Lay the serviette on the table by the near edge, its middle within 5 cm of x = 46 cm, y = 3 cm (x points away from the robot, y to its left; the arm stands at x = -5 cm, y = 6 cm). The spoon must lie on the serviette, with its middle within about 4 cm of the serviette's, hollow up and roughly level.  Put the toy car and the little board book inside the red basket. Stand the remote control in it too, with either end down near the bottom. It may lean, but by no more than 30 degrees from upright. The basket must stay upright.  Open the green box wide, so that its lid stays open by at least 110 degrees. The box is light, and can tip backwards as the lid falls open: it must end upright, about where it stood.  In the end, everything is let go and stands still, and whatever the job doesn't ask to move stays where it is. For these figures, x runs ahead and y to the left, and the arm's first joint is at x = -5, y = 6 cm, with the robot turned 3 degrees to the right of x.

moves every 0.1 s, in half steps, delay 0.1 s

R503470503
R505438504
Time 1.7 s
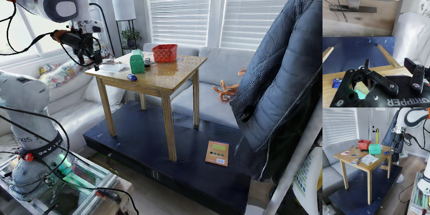C532 R410562443483597519414476545088e367479325

R517382513500500496500
R525338518501500492500
R545314532499502487500
R561308543498502482500
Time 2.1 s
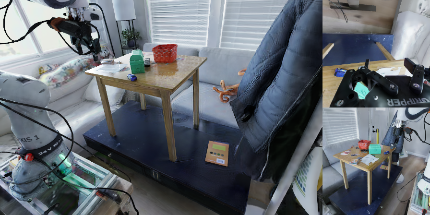C532 R413541447486596522412477543088e368478326

R583324562496504477500
R602342582493504474500
R620366600491504473500
R632380613489504472500
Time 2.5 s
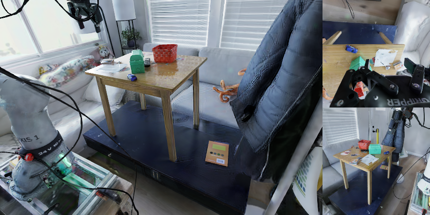C532 R426517456499597526410488543088e372474335

R637390619490504475500
R635390618489504479500
R611404596490502486500
R588414577490500492500
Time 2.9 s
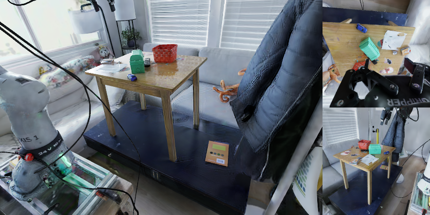C532 R441505470509596525411497545088e378469349

R559442548491500496500
R538462525493498497500
R524478509494498498500
R517484500494498498500
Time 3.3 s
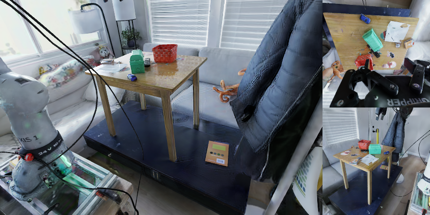C532 R446499476510597524411498545088e383468360

R514486497494498498500
R512488496494498498500
R511492500
R508496501
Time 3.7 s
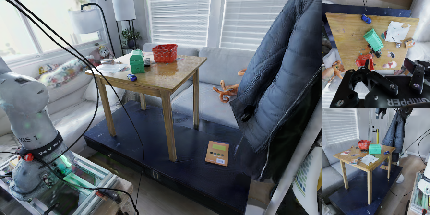C532 R447497475510597522411499545088e383468361

R506500502
hold
hold
hold
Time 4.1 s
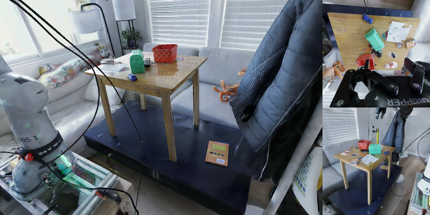C532 R448497476510597521410500545088e384468362

R496500499
hold
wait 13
R484522515499494497500
R468540533498486495500
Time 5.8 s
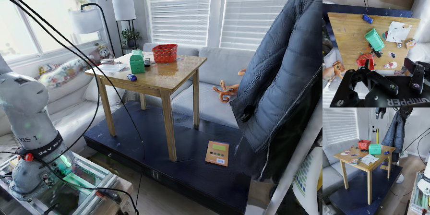C532 R448498476510597521410500544088e384468363

R446572563492462486500
R430594587486440480500
R425604595482422474500
R429604597478412472500
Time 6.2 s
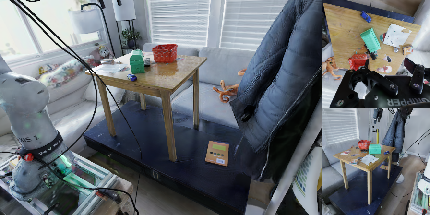C532 R438509484513598517403509522088e383468365

R438596594476408474500
R445588588473404475500
R449582588471404476500
R449580588470404478500
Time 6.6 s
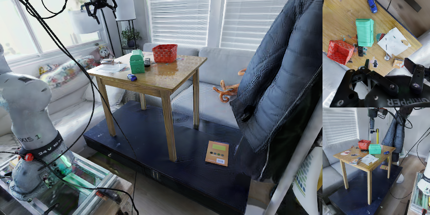C532 R426525496521597509408523468088e384469373

R449578590469404480500
R447576593469402482500
R445576599465402485500
R441578604463404486500
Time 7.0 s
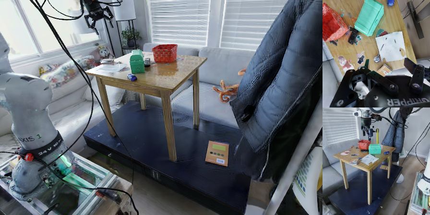C532 R418536504526596504432522430088e385470382

R436586612462404488500
R430594617459406489500
R421604622462420492500
R415610626466432493500
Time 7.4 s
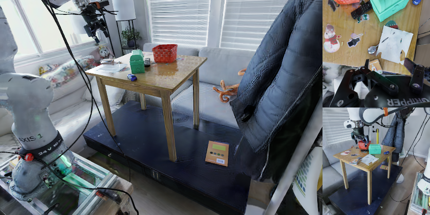C532 R408549516532595500473509404088e386475396

R429594612478456496500
R443576598487476499500
R467544569493490502500
R485516546
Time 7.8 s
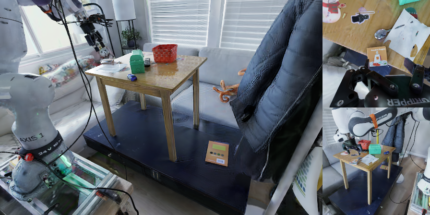C532 R399563528534594497490500400088e386483410

R492498531
R493492523
R493494519
R491500518
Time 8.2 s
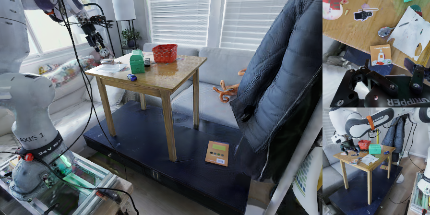C532 R399563530534594497490500400088e386485413

R492504516
R493506512
R497504507
hold
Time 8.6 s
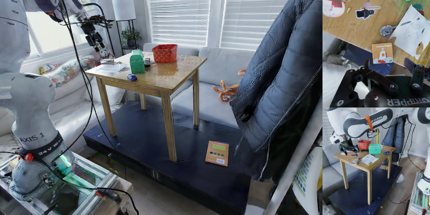C532 R397563532534594496492499400088e386486415

R504496500
R503496497
R503496497
R500498496
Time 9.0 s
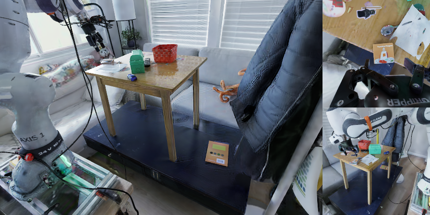C532 R398563532534594496491499400088e386487415

R500498496
R500498496
R500498496
R500498496
R500498496
R500498496
R500498496
R500498496
R500500496
R500500496
R500502496
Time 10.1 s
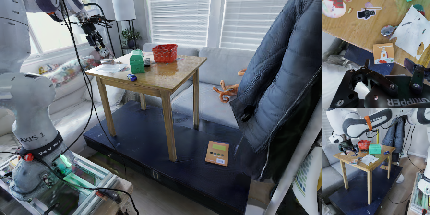C532 R398563532534594497491499400088e386487415

R500504496
R499504497
hold
hold
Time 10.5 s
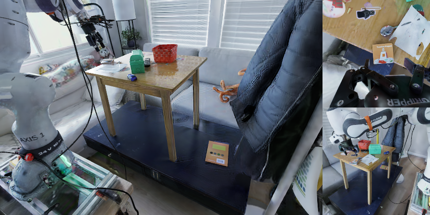C532 R398563532534594496491499400088e386487415

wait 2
R496524500502496501500
R491548501502494501500
R491574501502492501500
R493590502502492501500
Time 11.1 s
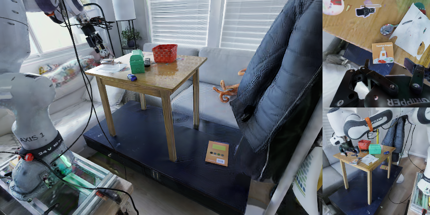C532 R397568531534594497494499400088e386486415

R501588503503494499500
R506580507
R509562510
R510548514
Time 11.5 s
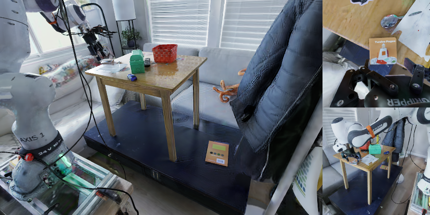C532 R396579529533594497497498400088e386487415

R509530516506502496500
R506518517506502496500
R505512519506502496460
R504510517503502497460
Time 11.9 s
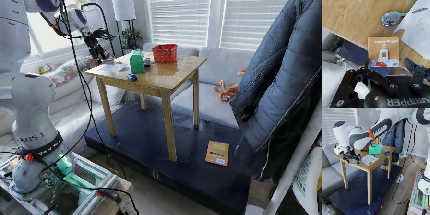C532 R397582529533594497497498400085e386487415

R504510517503502497460
R504510517503502497460
R505510515503502497460
R503510514503502499460
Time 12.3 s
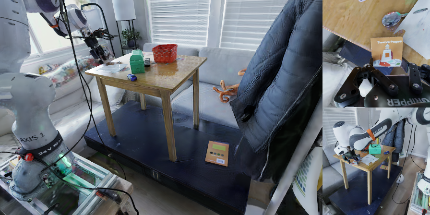C532 R397582530534594498497499400069e386487415

R502510511503502499460
R500510511
R501510509
R501510509
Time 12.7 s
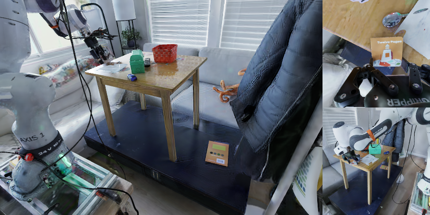C532 R397582531535594499496500400069e386487416

R502510507
R500510504
R500510504
R500510504
R500510504
R501510503
R501510503
R501510503
R501510503
R501484503
R501460503
R515418501503508503490
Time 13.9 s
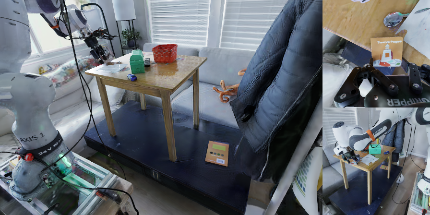C532 R398581532535594499496501400069e387487416

R529378498505514504490
R560352489514534508490
R583340478521552512490
R611354468528568515490
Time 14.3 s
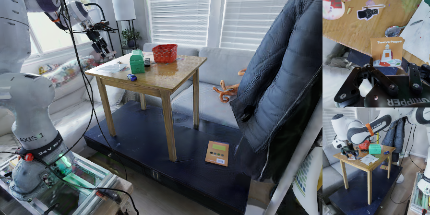C532 R406566534534594502483508402069e389486414

R628372463531578518490
R636398462533584521490
R638416465534586524490
R640432470536586524490
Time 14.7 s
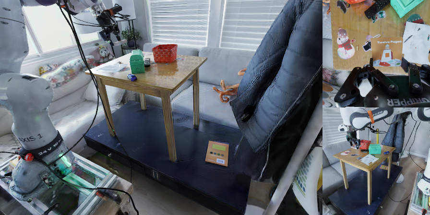C532 R430551531529595505444521420069e394482408

R640440474535586526490
R643448478535586526490
R644452482534586528490
R648460488534586530490
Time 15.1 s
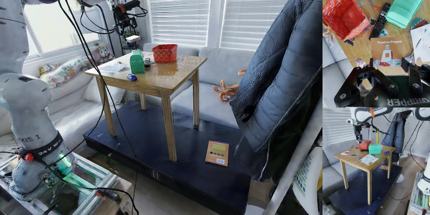C532 R456546526523597510413525457069e400483406

R650468495532586529490
R654478501531586531490
R656486506529586530490
R649496508526582532490
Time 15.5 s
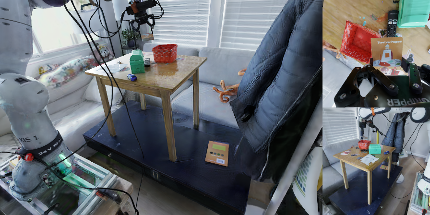C532 R481544523517597516401516503069e409487408

R642502509524578533490
R609506512518554526490
R580508516511530517490
R537498521507512509490
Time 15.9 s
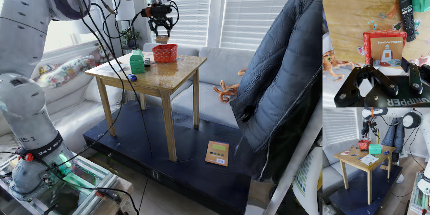C532 R504549520512597520407503537069e420497413

R504484523504502506490
R483472521504500506490
R477466515504498506490
R477466510504498506490
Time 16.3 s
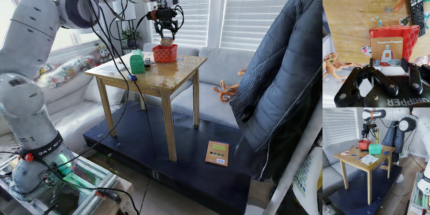C532 R507551522512597521408503539069e424502416

R477468509502498505490
R481474505
R490484505
R497496503
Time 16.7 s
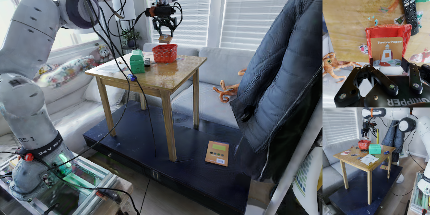C532 R504547523509597522408500539069e423503416

R502504501
R504508500
R503506497
hold
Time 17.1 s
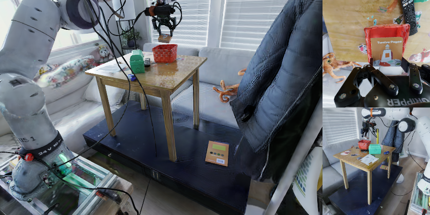C532 R504548523509597521408500539069e423503417

hold
R500496500
R500496500
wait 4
R492512493503494499490
R484526485503492499490
R483556483500492500490
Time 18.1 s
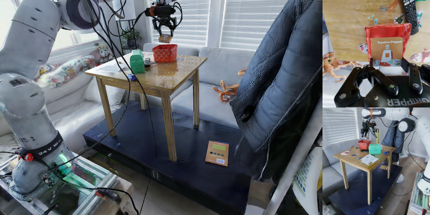C532 R505548524510597523407501538069e423503416

R479580481499494502490
R479594483
R479600483
R479586483
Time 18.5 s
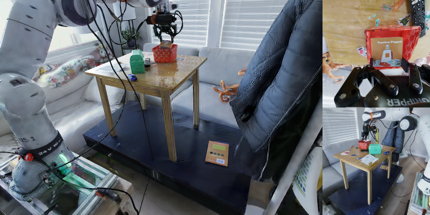C532 R505560524510597523407501536069e422500415

R478566485
R478544485
R479530488
R478516490
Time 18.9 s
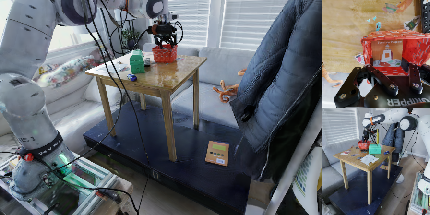C532 R505570523510597523407501537069e421500415

R480508490
R479502492499498502514
R481500493499498502511
R483500494499498502511
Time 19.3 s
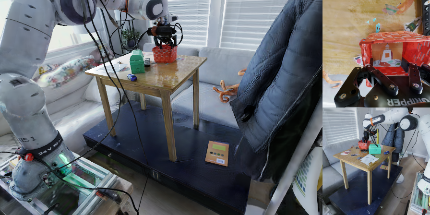C532 R504570522510597523407501536075e421499414

R488502493499498502506
R493506495
R499506497
R502506501
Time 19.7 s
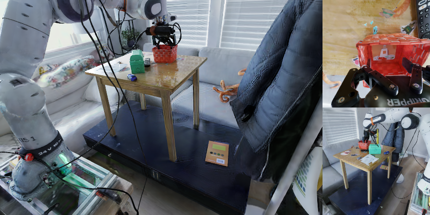C532 R502570521509597522407500535080e420497414

R504502501
R504500501
R503500503
R503500503
R504500501
R504500501
R504500501
R503500503
R503500503
R503500503
R503500503
R503500503
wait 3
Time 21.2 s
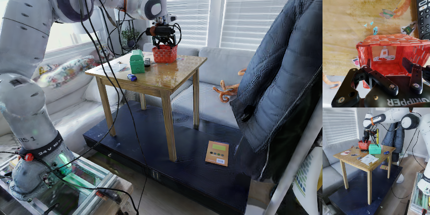C532 R502570521509597523407500536080e420497414

hold
hold
hold
hold
hold
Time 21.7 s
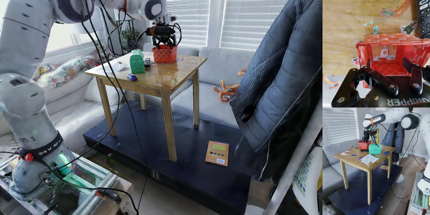C532 R502571522509597523407500536080e420498414

hold
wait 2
R499470497
R499440497
R495398492500498500500
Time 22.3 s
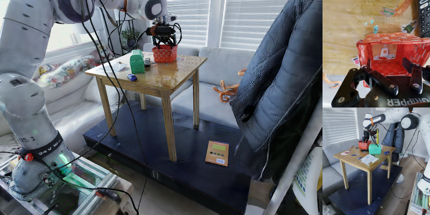C532 R502568522509597523406500535080e420497414

R491368484499496502500
R463368441497478501500
R435378400496462500500
R407412362495448502492
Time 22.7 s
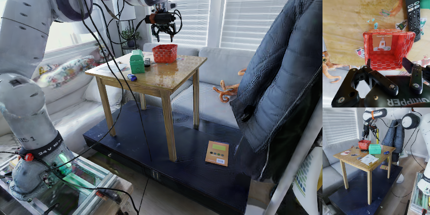C532 R500548517507597524403501524080e417491407

R383442331494442504492
R366474312496438505490
R356496301498438506500
R351518295500438504494
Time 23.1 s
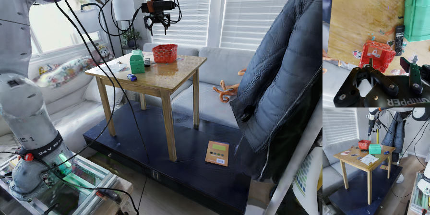C532 R487541496498597522400500493068e407478391

R351532297503440503500
R354550301504442501494
R360566307506446500500
R372592325509452499495
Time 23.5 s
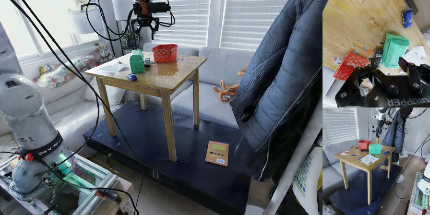C532 R472544474491598520406498466062e395470375

R384612340511458500500
R410612378509474499500
R430604409508486501500
R452572445506496500500
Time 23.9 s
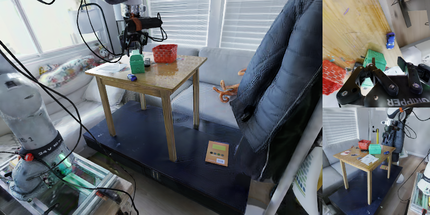C532 R461558456487597520414498449060e385468362

R465542467506500500500
R476522480
R480510484
R482508487
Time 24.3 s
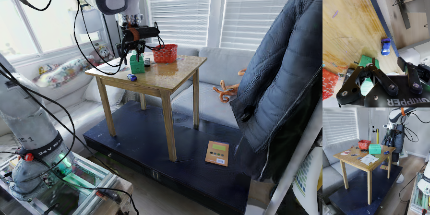C532 R459562454486597520414498449060e383468359

R482510487
R483510487
R485510488
R490506494
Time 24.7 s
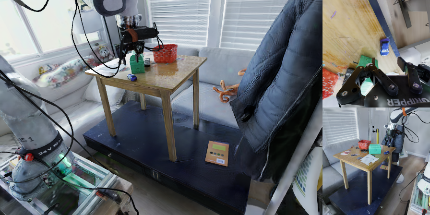C532 R457563452487597522414500449060e381468357

R494504498
hold
R503500503
R505500504
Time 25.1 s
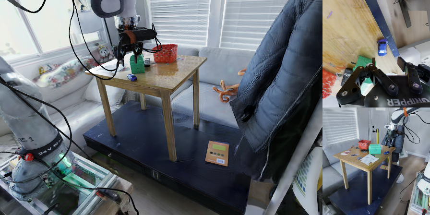C532 R456563452487596523414500449060e381468356

R505500504
R505500504
R505500504
R505500504
R505500504
R505500504
R505500504
R504500501
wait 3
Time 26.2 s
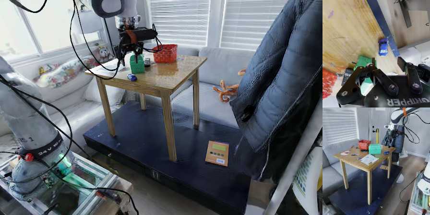C532 R457563452487596523414500449060e381468357

hold
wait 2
R500522496500494500500
R498542493498490499500
R498566495498490499500
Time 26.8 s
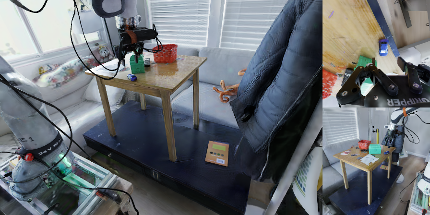C532 R457564452486597522415500448060e382468358

R496586499500490500500
R495584502501494498500
R495574502
R495556502
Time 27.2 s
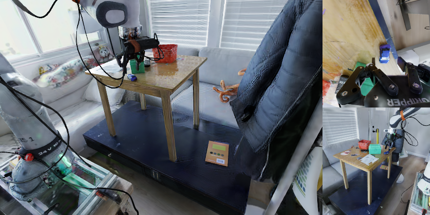C532 R457575452485597520416498445060e385468361

R493540502
R493524502
R494514500
R494508498503498499460
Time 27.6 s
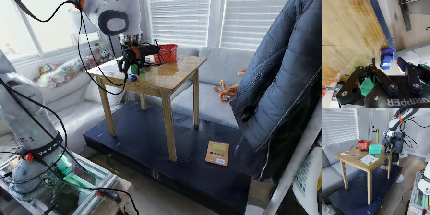C532 R457580452485597520416498445060e387468363

R496506499503498499460
R494506498503498499460
R496504499503500499460
R496500499503500499460
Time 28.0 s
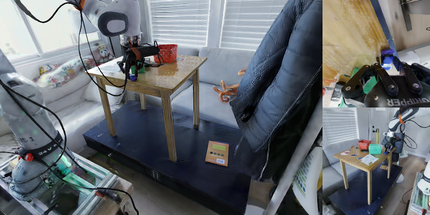C532 R456581452485597521417499445032e387468363

R497498497501500498469
R497498497500500500469
R497498497500500500469
R497498497
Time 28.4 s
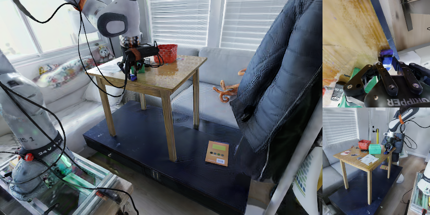C532 R456581452486597521417500445031e387468363

R497498497
hold
hold
hold
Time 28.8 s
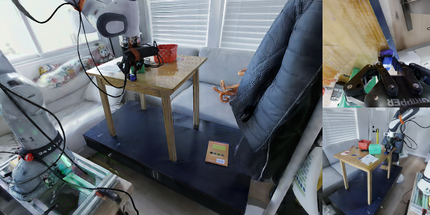C532 R456581452486597522417500445031e386468362

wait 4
R502470501
R502444501
R504396506
R510358508
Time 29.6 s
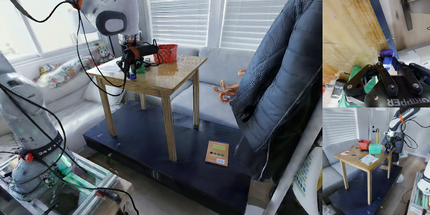C532 R455576453485596523417500444031e384468360

R518328515
R525314518494504498490
R535314531494504500490
R544320542492506499490
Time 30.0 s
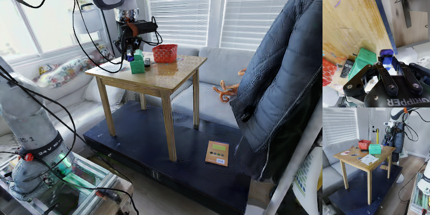C532 R457549456485596525418502443031e382468357

R557332563491506501490
R570344580489506500490
R588366606487520501490
R603384629485534501490
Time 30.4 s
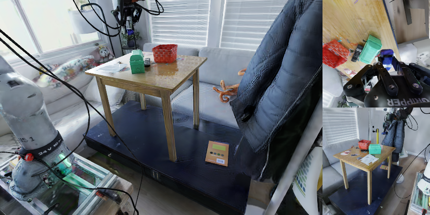C532 R462522463486595527417504444031e386468362

R617418652484554502490
R627442666484570502490
R633486673487584501490
R634520676489592502490
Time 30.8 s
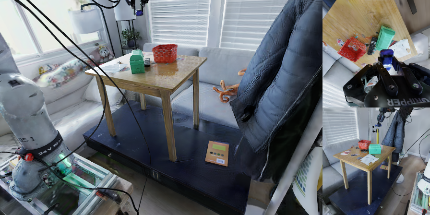C532 R477510486494596528403501476031e400473381

R627566666493594502490
R625596661498592499490
R610632638501582498490
R597652616501572498490
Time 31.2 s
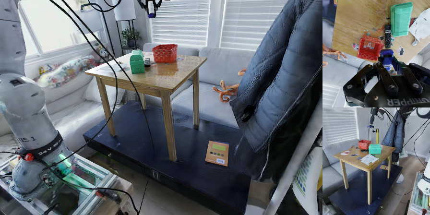C532 R490521505502596529401499513031e409480396

R576664587499552497490
R561670564499536497490
R546644541497522497490
R534620524497514497490
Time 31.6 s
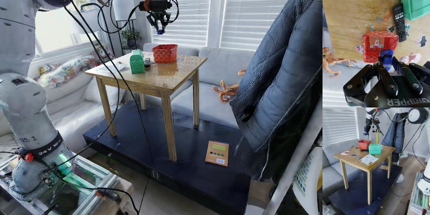C532 R498544516508596528405498531031e414487406

R524572511497510497490
R515538506499508497490
R510516502499508497490
R508510501499508497490
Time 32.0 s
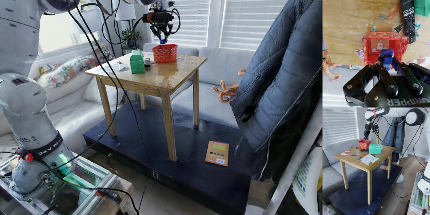C532 R500552518509596528405499533031e415489408

R508512501498508499490
R506512500498506499490
R506512500498506499490
R506512500
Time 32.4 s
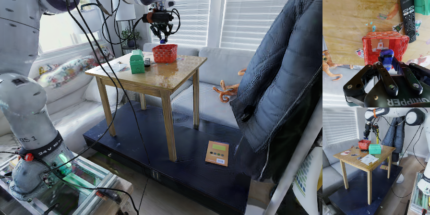C532 R500552518509596528406499535031e415489408

R506510502
R503506503
R503504503
hold
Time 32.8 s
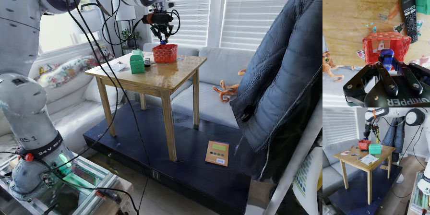C532 R500554518510596527407499536031e415490408

hold
hold
hold
hold
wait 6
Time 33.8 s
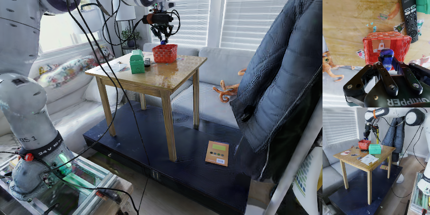C532 R500553518510596527407500536031e415490408

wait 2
R502522501
R503544499
R504568500
R503588497
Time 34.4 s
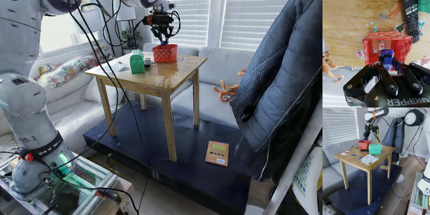C532 R501557518510596527407500536031e416491409

R500582496500498500490
R496568494
R494546493
R492530493
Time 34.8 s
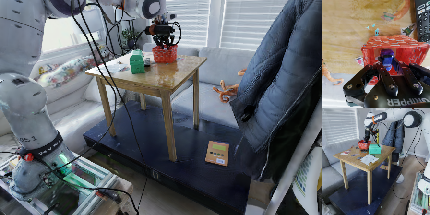C532 R502569519511596526407501537031e417493411

R490516492
R490508492
R490504492502494501515
R490502492502494501515
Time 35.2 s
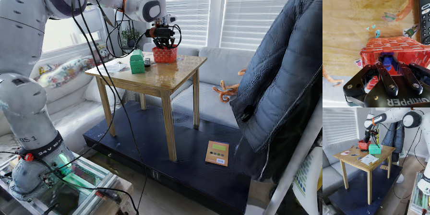C532 R503571519511596526407501537031e417493412

R490502492502494501515
R490502492502496501509
R490498492
R490496492
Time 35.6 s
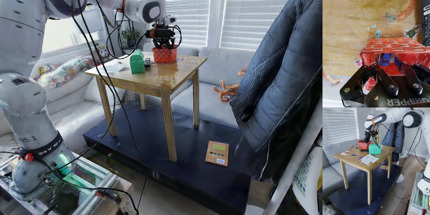C532 R502571519511596526406502535046e417493411

R492494493
R495496496
R496498499
R499500502
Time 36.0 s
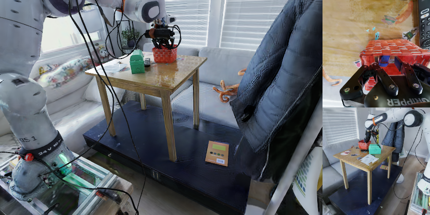C532 R501571517510596527406501535046e416492410

R500502504
R500502504
R503502503
R503502503
R503502503
R503502503
R503502503
R503502503
R503502503
R503502503
R503502503
R503502503
R503502503
hold
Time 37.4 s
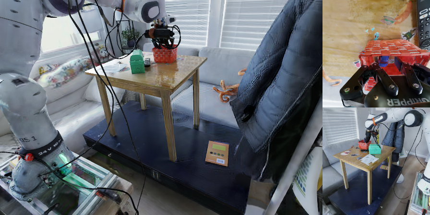C532 R501571518510596527406500535046e416492410

hold
R501498503
R501496503
hold
hold
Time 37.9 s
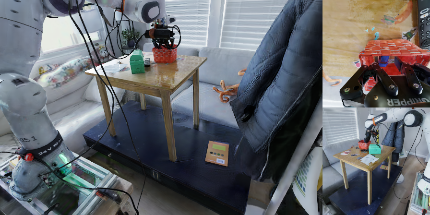C532 R501571518510596527406500535046e416492410

hold
hold
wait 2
R499476497
R499450497
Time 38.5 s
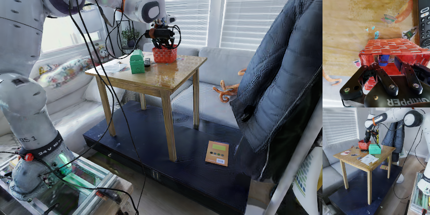C532 R501570518511596527406501535046e416492410

R497418497
R496396494
R453396499481488493500
R414406506465476485500
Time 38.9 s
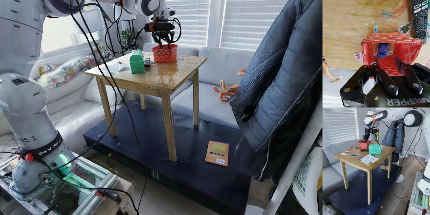C532 R499557520510596525405502531046e414492411

R380444516447462476507
R364480525439456470507
R375526525438456472508
R396562526441460475500
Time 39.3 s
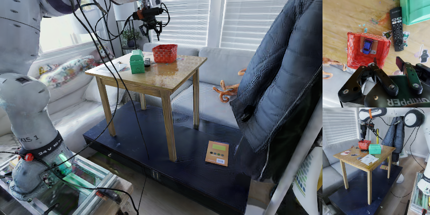C532 R479552523516599505402516509053e409493416

R440574518458474482500
R474570512475484486500
R504540500486492491500
R519510490494498493500
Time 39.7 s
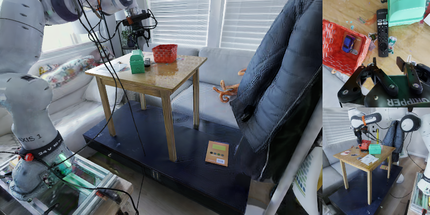C532 R467565527521597490402521495056e405498423

R523488491497498492500
R520482493498498493500
R515484493498498493500
R514488490498498495500
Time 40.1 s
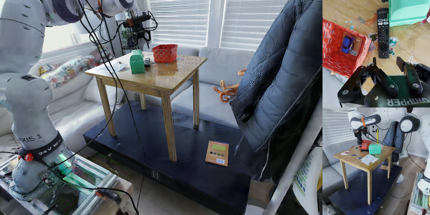C532 R469565527523597490403522495056e405499423

R512492492
R507494492
R502494494
R500496496
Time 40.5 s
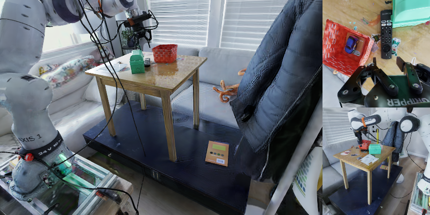C532 R470564526524596489403524494056e405499423

R497496497
R497498497
R497498497
R497500497
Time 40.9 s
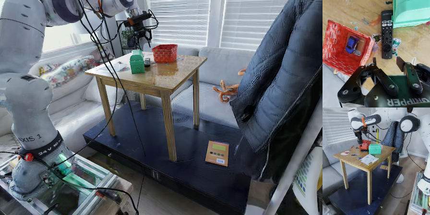C532 R470563526525596489403524494056e405499423

R497500497
R497502497
hold
hold
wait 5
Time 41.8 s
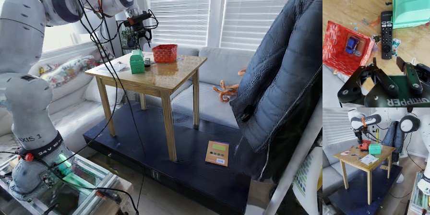C532 R470564526524596489403524494056e405499423

hold
hold
hold
hold
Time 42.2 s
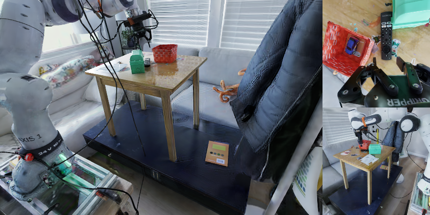C532 R470564525524596489403523494056e405499423

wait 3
R501522503
R503542503501498498500
R505566504
R506578500
R507574498
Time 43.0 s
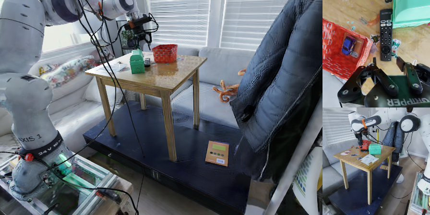C532 R470571525524597489403523492056e405498423

R509564499
R510548502
R511536504
R510522506
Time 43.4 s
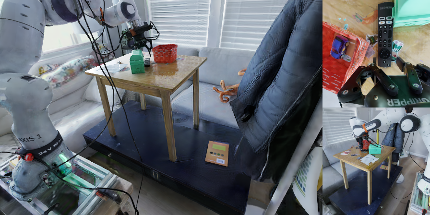C532 R470579524523597489403523491056e405498423

R510512506
R512508507501504496460
R512506507501504496460
R512506507501504496460
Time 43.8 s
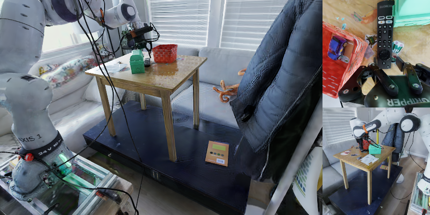C532 R470580524524597489403523491039e405498423

R512506507501504496460
R510506508501504496465
R506508507501504498474
R502514505500504500483
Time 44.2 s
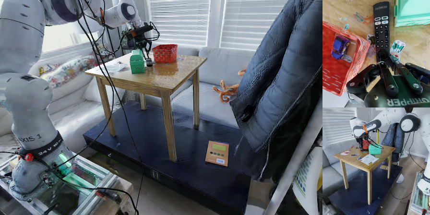C532 R471578525525596490403524492008e405498423

R503516503500502500492
R503514503
R503514503
R503512503
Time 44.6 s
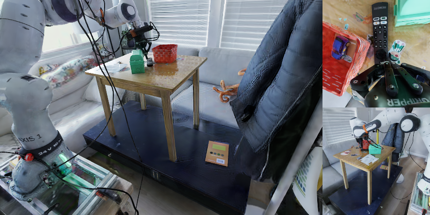C532 R471579525525596489403524492000e405499423

R503512503
R503512503
R503512503
R503512503
R503512503
R503512503
R503512503
R503512503
R503512503
R503512503
R503512503
R503512503
R509498505497500490500
R516484508493500480500
R536482522489498468500
R551482539486496458500
R556490543487496461500
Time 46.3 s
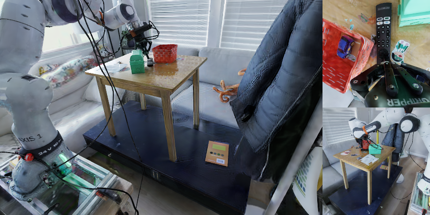C532 R475578526536592487407535490000e404501425

R555498540488498465500
R545512528491500477500
R537524514492502486500
R515526506494498493500
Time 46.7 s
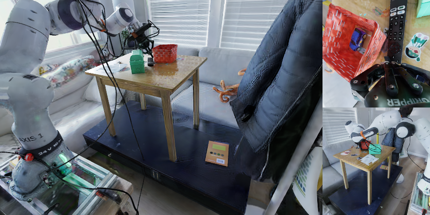C532 R482579530549586484413547487000e403507430

R495526502497494497500
R481514505499488497500
R473508504498484499500
R465508497497482501500
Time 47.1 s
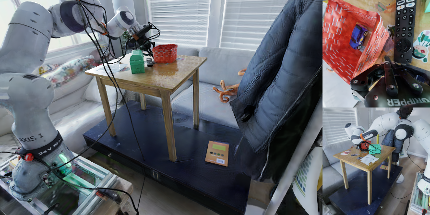C532 R482581532552584486415550483000e402508431

R460510491497480503500
R457510488496478505500
R454510485495476507500
R453510482495476507500
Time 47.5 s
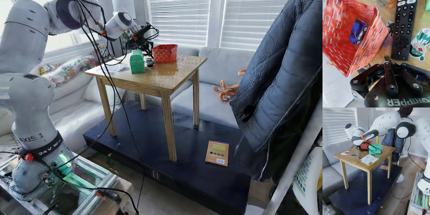C532 R480581533554584490417551477000e401505429

R452510480495476507500
R459510478495482507500
R466510478495488507500
R474488479495492507514
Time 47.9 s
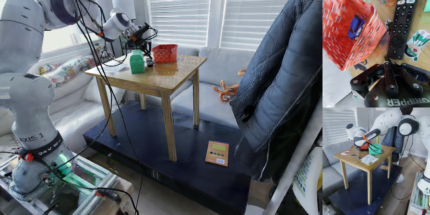C532 R477581533554584494419551471000e400501427

R480468479493494506500
R479454477494494517513
R477444472492496527500
R468438466492498544518
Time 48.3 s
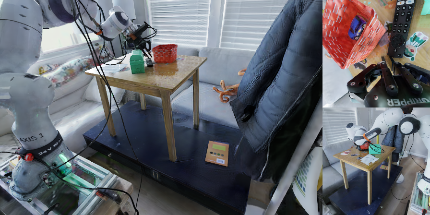C532 R475579532552585494417548470016e400500425

R466436466493500557517
R463436467494500566531
R462440470493498570523
R465450480495496562523
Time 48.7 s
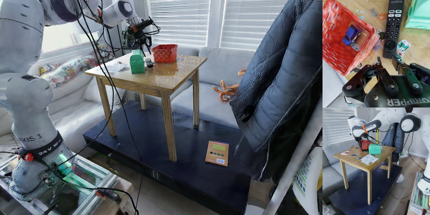C532 R471571525526596489407522472043e405499423

R469460492497496552515
R476478506499494536507
R482490514500492522500
R485494518501492513500
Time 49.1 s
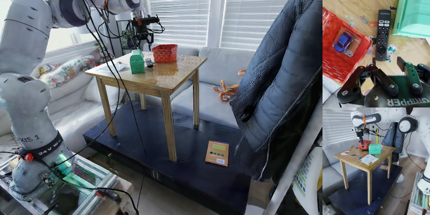C532 R469567522507599487404503473058e411502424

R484492515501492509500
R482488513501492509500
R486484510502494507500
R490484509502494505500
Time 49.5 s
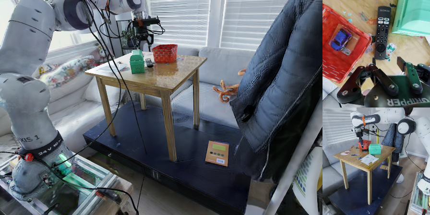C532 R468568524505599487404501471058e412505425

R495488507
R499494502
hold
hold
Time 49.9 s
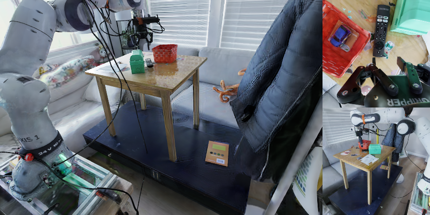C532 R467566525503599488405500469058e412505425

hold
hold
hold
hold
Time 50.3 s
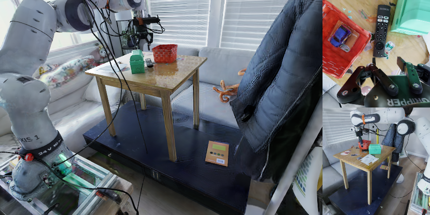C532 R467567524503599488405499469058e412506425

hold
R498522495495502492523
R497546490489502485523
R501568485487502482527
R508582484488502480518
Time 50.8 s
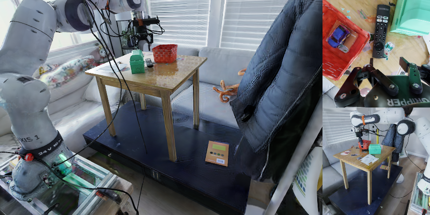C532 R467571524505599485405500468077e411506426

R511578483492502482510
R512568479495504485500
R512550481498504489500
R508534484497504490500
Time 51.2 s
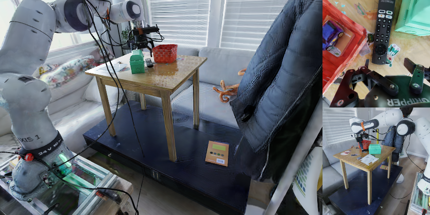C532 R467582523508598483405502468087e410506427

R506516485499504491500
R502504488499504491500
R504498489499504491500
R502496488499504491500
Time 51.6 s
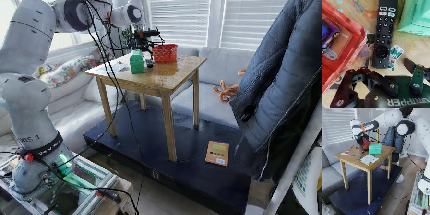C532 R468585522508598482405502468087e410506426

R502496488499504491483
R502494488499504491483
R501494487498504493466
R499500487498502495475
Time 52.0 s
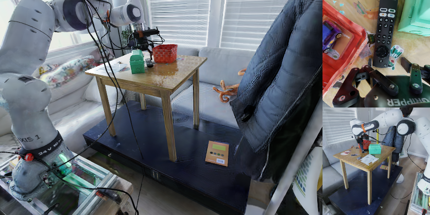C532 R468583522511598483405505469068e410505426

R500502489497502497469
R501506492497500497478
R503508493498500499460
R500510494498500499460
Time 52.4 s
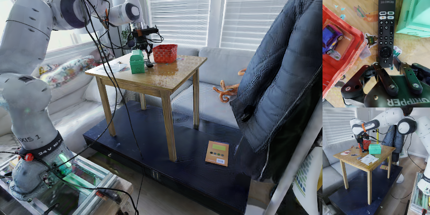C532 R468582522512598483405506469037e409503425

R500510494498500499463
R500512494498500499466
R500512494498500499467
R500512494497500501467
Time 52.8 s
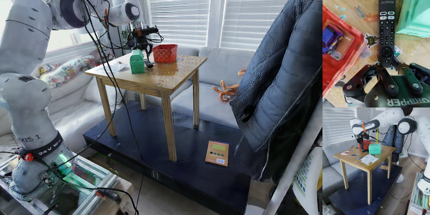C532 R468582522512598483405506469034e409503425

R500512494
R500512494
R500512494
R500512494
R500512494
R500512494
R500512494
R500512494
R500512494
R500512494
R500512494
R500512494
R502494494498494499490
R502478494500486500490
R504448495500482500490
R503420497500480500490
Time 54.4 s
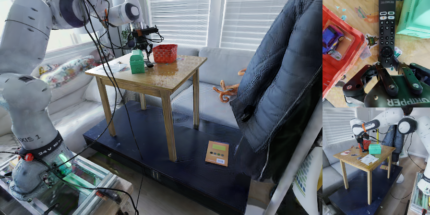C532 R468581521513598483406507467034e408502424

R501382496501484503490
R498356493499488502490
R500328489502492505490
R502316488504492506490
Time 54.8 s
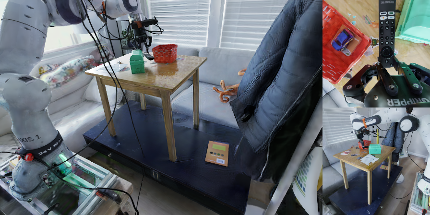C532 R469565520514598484407508463034e408499422

R511310500518492513490
R518310513531492520490
R527326530552490531490
R537340542569488539490e566500463
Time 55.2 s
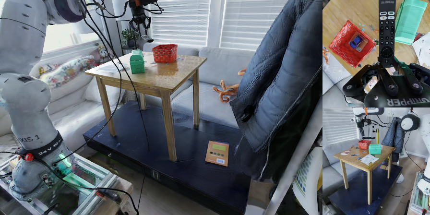C532 R471535521508600500407507464034e412497418

R547372550579488545490
R552390554587488546490
R549414555590488545490
R542432552591486543490
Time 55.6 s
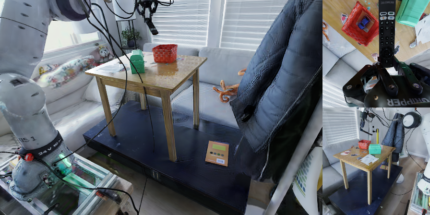C532 R480521528489592537407503464034e419495411

R535452548589488542490
R533464547589488541490
R534480545588490538490
R537492544587492535490
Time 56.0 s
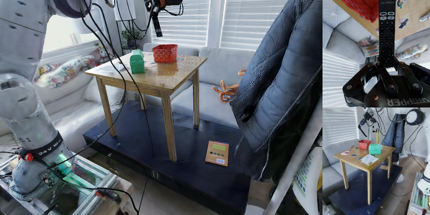C532 R488517535469564571408498462034e425492403

R531506536565494525490
R527516530546496515490
R516500525530496505490
R507478522522496500490
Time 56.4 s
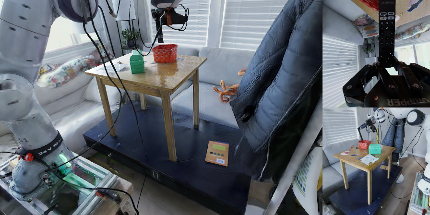C532 R492525538462542582408495460034e430494400

R502462516518496498490
R504456512516498498490
R507458509516498498490
R508458507516498498490
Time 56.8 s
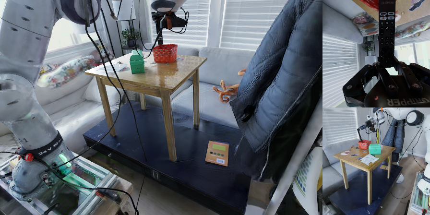C532 R492525540462540583408496460034e431495400

R507464505511498498490
R507476505509498499490
R503488503
R500498504
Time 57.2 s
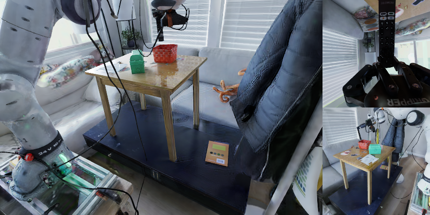C532 R493520540462536585408500460034e431495400

R499504504
R499506504
R499506502
hold
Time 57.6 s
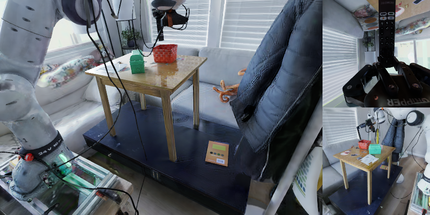C532 R493520540462535585409499459034e432496400

hold
hold
hold
hold
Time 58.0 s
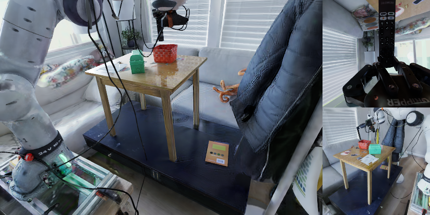C532 R493520540461535585409499459034e432496400

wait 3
R499524497
R499550497
R499582497
R499606497
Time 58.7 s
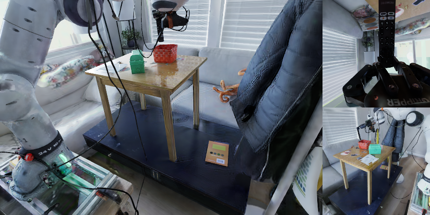C532 R492524540460535585409499458034e433497401

R501610496
R503604497
R501582496
R501564496
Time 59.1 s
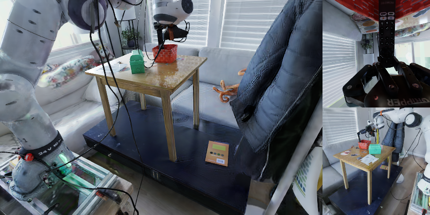C532 R493540540459535584410498457034e434499402

R500546496
R500536496
R500524496
R499516497
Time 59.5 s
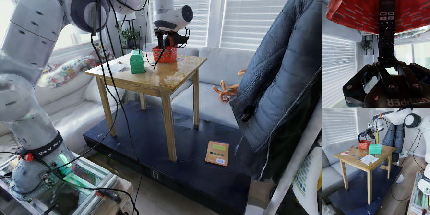C532 R493545540459535584410499457034e435500402

R499510497499504497525
R499508497499504497525
R499508497499504497525
R501508498499504497518
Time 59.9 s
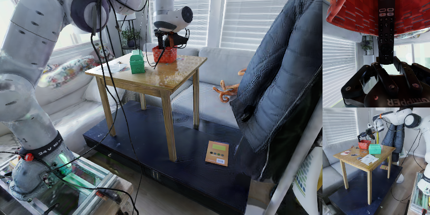C532 R493546540460535585410499457049e435500402

R500508496499504497509
R498506495
R496502494
R496498494
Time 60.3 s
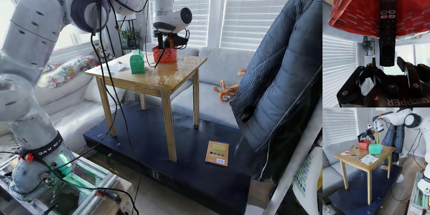C532 R493547541461535585409500459058e435500402

R496494494
R498494495
R499496497
hold
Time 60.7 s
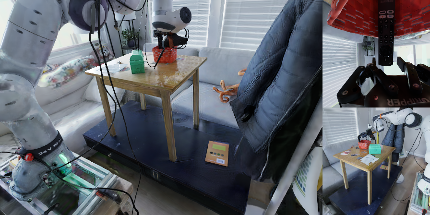C532 R493546540462536585409500459058e434499401

hold
R502504501
hold
hold
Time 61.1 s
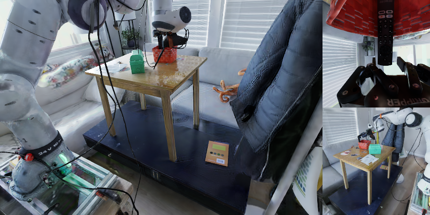C532 R492546540462536585409500459058e434499401

hold
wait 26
R506486483
R515472465
R520444448479500492500
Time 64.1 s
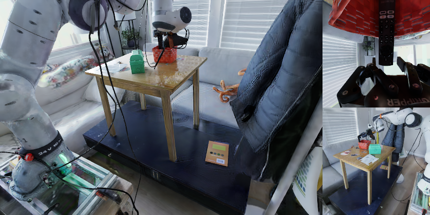C532 R494546540462536585409500459058e434498401

R521420433461500485500
R502408422454514504500
R484404419454530525500
R464432415462544550505
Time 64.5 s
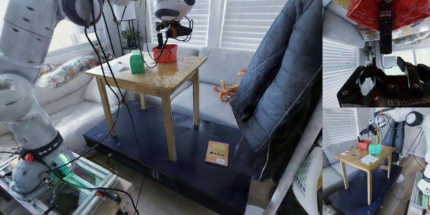C532 R498533532465547581407495463058e431494398

R452468407465554564505
R444496399470560574507
R441504398474564580500
R438508393477564583500
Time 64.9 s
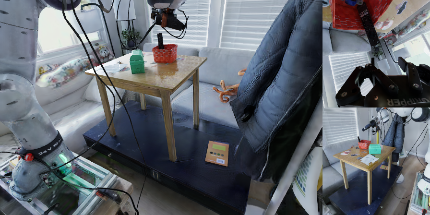C532 R492527523470546583411456493066e420483391

R437510390479564584500
R436512388480564585505
R434514387480564585505
R432518386483562588506
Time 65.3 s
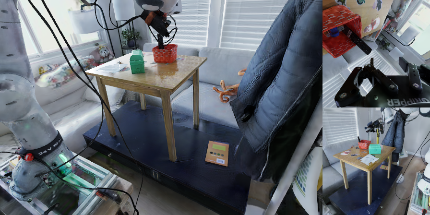C532 R487526513475541588434427516071e411476384

R430520386485560589500
R430524386487558591500
R432528386488556592500
R432532386490554593505
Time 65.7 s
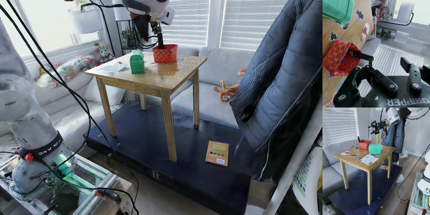C532 R481526502482535592478408531073e399471376

R433536389492552593505
R431542388494550594506
R431544388495548597500
R429550389497546597505
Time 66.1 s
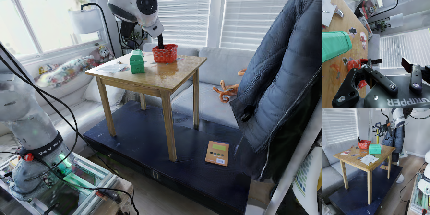C532 R475529490489529595528409531081e388468368

R427554389499542598500
R426562390503540600505
R424568392504538600500
R427588395507532593500
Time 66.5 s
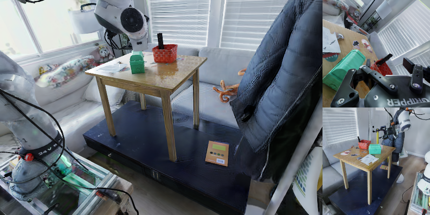C532 R468535478495523597571432519086e379468362

R426604401506528586500
R437606418505518560500
R447600437500512539500
R459570456498506521500
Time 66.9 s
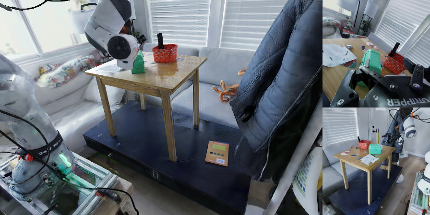C532 R462548467499518598590458509086e375468359

R470544471498504512500
R476526480499502508500
R479520483498502506500
R479520483498502506500
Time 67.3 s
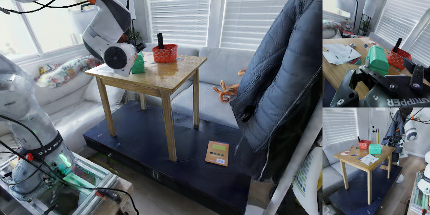C532 R461551466500518598592461508086e375468358

R479522483498502506500
R480518484
R486510486
R493500491
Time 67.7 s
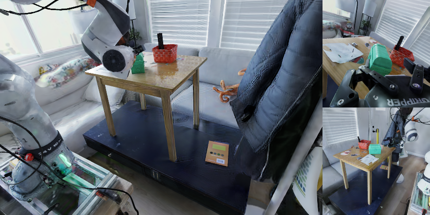C532 R459554464500519598593463507086e375468358

R497496497
R497496501
hold
hold
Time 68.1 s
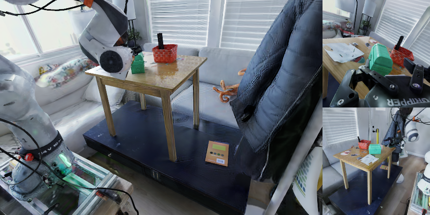C532 R458553464500519598592462507086e373469357

R503502503
R504502501
R504502501
R504502501
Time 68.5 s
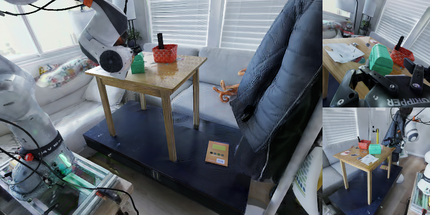C532 R458553464500519598592462507086e373469357

R504502501
R504502501
R504502501
R504502501
R504502501
R504502501
R504502501
R504502501
R505510521498496499500
R506518541498492499500
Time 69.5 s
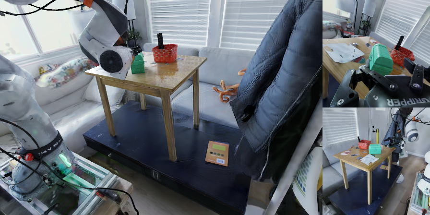C532 R458553464500519598593463507086e374468358

R504528562498492499500
R501536575
R501538575
R501538569
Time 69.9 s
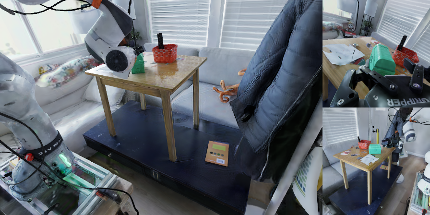C532 R458557473496519598593465510086e381468363

R503532553
R504524540498500493500
R505514526498502493500
R503508514498502493500
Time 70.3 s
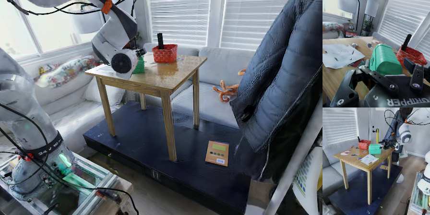C532 R458560478496519598593466511086e386468366

R502504507498502493500
R500504504499500491500
R500504504499500491500
R500504504499500491500
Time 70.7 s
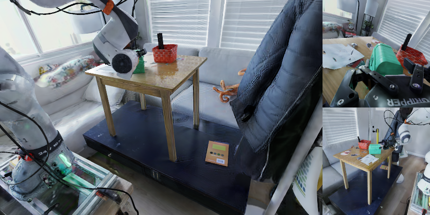C532 R459560479496519598593465510086e387468367

R500504504500500494460
R499502502499500497460
R502502501501500498460
R503500499500502500460
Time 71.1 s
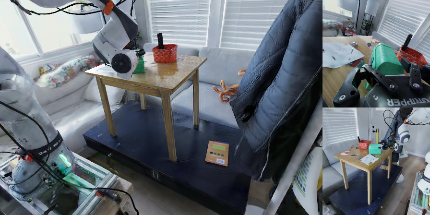C532 R459560480497519598592463510068e387468367

R499502497500500500460
R499502497500500500460
R499502497500500500460
hold
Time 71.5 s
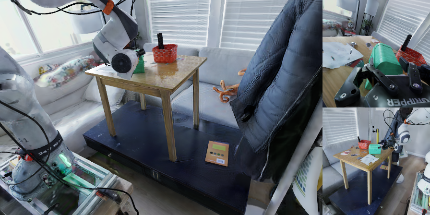C532 R459560480497519598592463510068e387468367

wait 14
R504492500499500513490
R510482502496498526490
R516472502495498541490
R519466505493494551490
R521464508493494557490
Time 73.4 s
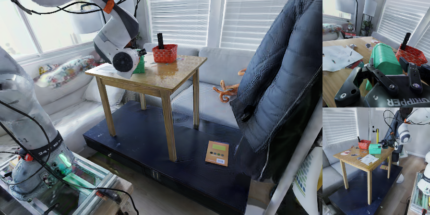C532 R460559479495520598596475510068e387468367

R525462512495494558490
R528464515494492560490
R530466516494492560490
R533468515494492560490
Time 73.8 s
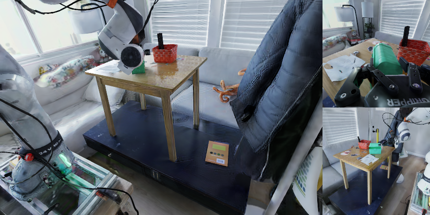C532 R463556479489521597599502511068e390468368

R535470515494492560490
R535472515492492559490
R535474515492492559490
R535476515492490559490
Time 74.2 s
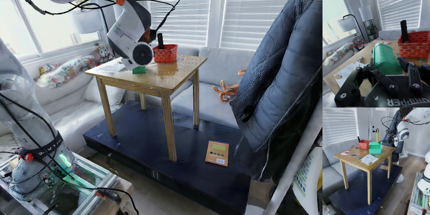C532 R468554480482519596594532511068e397469371

R535478515492490559490
R537480516492490559490
R537482516490490558490
R537484516490490558490
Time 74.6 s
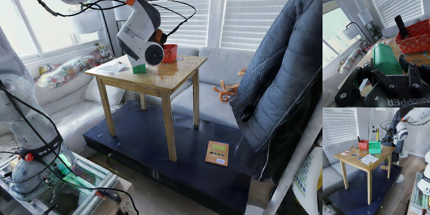C532 R472554481476517596583554511068e402471373

R535486515490490558490
R535488514490490558490
R534490513490490560490
R534492513488488560490
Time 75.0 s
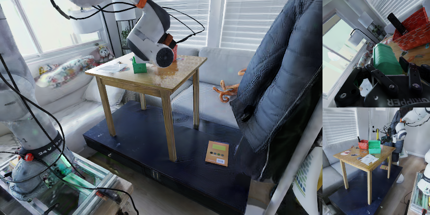C532 R476554482472513595566575510068e409474377

R531494514489488558490
R531496514489488558490
R531496514489488558490
R524500509491488546490
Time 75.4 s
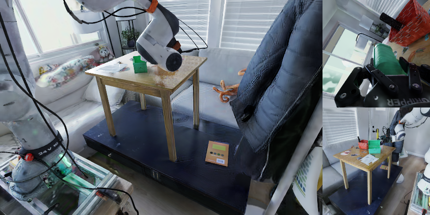C532 R480555483467508594543590507068e416477380

R518502509492490533490
R512498507494490521490
R504496506495490513490
R500494504496490509490
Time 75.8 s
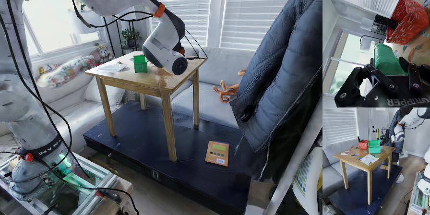C532 R483556484466505594531595506068e420479381

R499494504496492505490
R497494503496492505490
R497494503496492505490
R499494502497492503490
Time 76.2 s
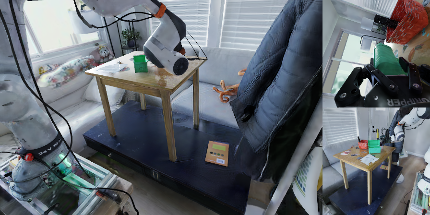C532 R483556484464505593530595506067e421480382

R501494503497494503490
R502494501
R502494501
R501494498
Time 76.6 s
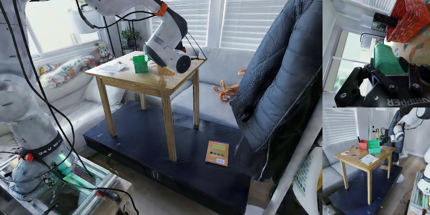C532 R483556485461507592528596505067e422480382

R499496497
R498496499
R498496499
R497496501
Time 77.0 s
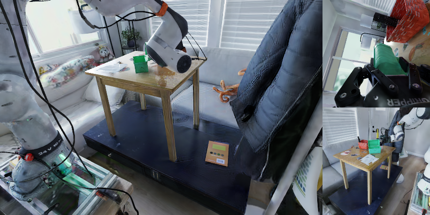C532 R483556484461506592528596505067e422480382

R497496501
R497496501
R498496499
R498496499
R498496499
R498496499
R498496499
R500496500
R500496500
hold
R500496500503502499521
R500496500503502499521
R500496500503502499521
R500498500503502499515
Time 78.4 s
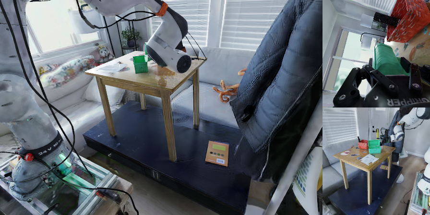C532 R483555484461506592528596506081e422480382

R500500500501502498506
hold
hold
hold
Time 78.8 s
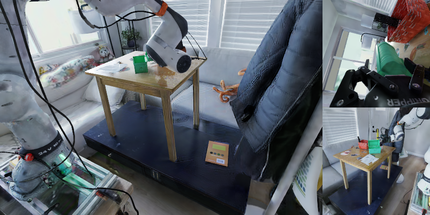C532 R483555484461506592528596506088e422480382

hold
hold
hold
hold
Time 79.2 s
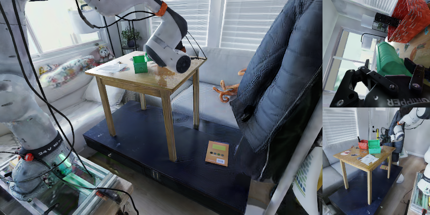C532 R483555484462505592528596506088e422480382

hold
hold
R501512503494500500500
R503520503490500498500
R500528506485500499500
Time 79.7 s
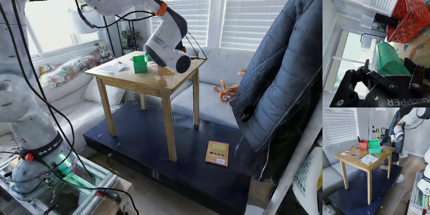C532 R484556484463507593529596505088e422480382

R497534507484498498500
R493538508481496499500
R491540507479494498500
R492530505483494500500
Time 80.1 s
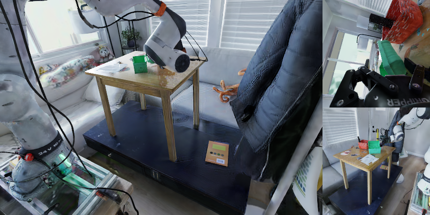C532 R484560485464513593531595499088e421480382

R492520503487494501500
R495512502490496503500
R496510500490496505500
R496510500492496505500
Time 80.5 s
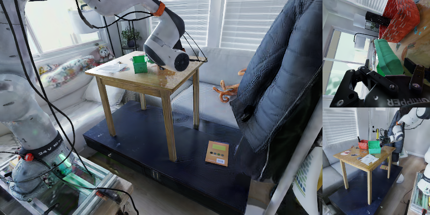C532 R484562486464515592532595497088e421480383

R496508500492494503500
R497506501493496502500
hold
R503500503
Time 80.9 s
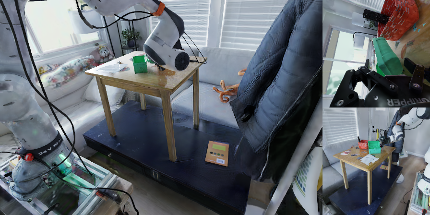C532 R483563485463517591531595495088e421480383

hold
hold
R503502497
hold
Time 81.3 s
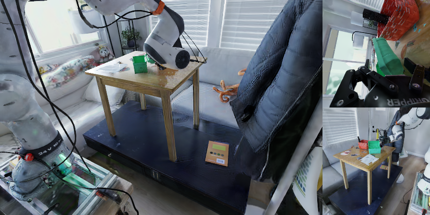C532 R483563486462518591531595494088e421480383

hold
hold
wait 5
R502502488488500498500
R506504474476500495500
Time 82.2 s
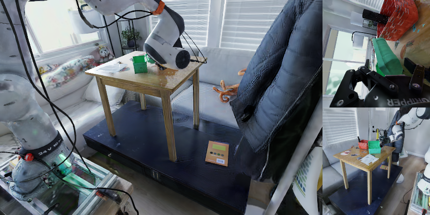C532 R483563485462519591531595493088e420480383

R509502460464500495500
R509492454456502492500
R509472450448502491500
R507458447440502488500
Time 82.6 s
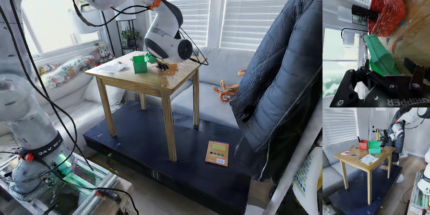C532 R485566479462538584534590474088e416477381

R497426458446500484500
R488400470455498478500
R458380492470484461494
R434372509481470448494
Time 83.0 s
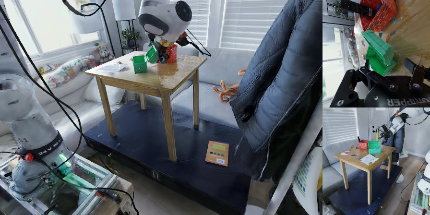C532 R484554473465563570545576454086e406473376

R410388523488454437491
R394406530489444434500
R386434534490436432492
R386456534490430432500
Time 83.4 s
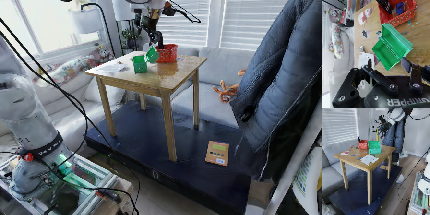C532 R470538478471578556577554465076e394469371

R385476533488424436492
R385490531487422439495
R383504530485418443491
R383514532484416447495
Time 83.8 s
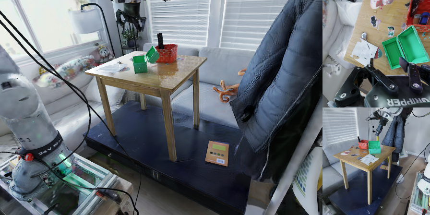C532 R453534483479590539597524496067e387468369

R381526532482414452492
R380536533480412456500
R380554533476410461491
R380568533472408466495
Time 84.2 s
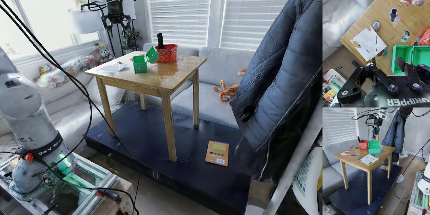C532 R435538489490597523594501535057e384468370

R385598533470410471492
R389622532468412477500
R410644528473430487500
R429660522479446492500
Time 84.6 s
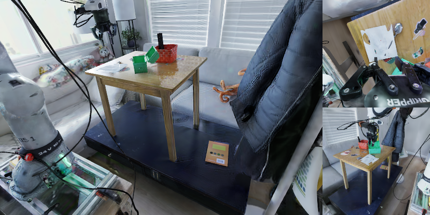C532 R417552494499600505571497570049e385469376

R456642515488466498500
R473618509494478500500
R484570502497486503500
R492534499497490501500
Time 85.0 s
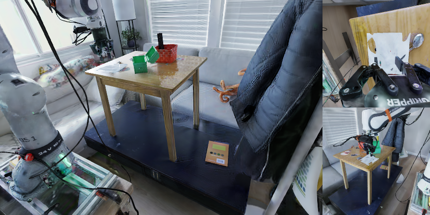C532 R412571497500600500563500578049e388470383

R493512495499492502500
R493504495500492500500
R493504495499492502500
R493504495499494502500
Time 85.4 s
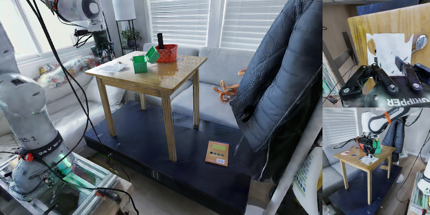C532 R412572497500600500562500578049e388471384

R493504495
R496504494
R498504495
R500502496
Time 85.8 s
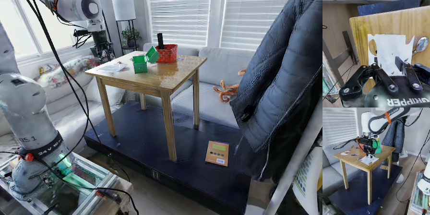C532 R411572496500600499560500580049e388471384

hold
hold
hold
hold
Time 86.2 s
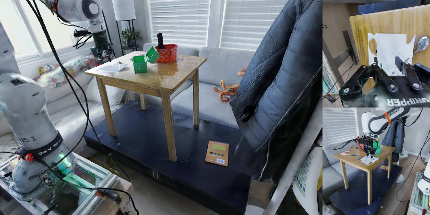C532 R412572496500600499560500580049e388471384

R496498500
R496498500
hold
hold
hold
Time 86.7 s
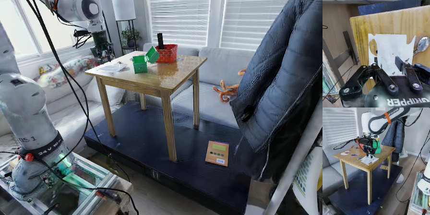C532 R411572496500600500560501580049e388471384

hold
R498522499
R498546499500504500500
R498560499
R499566502
R500558506
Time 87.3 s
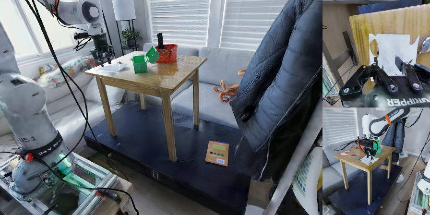C532 R411578495499600500560501580049e389471385

R501548509
R503532510
R503520510
R510514497499514497500
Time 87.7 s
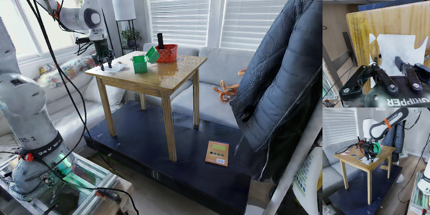C532 R411582495498600500561501579049e390471386

R515512484499526497500
R521512472499534497500
R526510461499540497500
R531510452499542497500
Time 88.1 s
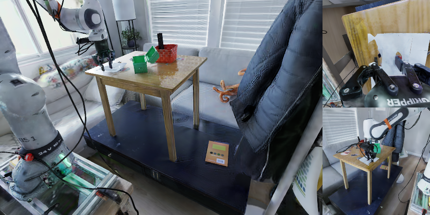C532 R412582494499600500570501571049e389471385

R531510448499544497500
R531510446498544499500
R533510448498544499500
R536510452498544499500
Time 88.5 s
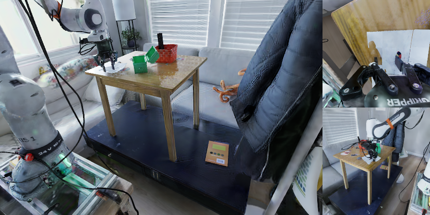C532 R417582488500600500583500556049e388470382

R537510454498544499500
R539510459500544500500
R542510463500544500500
R545510466500544500500
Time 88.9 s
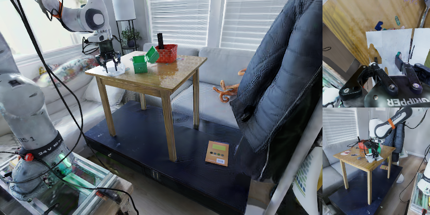C532 R423582483500600501593500536049e387469379

R546510468498544499500
R548510469498536499500
R548510469498528499500
R535510475498518499500
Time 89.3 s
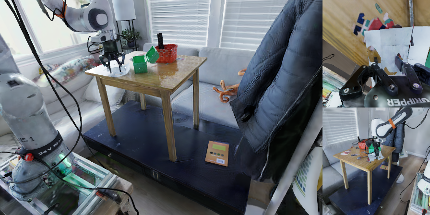C532 R429582480500600500598500522049e388469378

R522510481498512499500
R509510486498508499500
R502510490
R501508492
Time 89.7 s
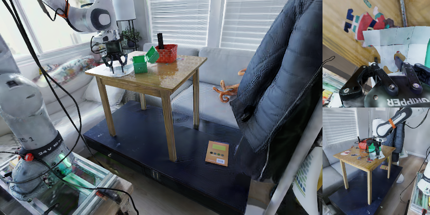C532 R432583479500600500598500517049e388469378

R501508492
R500508494
R500508494
R500508494
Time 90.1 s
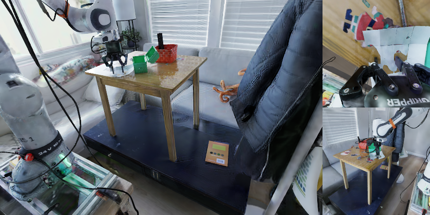C532 R432582479500600501599500516049e388469377

R500508494
R504508484
R507508475
R510508468
R511508461
R508510469
R504510478
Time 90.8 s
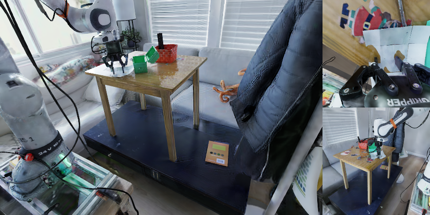C532 R434582475501600500599499514049e387469376

R501508485499494502500
R500508489499494502500
R498488495499494502500
R496468500499494502500
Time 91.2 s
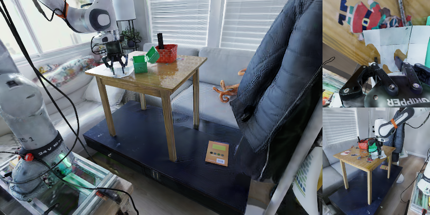C532 R434582475501600500599499514049e386469375

R492442505499494504500
R487418512499494504500
R487408518499494502500
R485410522501494503500
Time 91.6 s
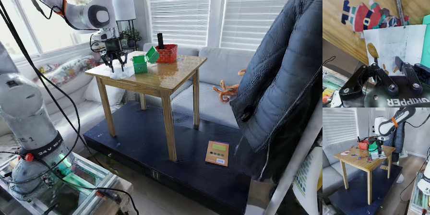C532 R434576474501600500599499514049e385468373

R486434520500494504500
R485458516500494504500
R488474515499494504500
R489482513499494504500
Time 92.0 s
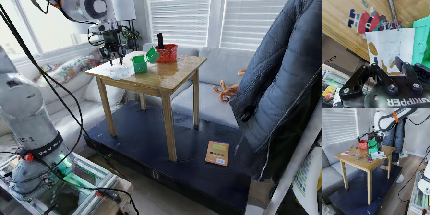C532 R433570475502600501599498514049e383468371

R489482513499494504500
R489482513499494504500
R491484514499494504500
R494490510499494504500
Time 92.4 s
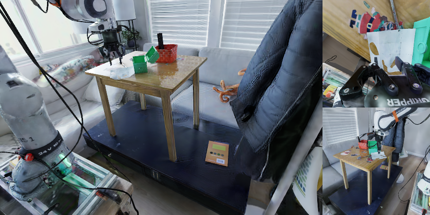C532 R432569476501600500599499515049e383468371

R499496508
R502502505
R503506503
R501506503
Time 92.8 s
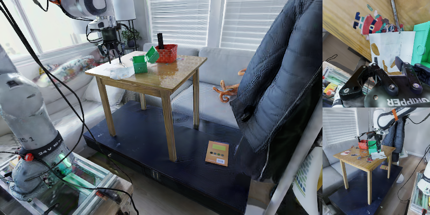C532 R432568477500600500599500517049e384468372

R502504501
hold
hold
hold
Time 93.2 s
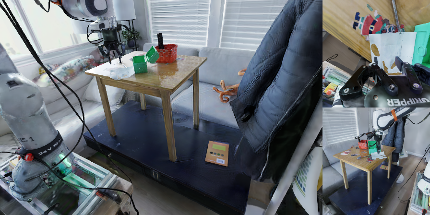C532 R432568477500600499599501517049e384468372

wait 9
R501500515516500502505
R498502533530500505505
R497506548554500510514
R495508547572498513510
R492510542583498512519
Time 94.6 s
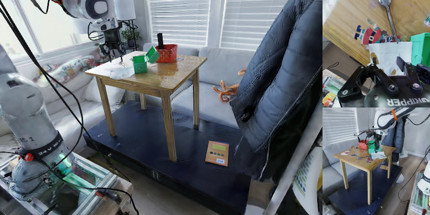C532 R431568486493597522598503518064e384468370

R492508533584498511511
R493508512562500505510
R491508512555500502512
R492506510540502501510
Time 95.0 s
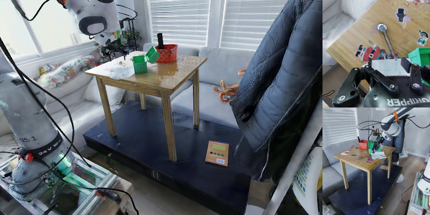C532 R431568492486581557598503519077e383468366

R491506518544500502508
R494508515536500501500
R497512525530500501500
R500518532522502500500
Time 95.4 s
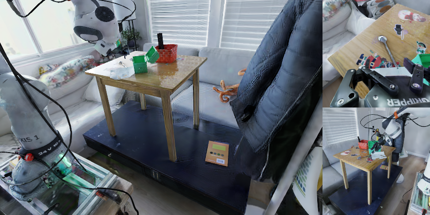C532 R430567496484564575598501520085e385468366

R498522527511502498500
R500522522
R503520514
R505516508
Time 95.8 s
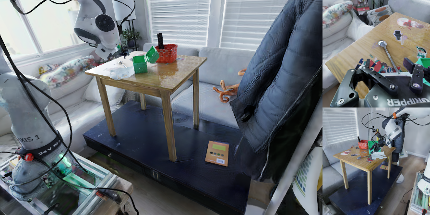C532 R429568499484561578598500520085e386468367

R504516506
R505516504
R505516504
R503512503
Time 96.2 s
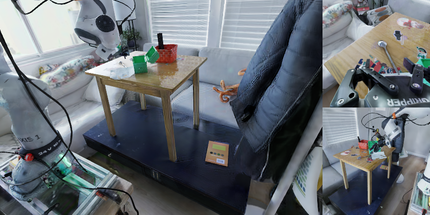C532 R429569499484561578598500520085e386468368

R504506501
hold
hold
hold
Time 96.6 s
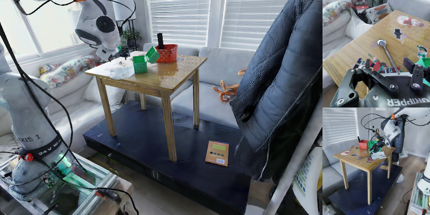C532 R430570499485562577598500519085e387468369

hold
hold
hold
hold
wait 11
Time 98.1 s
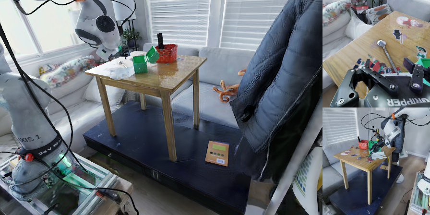C532 R430569499485562577598500519085e387468370

R497502497
R497502497
R496522505
R496542511
R495558518
R494572526
R496570526
R499560530
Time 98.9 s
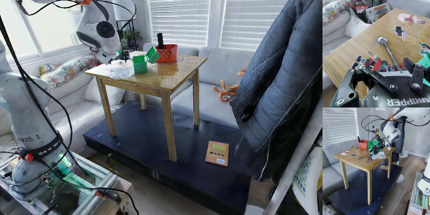C532 R429576499485562577598500519085e388469373

R504544529
R504534527
R505522526
R503516525
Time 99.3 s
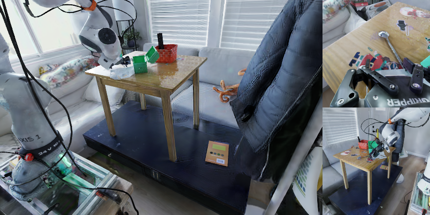C532 R429581500485562577598500519085e390469377

R502514522
R501514520
R501510515501498503485
R501508513501498503485
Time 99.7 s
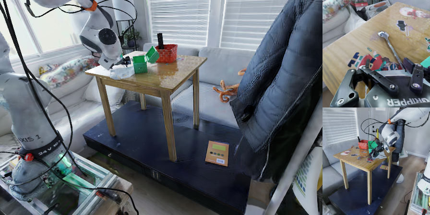C532 R429581501485562577598500519078e390469378

R503504510501500503470
R505500508500500500480
R504500506500500500466
R505500504500500500473
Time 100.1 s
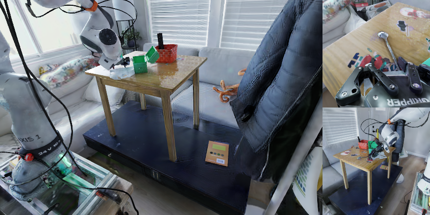C532 R429581501485562577598500519055e390470378

R504502501499500502466
R503502499499500502475
R503504499499500502463
R503506497499500502472
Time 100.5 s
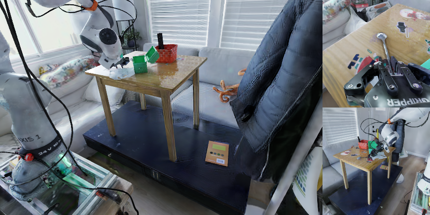C532 R429581502485561578598500519019e390469378

R505506498497500501481
R505506498497500501490
R505506498497500501493
R503506497497500501493
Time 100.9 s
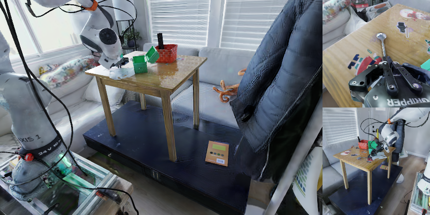C532 R429581502485561578598500519007e390469378

R503506497497500501493
R503506499
R501506498
R501506498
R500506500
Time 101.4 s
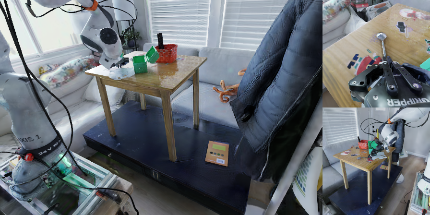C532 R429581502485561577598500519007e390469378

R500506500
R500506500
R500506500
R500506500
R500506500
R500506500
R500506500
R500506500
R498496510
R497486518
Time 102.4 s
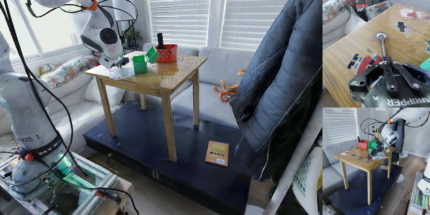C532 R429581502484562577598501519007e390470378

R496460522
R494432526
R497400520509488482493
R498370510518476464493
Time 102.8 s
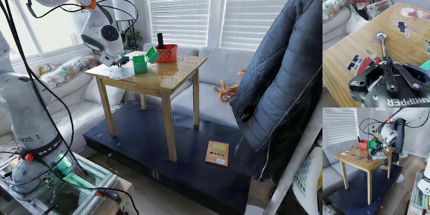C532 R430576504483564575597498523007e389469376

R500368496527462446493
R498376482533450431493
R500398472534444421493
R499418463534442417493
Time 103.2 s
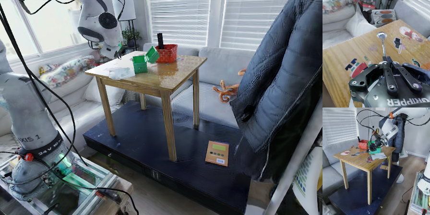C532 R431564504485560579587470539000e387468370

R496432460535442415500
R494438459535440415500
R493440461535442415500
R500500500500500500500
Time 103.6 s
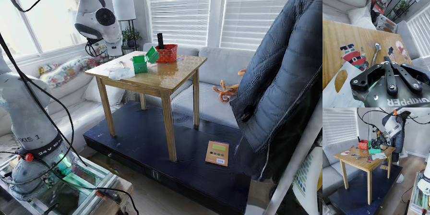C532 R433559499486557581552435555000e386468365

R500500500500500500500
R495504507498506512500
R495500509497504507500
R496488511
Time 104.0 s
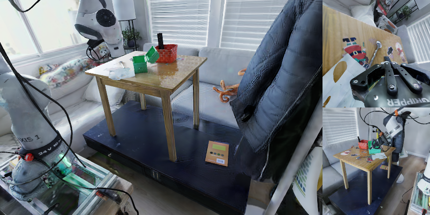C532 R434562498486558580552436556000e386468364

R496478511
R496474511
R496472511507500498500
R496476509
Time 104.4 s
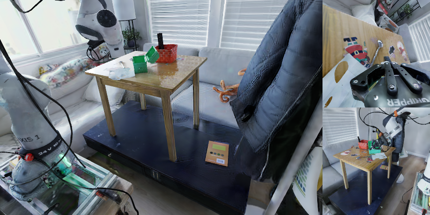C532 R434562499486558580552436556000e386468365

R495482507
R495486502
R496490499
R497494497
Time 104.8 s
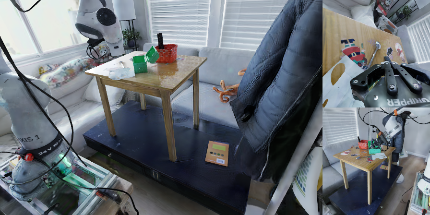C532 R434560500486557581552435555000e386468365

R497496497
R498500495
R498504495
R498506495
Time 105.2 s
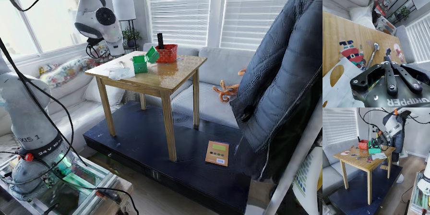C532 R434559500486556581553435554000e385468364

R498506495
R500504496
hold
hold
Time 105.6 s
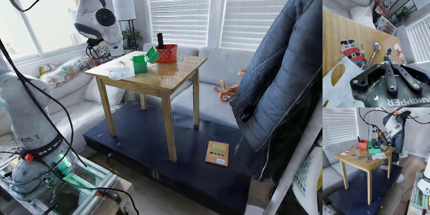C532 R433559500486557581552434555000e385468364

hold
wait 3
R499506504496508511514
R495512507491516522505
R494518510485530544514
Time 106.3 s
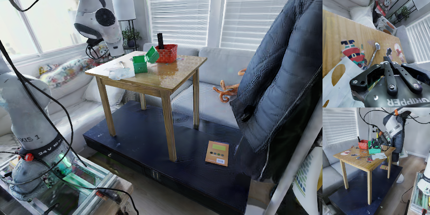C532 R433559499486557581555436554011e385468364

R491522514479540560505
R491528518475548570520
R491532518471550575511
R494532521471552575520
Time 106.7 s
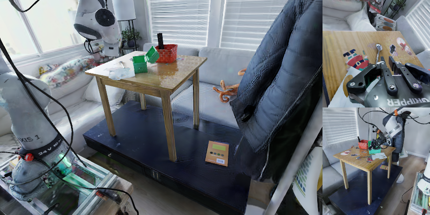C532 R431561500485558580582462544025e385468365

R495532524470552572511
R498530527476542557513
R499530530479532543506
R503524527486520527500
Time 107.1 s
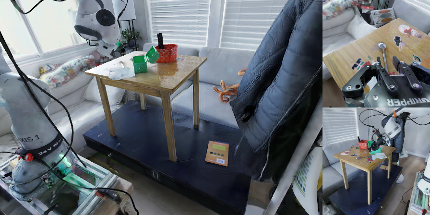C532 R429564500483562577596493526040e386468367

R506518524490512515500
R507514520493506508500
R508510518494504504500
R508508518494504504500
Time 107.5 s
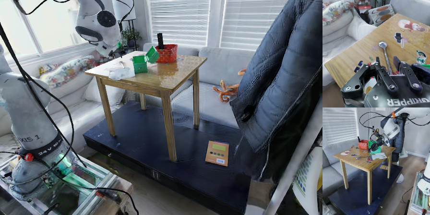C532 R429566501483562576597499523040e387468369

R508506518494504504500
R506506517495502502500
R506506513
R503506508
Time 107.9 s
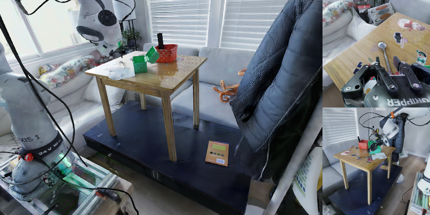C532 R430566503483564575598500522040e387468371

R504504501
hold
R501496496
R500496496
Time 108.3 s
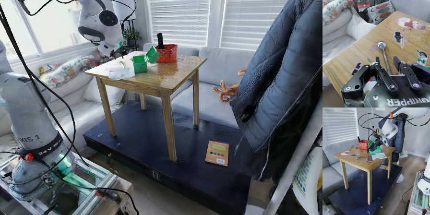C532 R430567504483564575598501522040e388468372

R500496496
R497496497
R497496497
R497496497
R497496497
R497496497
R497496497
R497498497
R498498495
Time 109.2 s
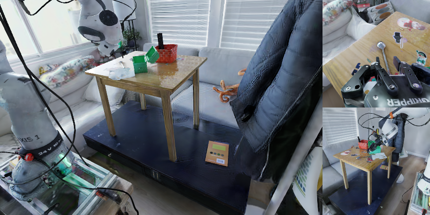C532 R430567504483564575598500522040e388468372

R498500495
R498502495
R498504495
R497504497
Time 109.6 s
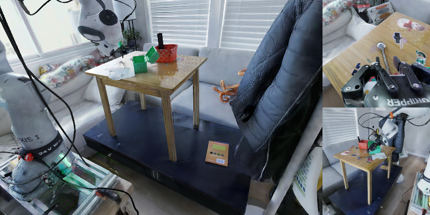C532 R430567504483564575598500522040e387468372

hold
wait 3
R497522503
R496544505500498500500
R494564515
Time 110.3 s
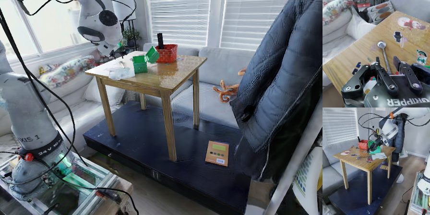C532 R430568503483564575598501522040e388468372

R496578526
R500574532
R504564534
R508548535
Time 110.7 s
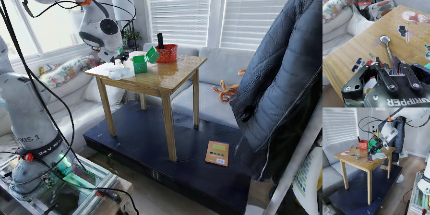C532 R428577503481565574597502523040e389469376

R509536531
R510524530
R508522524
R507522520
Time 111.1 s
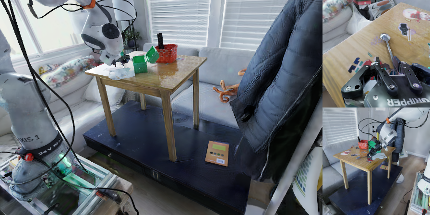C532 R428579505482564575597501523040e390470379

R505522519
R505522519499500497460
R506522517499500497460
R504522512496500499462
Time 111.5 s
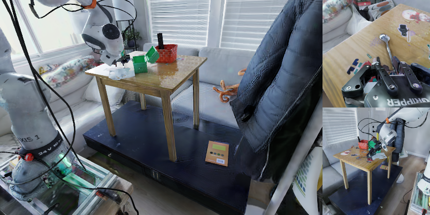C532 R429579506482563575597501523029e391470381

R502524505496500499471
R500524500496500499480
R497524497496500500489
R495524492
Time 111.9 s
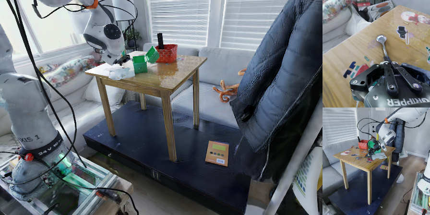C532 R429580508482563575597501523000e392471383

R497522490
R503510493
R500500500500500500500
hold
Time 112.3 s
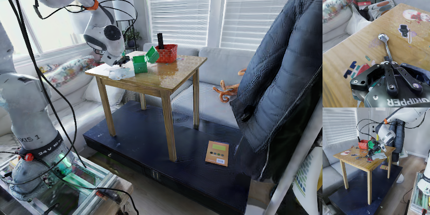C532 R429581508482563575597501523000e392471383

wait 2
R498492499
R498482499
R498470499
R498456499
R501446498498500499514
R504434495499500497510
R505436491499500497532
R505440487500502500523
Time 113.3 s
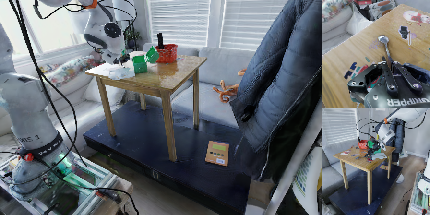C532 R429578509481565574597500525012e391471382

R505450487500502500540
R504458484500502500538
R504464484500502500529
R504468484500502500521
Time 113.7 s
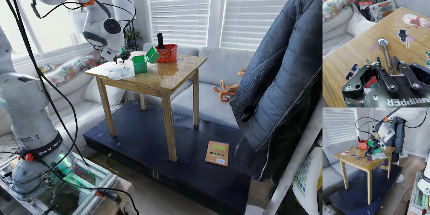C532 R429576509481565574597500525046e391470381

R504468484499504502513
R504468484
R503470486
R501478485
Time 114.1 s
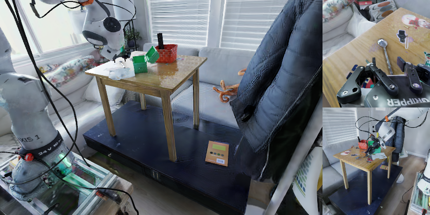C532 R430573509481565574597500524058e390470379

R499490487
R499500491
R499506497
R499506502
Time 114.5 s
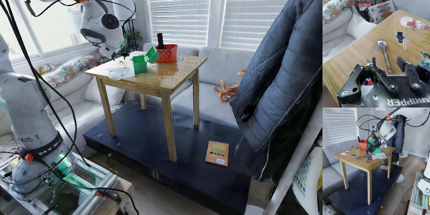C532 R429571507482565574597500523058e389469377

R500506504
R502504505
R502504507
R502502507
R502502507
R502502507
R502502507
R502502507
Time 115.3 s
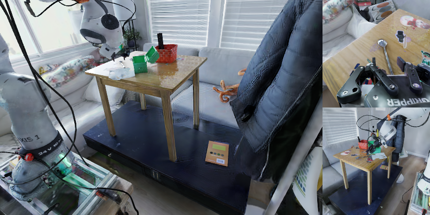C532 R429572507482565574597501523058e389469377

R502500507
R502500505
R500500504
hold
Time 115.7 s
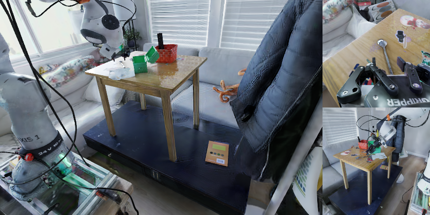C532 R430572507482565574597501523058e389469377

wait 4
R497518503
R497540507
R496550509
R498556512
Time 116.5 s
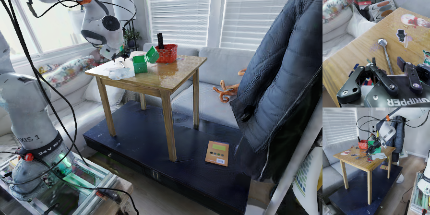C532 R429575507481565573597502524058e390470379

R502546511
R502534511
R503518510506500496500
R503508508506500496500
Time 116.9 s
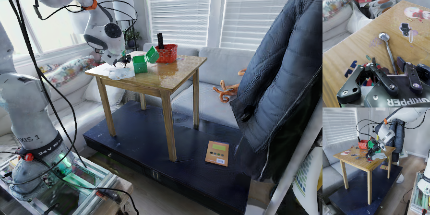C532 R429581508481565573597502524058e392471383

R503504503
R501504503
R501504503503502497486
R501504503503502497486
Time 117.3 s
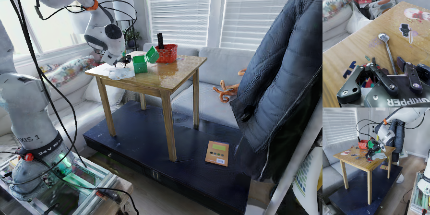C532 R429581509481565574597501524056e392471384

R502502501501502498475
R500504500499500497484
R499504497498500499475
R496504499498500499482
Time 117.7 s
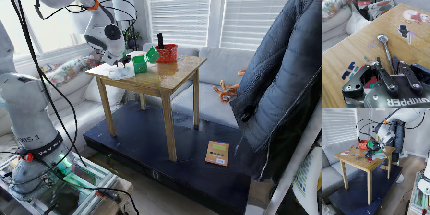C532 R429581509482564575597500523028e392471384

R497506497498500499482
R500506496498500499490
R500506496498500499491
R500506494
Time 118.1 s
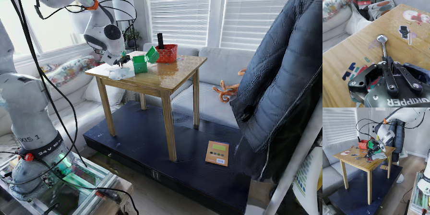C532 R429581510482564575597500524010e392471384

R500506494
R500506494
R500506494
R500506494
R500506494
R500506494
R500506494498500499490
R500506494498500499490
R500506494498500499492
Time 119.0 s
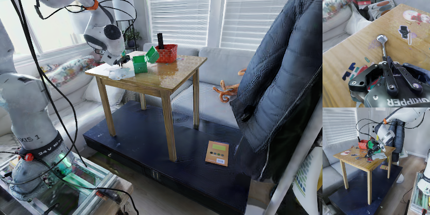C532 R429581510482564575597500524007e392471384

R500506494497500501494
R500506494497500501494
R500506494497500501494
R500506494
R500506494
R500506494
R500506494
R500506494
R500506494
R500506494
R500506494
R500506494
R500506494
R500506494
R500506494
R500496494
R500488494
R500474494
R500460494
R500448494
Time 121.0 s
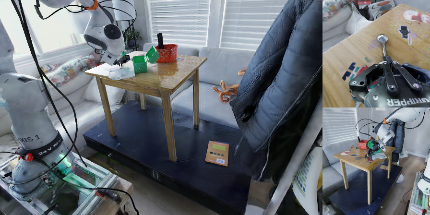C532 R429581509482565574597499524007e392471384

R500434496
R499438497
R497446497
R497458497
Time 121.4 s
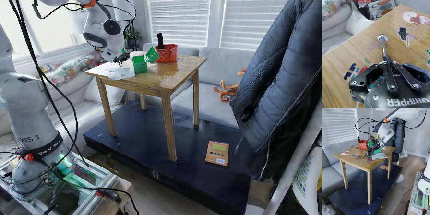C532 R429577510482565574597499524007e391470382

R496466494
R496470494
R496470494
R496472494
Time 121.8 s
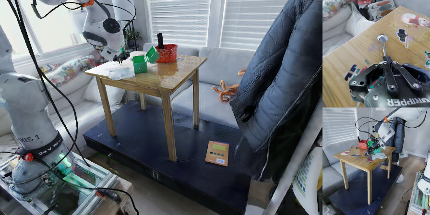C532 R430575510483565574597499524007e391470381

R496478494
R494488493
R496498494
R495504496
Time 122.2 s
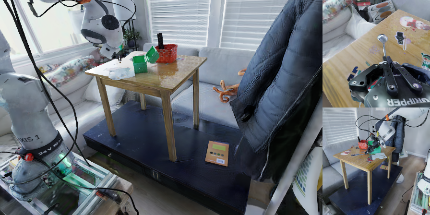C532 R429572509483565574597500523007e390470379

R498506499
hold
R503502503
R503500503
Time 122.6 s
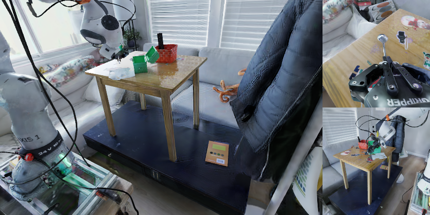C532 R428572509482565574597500524007e390470378

R505500504
R505500504
R503500503
R503500503
R502500505
R502500505
R502500505
R502500505
R500502504
R501502503
R501504503
R501504503
R503476499504492489494
R504446495508484479494
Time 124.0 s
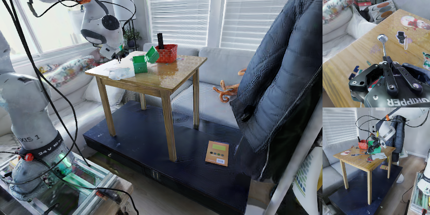C532 R429572509482565574597500524007e390469378

R505430487517470461494
R504420478522460448494
R501428468525454439494
R500438461525450435494
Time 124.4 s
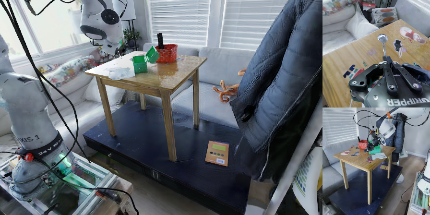C532 R431563510483562576589476539007e388469375

R496454454526450433494
R495462451524450432494
R495468451525450430494
R494470455526452431494
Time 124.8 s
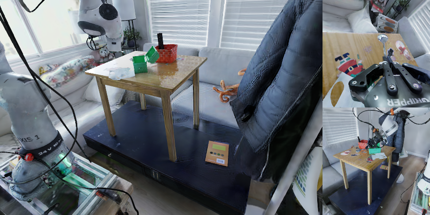C532 R433557506484559579563444555007e387468369

R494472455526454431494
R494474455526454431494
R494476455527456429494
R494476455527456429494
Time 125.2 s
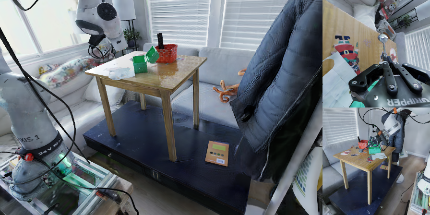C532 R434554503485555582524422557007e385468365

R494478455528456427494
R494480455526458426494
R496484455526460426494
R496486455526460426494
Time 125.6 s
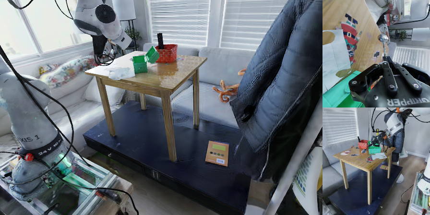C532 R435552499486551585481414548007e384468361

R496488455527460425494
R498490454527462425494
R498490454526464422494
R496492454526466422494
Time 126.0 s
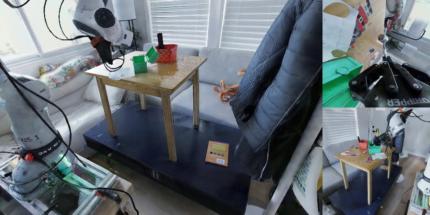C532 R436551495486546588442425531007e383468357

R496494454524466421494
R496496454524466421494
R497498452524468419494
R499500452524468419494
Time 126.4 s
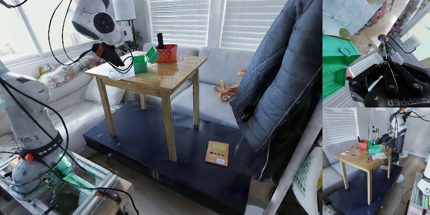C532 R437551491487542590413452510007e382468354

R499504452524470419494
R499508452524470419494
R500514451520478437494
R500520451515486454494
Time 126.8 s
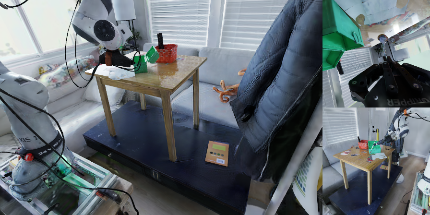C532 R439553487487537592401488491007e381468352

R496516460511494472494
R492508471508498484494
R488500480505500491494
R489496485504500495494
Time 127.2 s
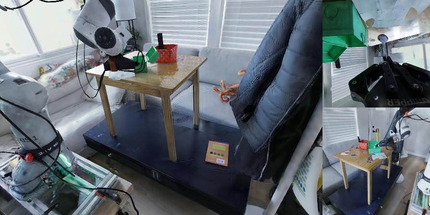C532 R440555484488536592401498488007e381469352

R489494485504502495494
R489496485
R490498486
R492498488
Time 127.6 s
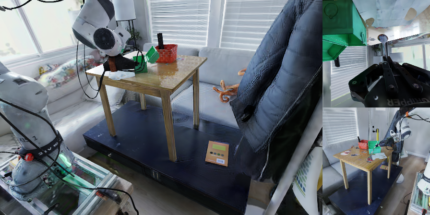C532 R439554483489535593401500488007e380469350

R496500494
hold
R504502501
R505504504
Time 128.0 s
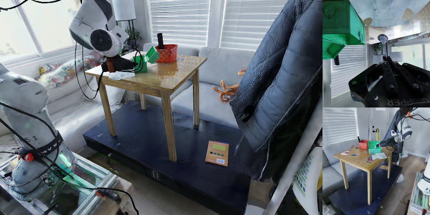C532 R438554481489534593401500488007e379469348

R503504503
R502504505
R502502505
R500502504
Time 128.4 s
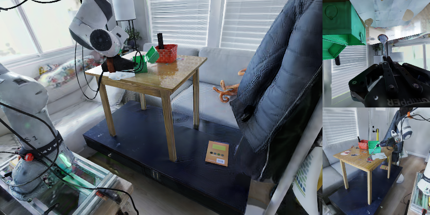C532 R438554481490534593401501489007e379469348

R502502505
R502502505
R502502505
R502502505
R502502505
R503502503
R503500503
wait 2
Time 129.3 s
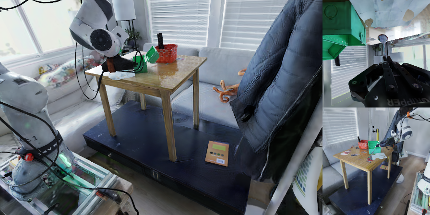C532 R438554482490535593401501489007e379469349

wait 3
R499512497
R500524496
R500536489
R499544485
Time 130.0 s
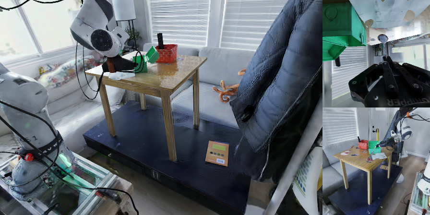C532 R439556482490535593401500489007e380469350

R500544472
R502540460
R503536452506498500494
R502540445
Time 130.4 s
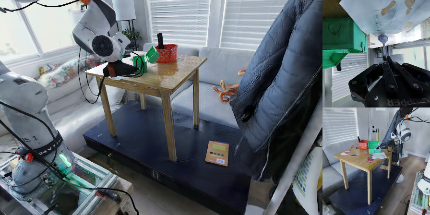C532 R440561480490536593401500489007e381469352

R499550442
R497556441
R495560445
R494564448
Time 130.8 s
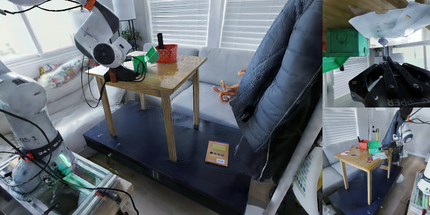C532 R441565474490534594401500490007e382469351

R492552460
R492540471
R491530479498496499524
R489522483500496500524
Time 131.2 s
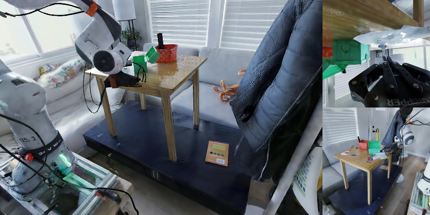C532 R441569471491534594400500490007e382469352

R489522483500496500523
R490516486500496500514
R494506489502496501506
R495498492
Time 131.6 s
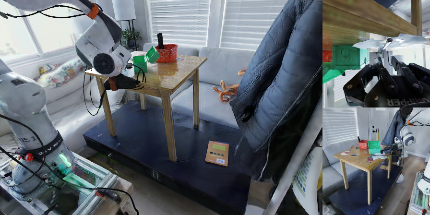C532 R440572470490535593401500489030e383468353

R498494495
R497494497
R496496499
R497496501
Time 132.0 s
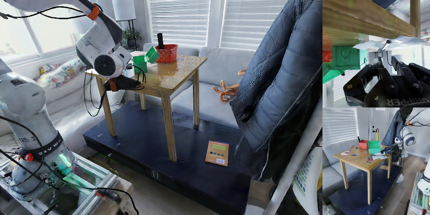C532 R440572469489535593401500488030e383468353

R498496499
R498496499
R498496499
R498496499
R498496499
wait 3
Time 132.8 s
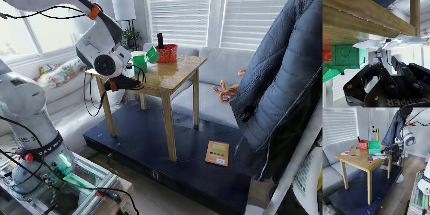C532 R440572469489534593401500488030e383468352

hold
hold
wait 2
R501474496
R503448493
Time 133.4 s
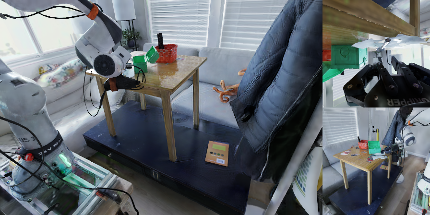C532 R439571469488534593401499487030e381469350

R505412491496502500500
R509384493492504499500
R514374508466508500515
R517376522441512499515
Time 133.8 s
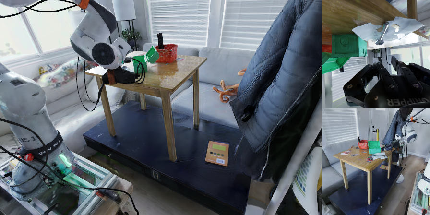C532 R440560468487539591401498487032e375471344

R516394530427514500527
R518420531434516498518e447500531
R523430535423520499514e460492566
R529434537415524498523
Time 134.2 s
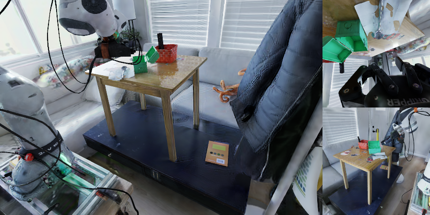C532 R441546469492566575400497492059e365473342

R527434540408524499515
R532426546408526501526
R537420555409526502518
R538426562434520505511
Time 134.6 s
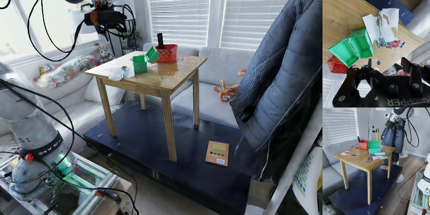C532 R441534471503592538400501506084e363471353

R538434564459514508500
R532460555479506509500
R522482538489502511500
R510496530495500509500
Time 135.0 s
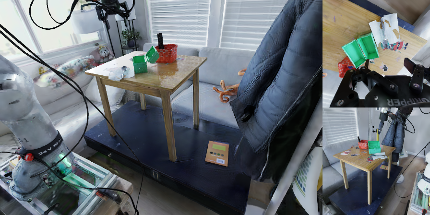C532 R446526476506597522401503512087e370469363

R500500522495498507500
R495502519495498507500
R493500519495498507500
R497502518498498506500
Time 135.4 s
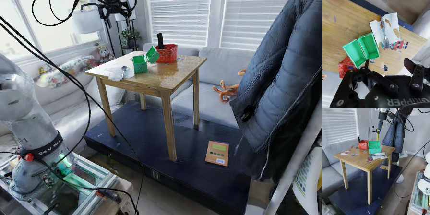C532 R446526477504598521401502512087e373468365

R501502513
R503502508
hold
hold
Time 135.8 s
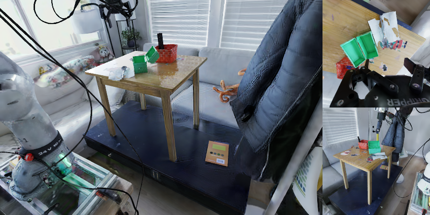C532 R447526479502598520401500511087e375468367

R496498499
R497498497
R497500497
R497500497
R497500497
R497500497
R497500497
R497500497
R497500497
R497502497
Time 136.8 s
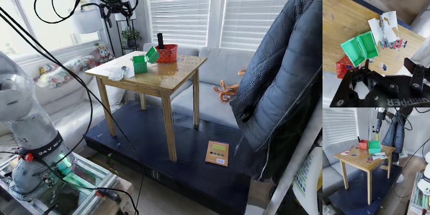C532 R446526479502598521401500511087e375468367

R497504497
R497504497
R499504497
hold
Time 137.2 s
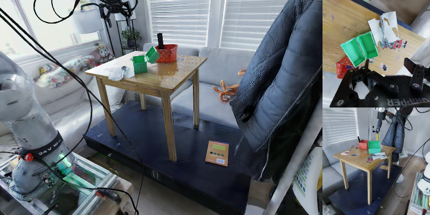C532 R446526479502598520401500511087e375468367

hold
hold
hold
hold
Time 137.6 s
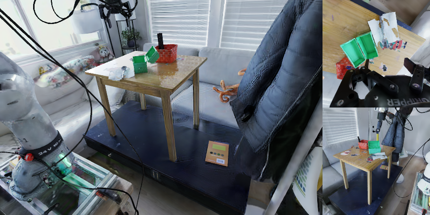C532 R446526478502598520401500511087e375468367

hold
hold
hold
hold
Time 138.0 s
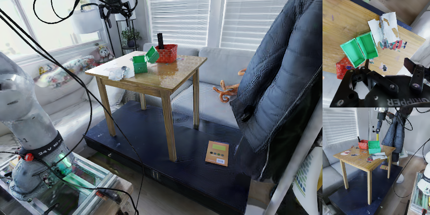C532 R446526478502598520401500511087e375468367

hold
hold
hold
hold
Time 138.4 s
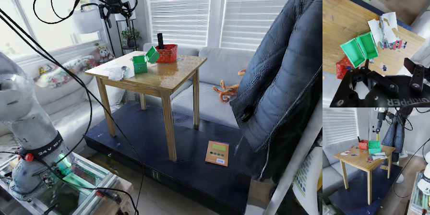C532 R446526478502598520401500511087e375468367

hold
hold
hold
hold
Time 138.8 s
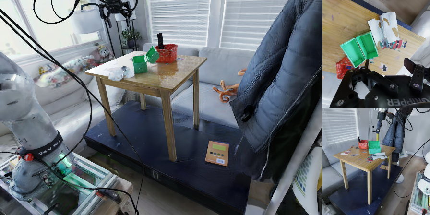C532 R446526479502598520401500511087e375468367

done
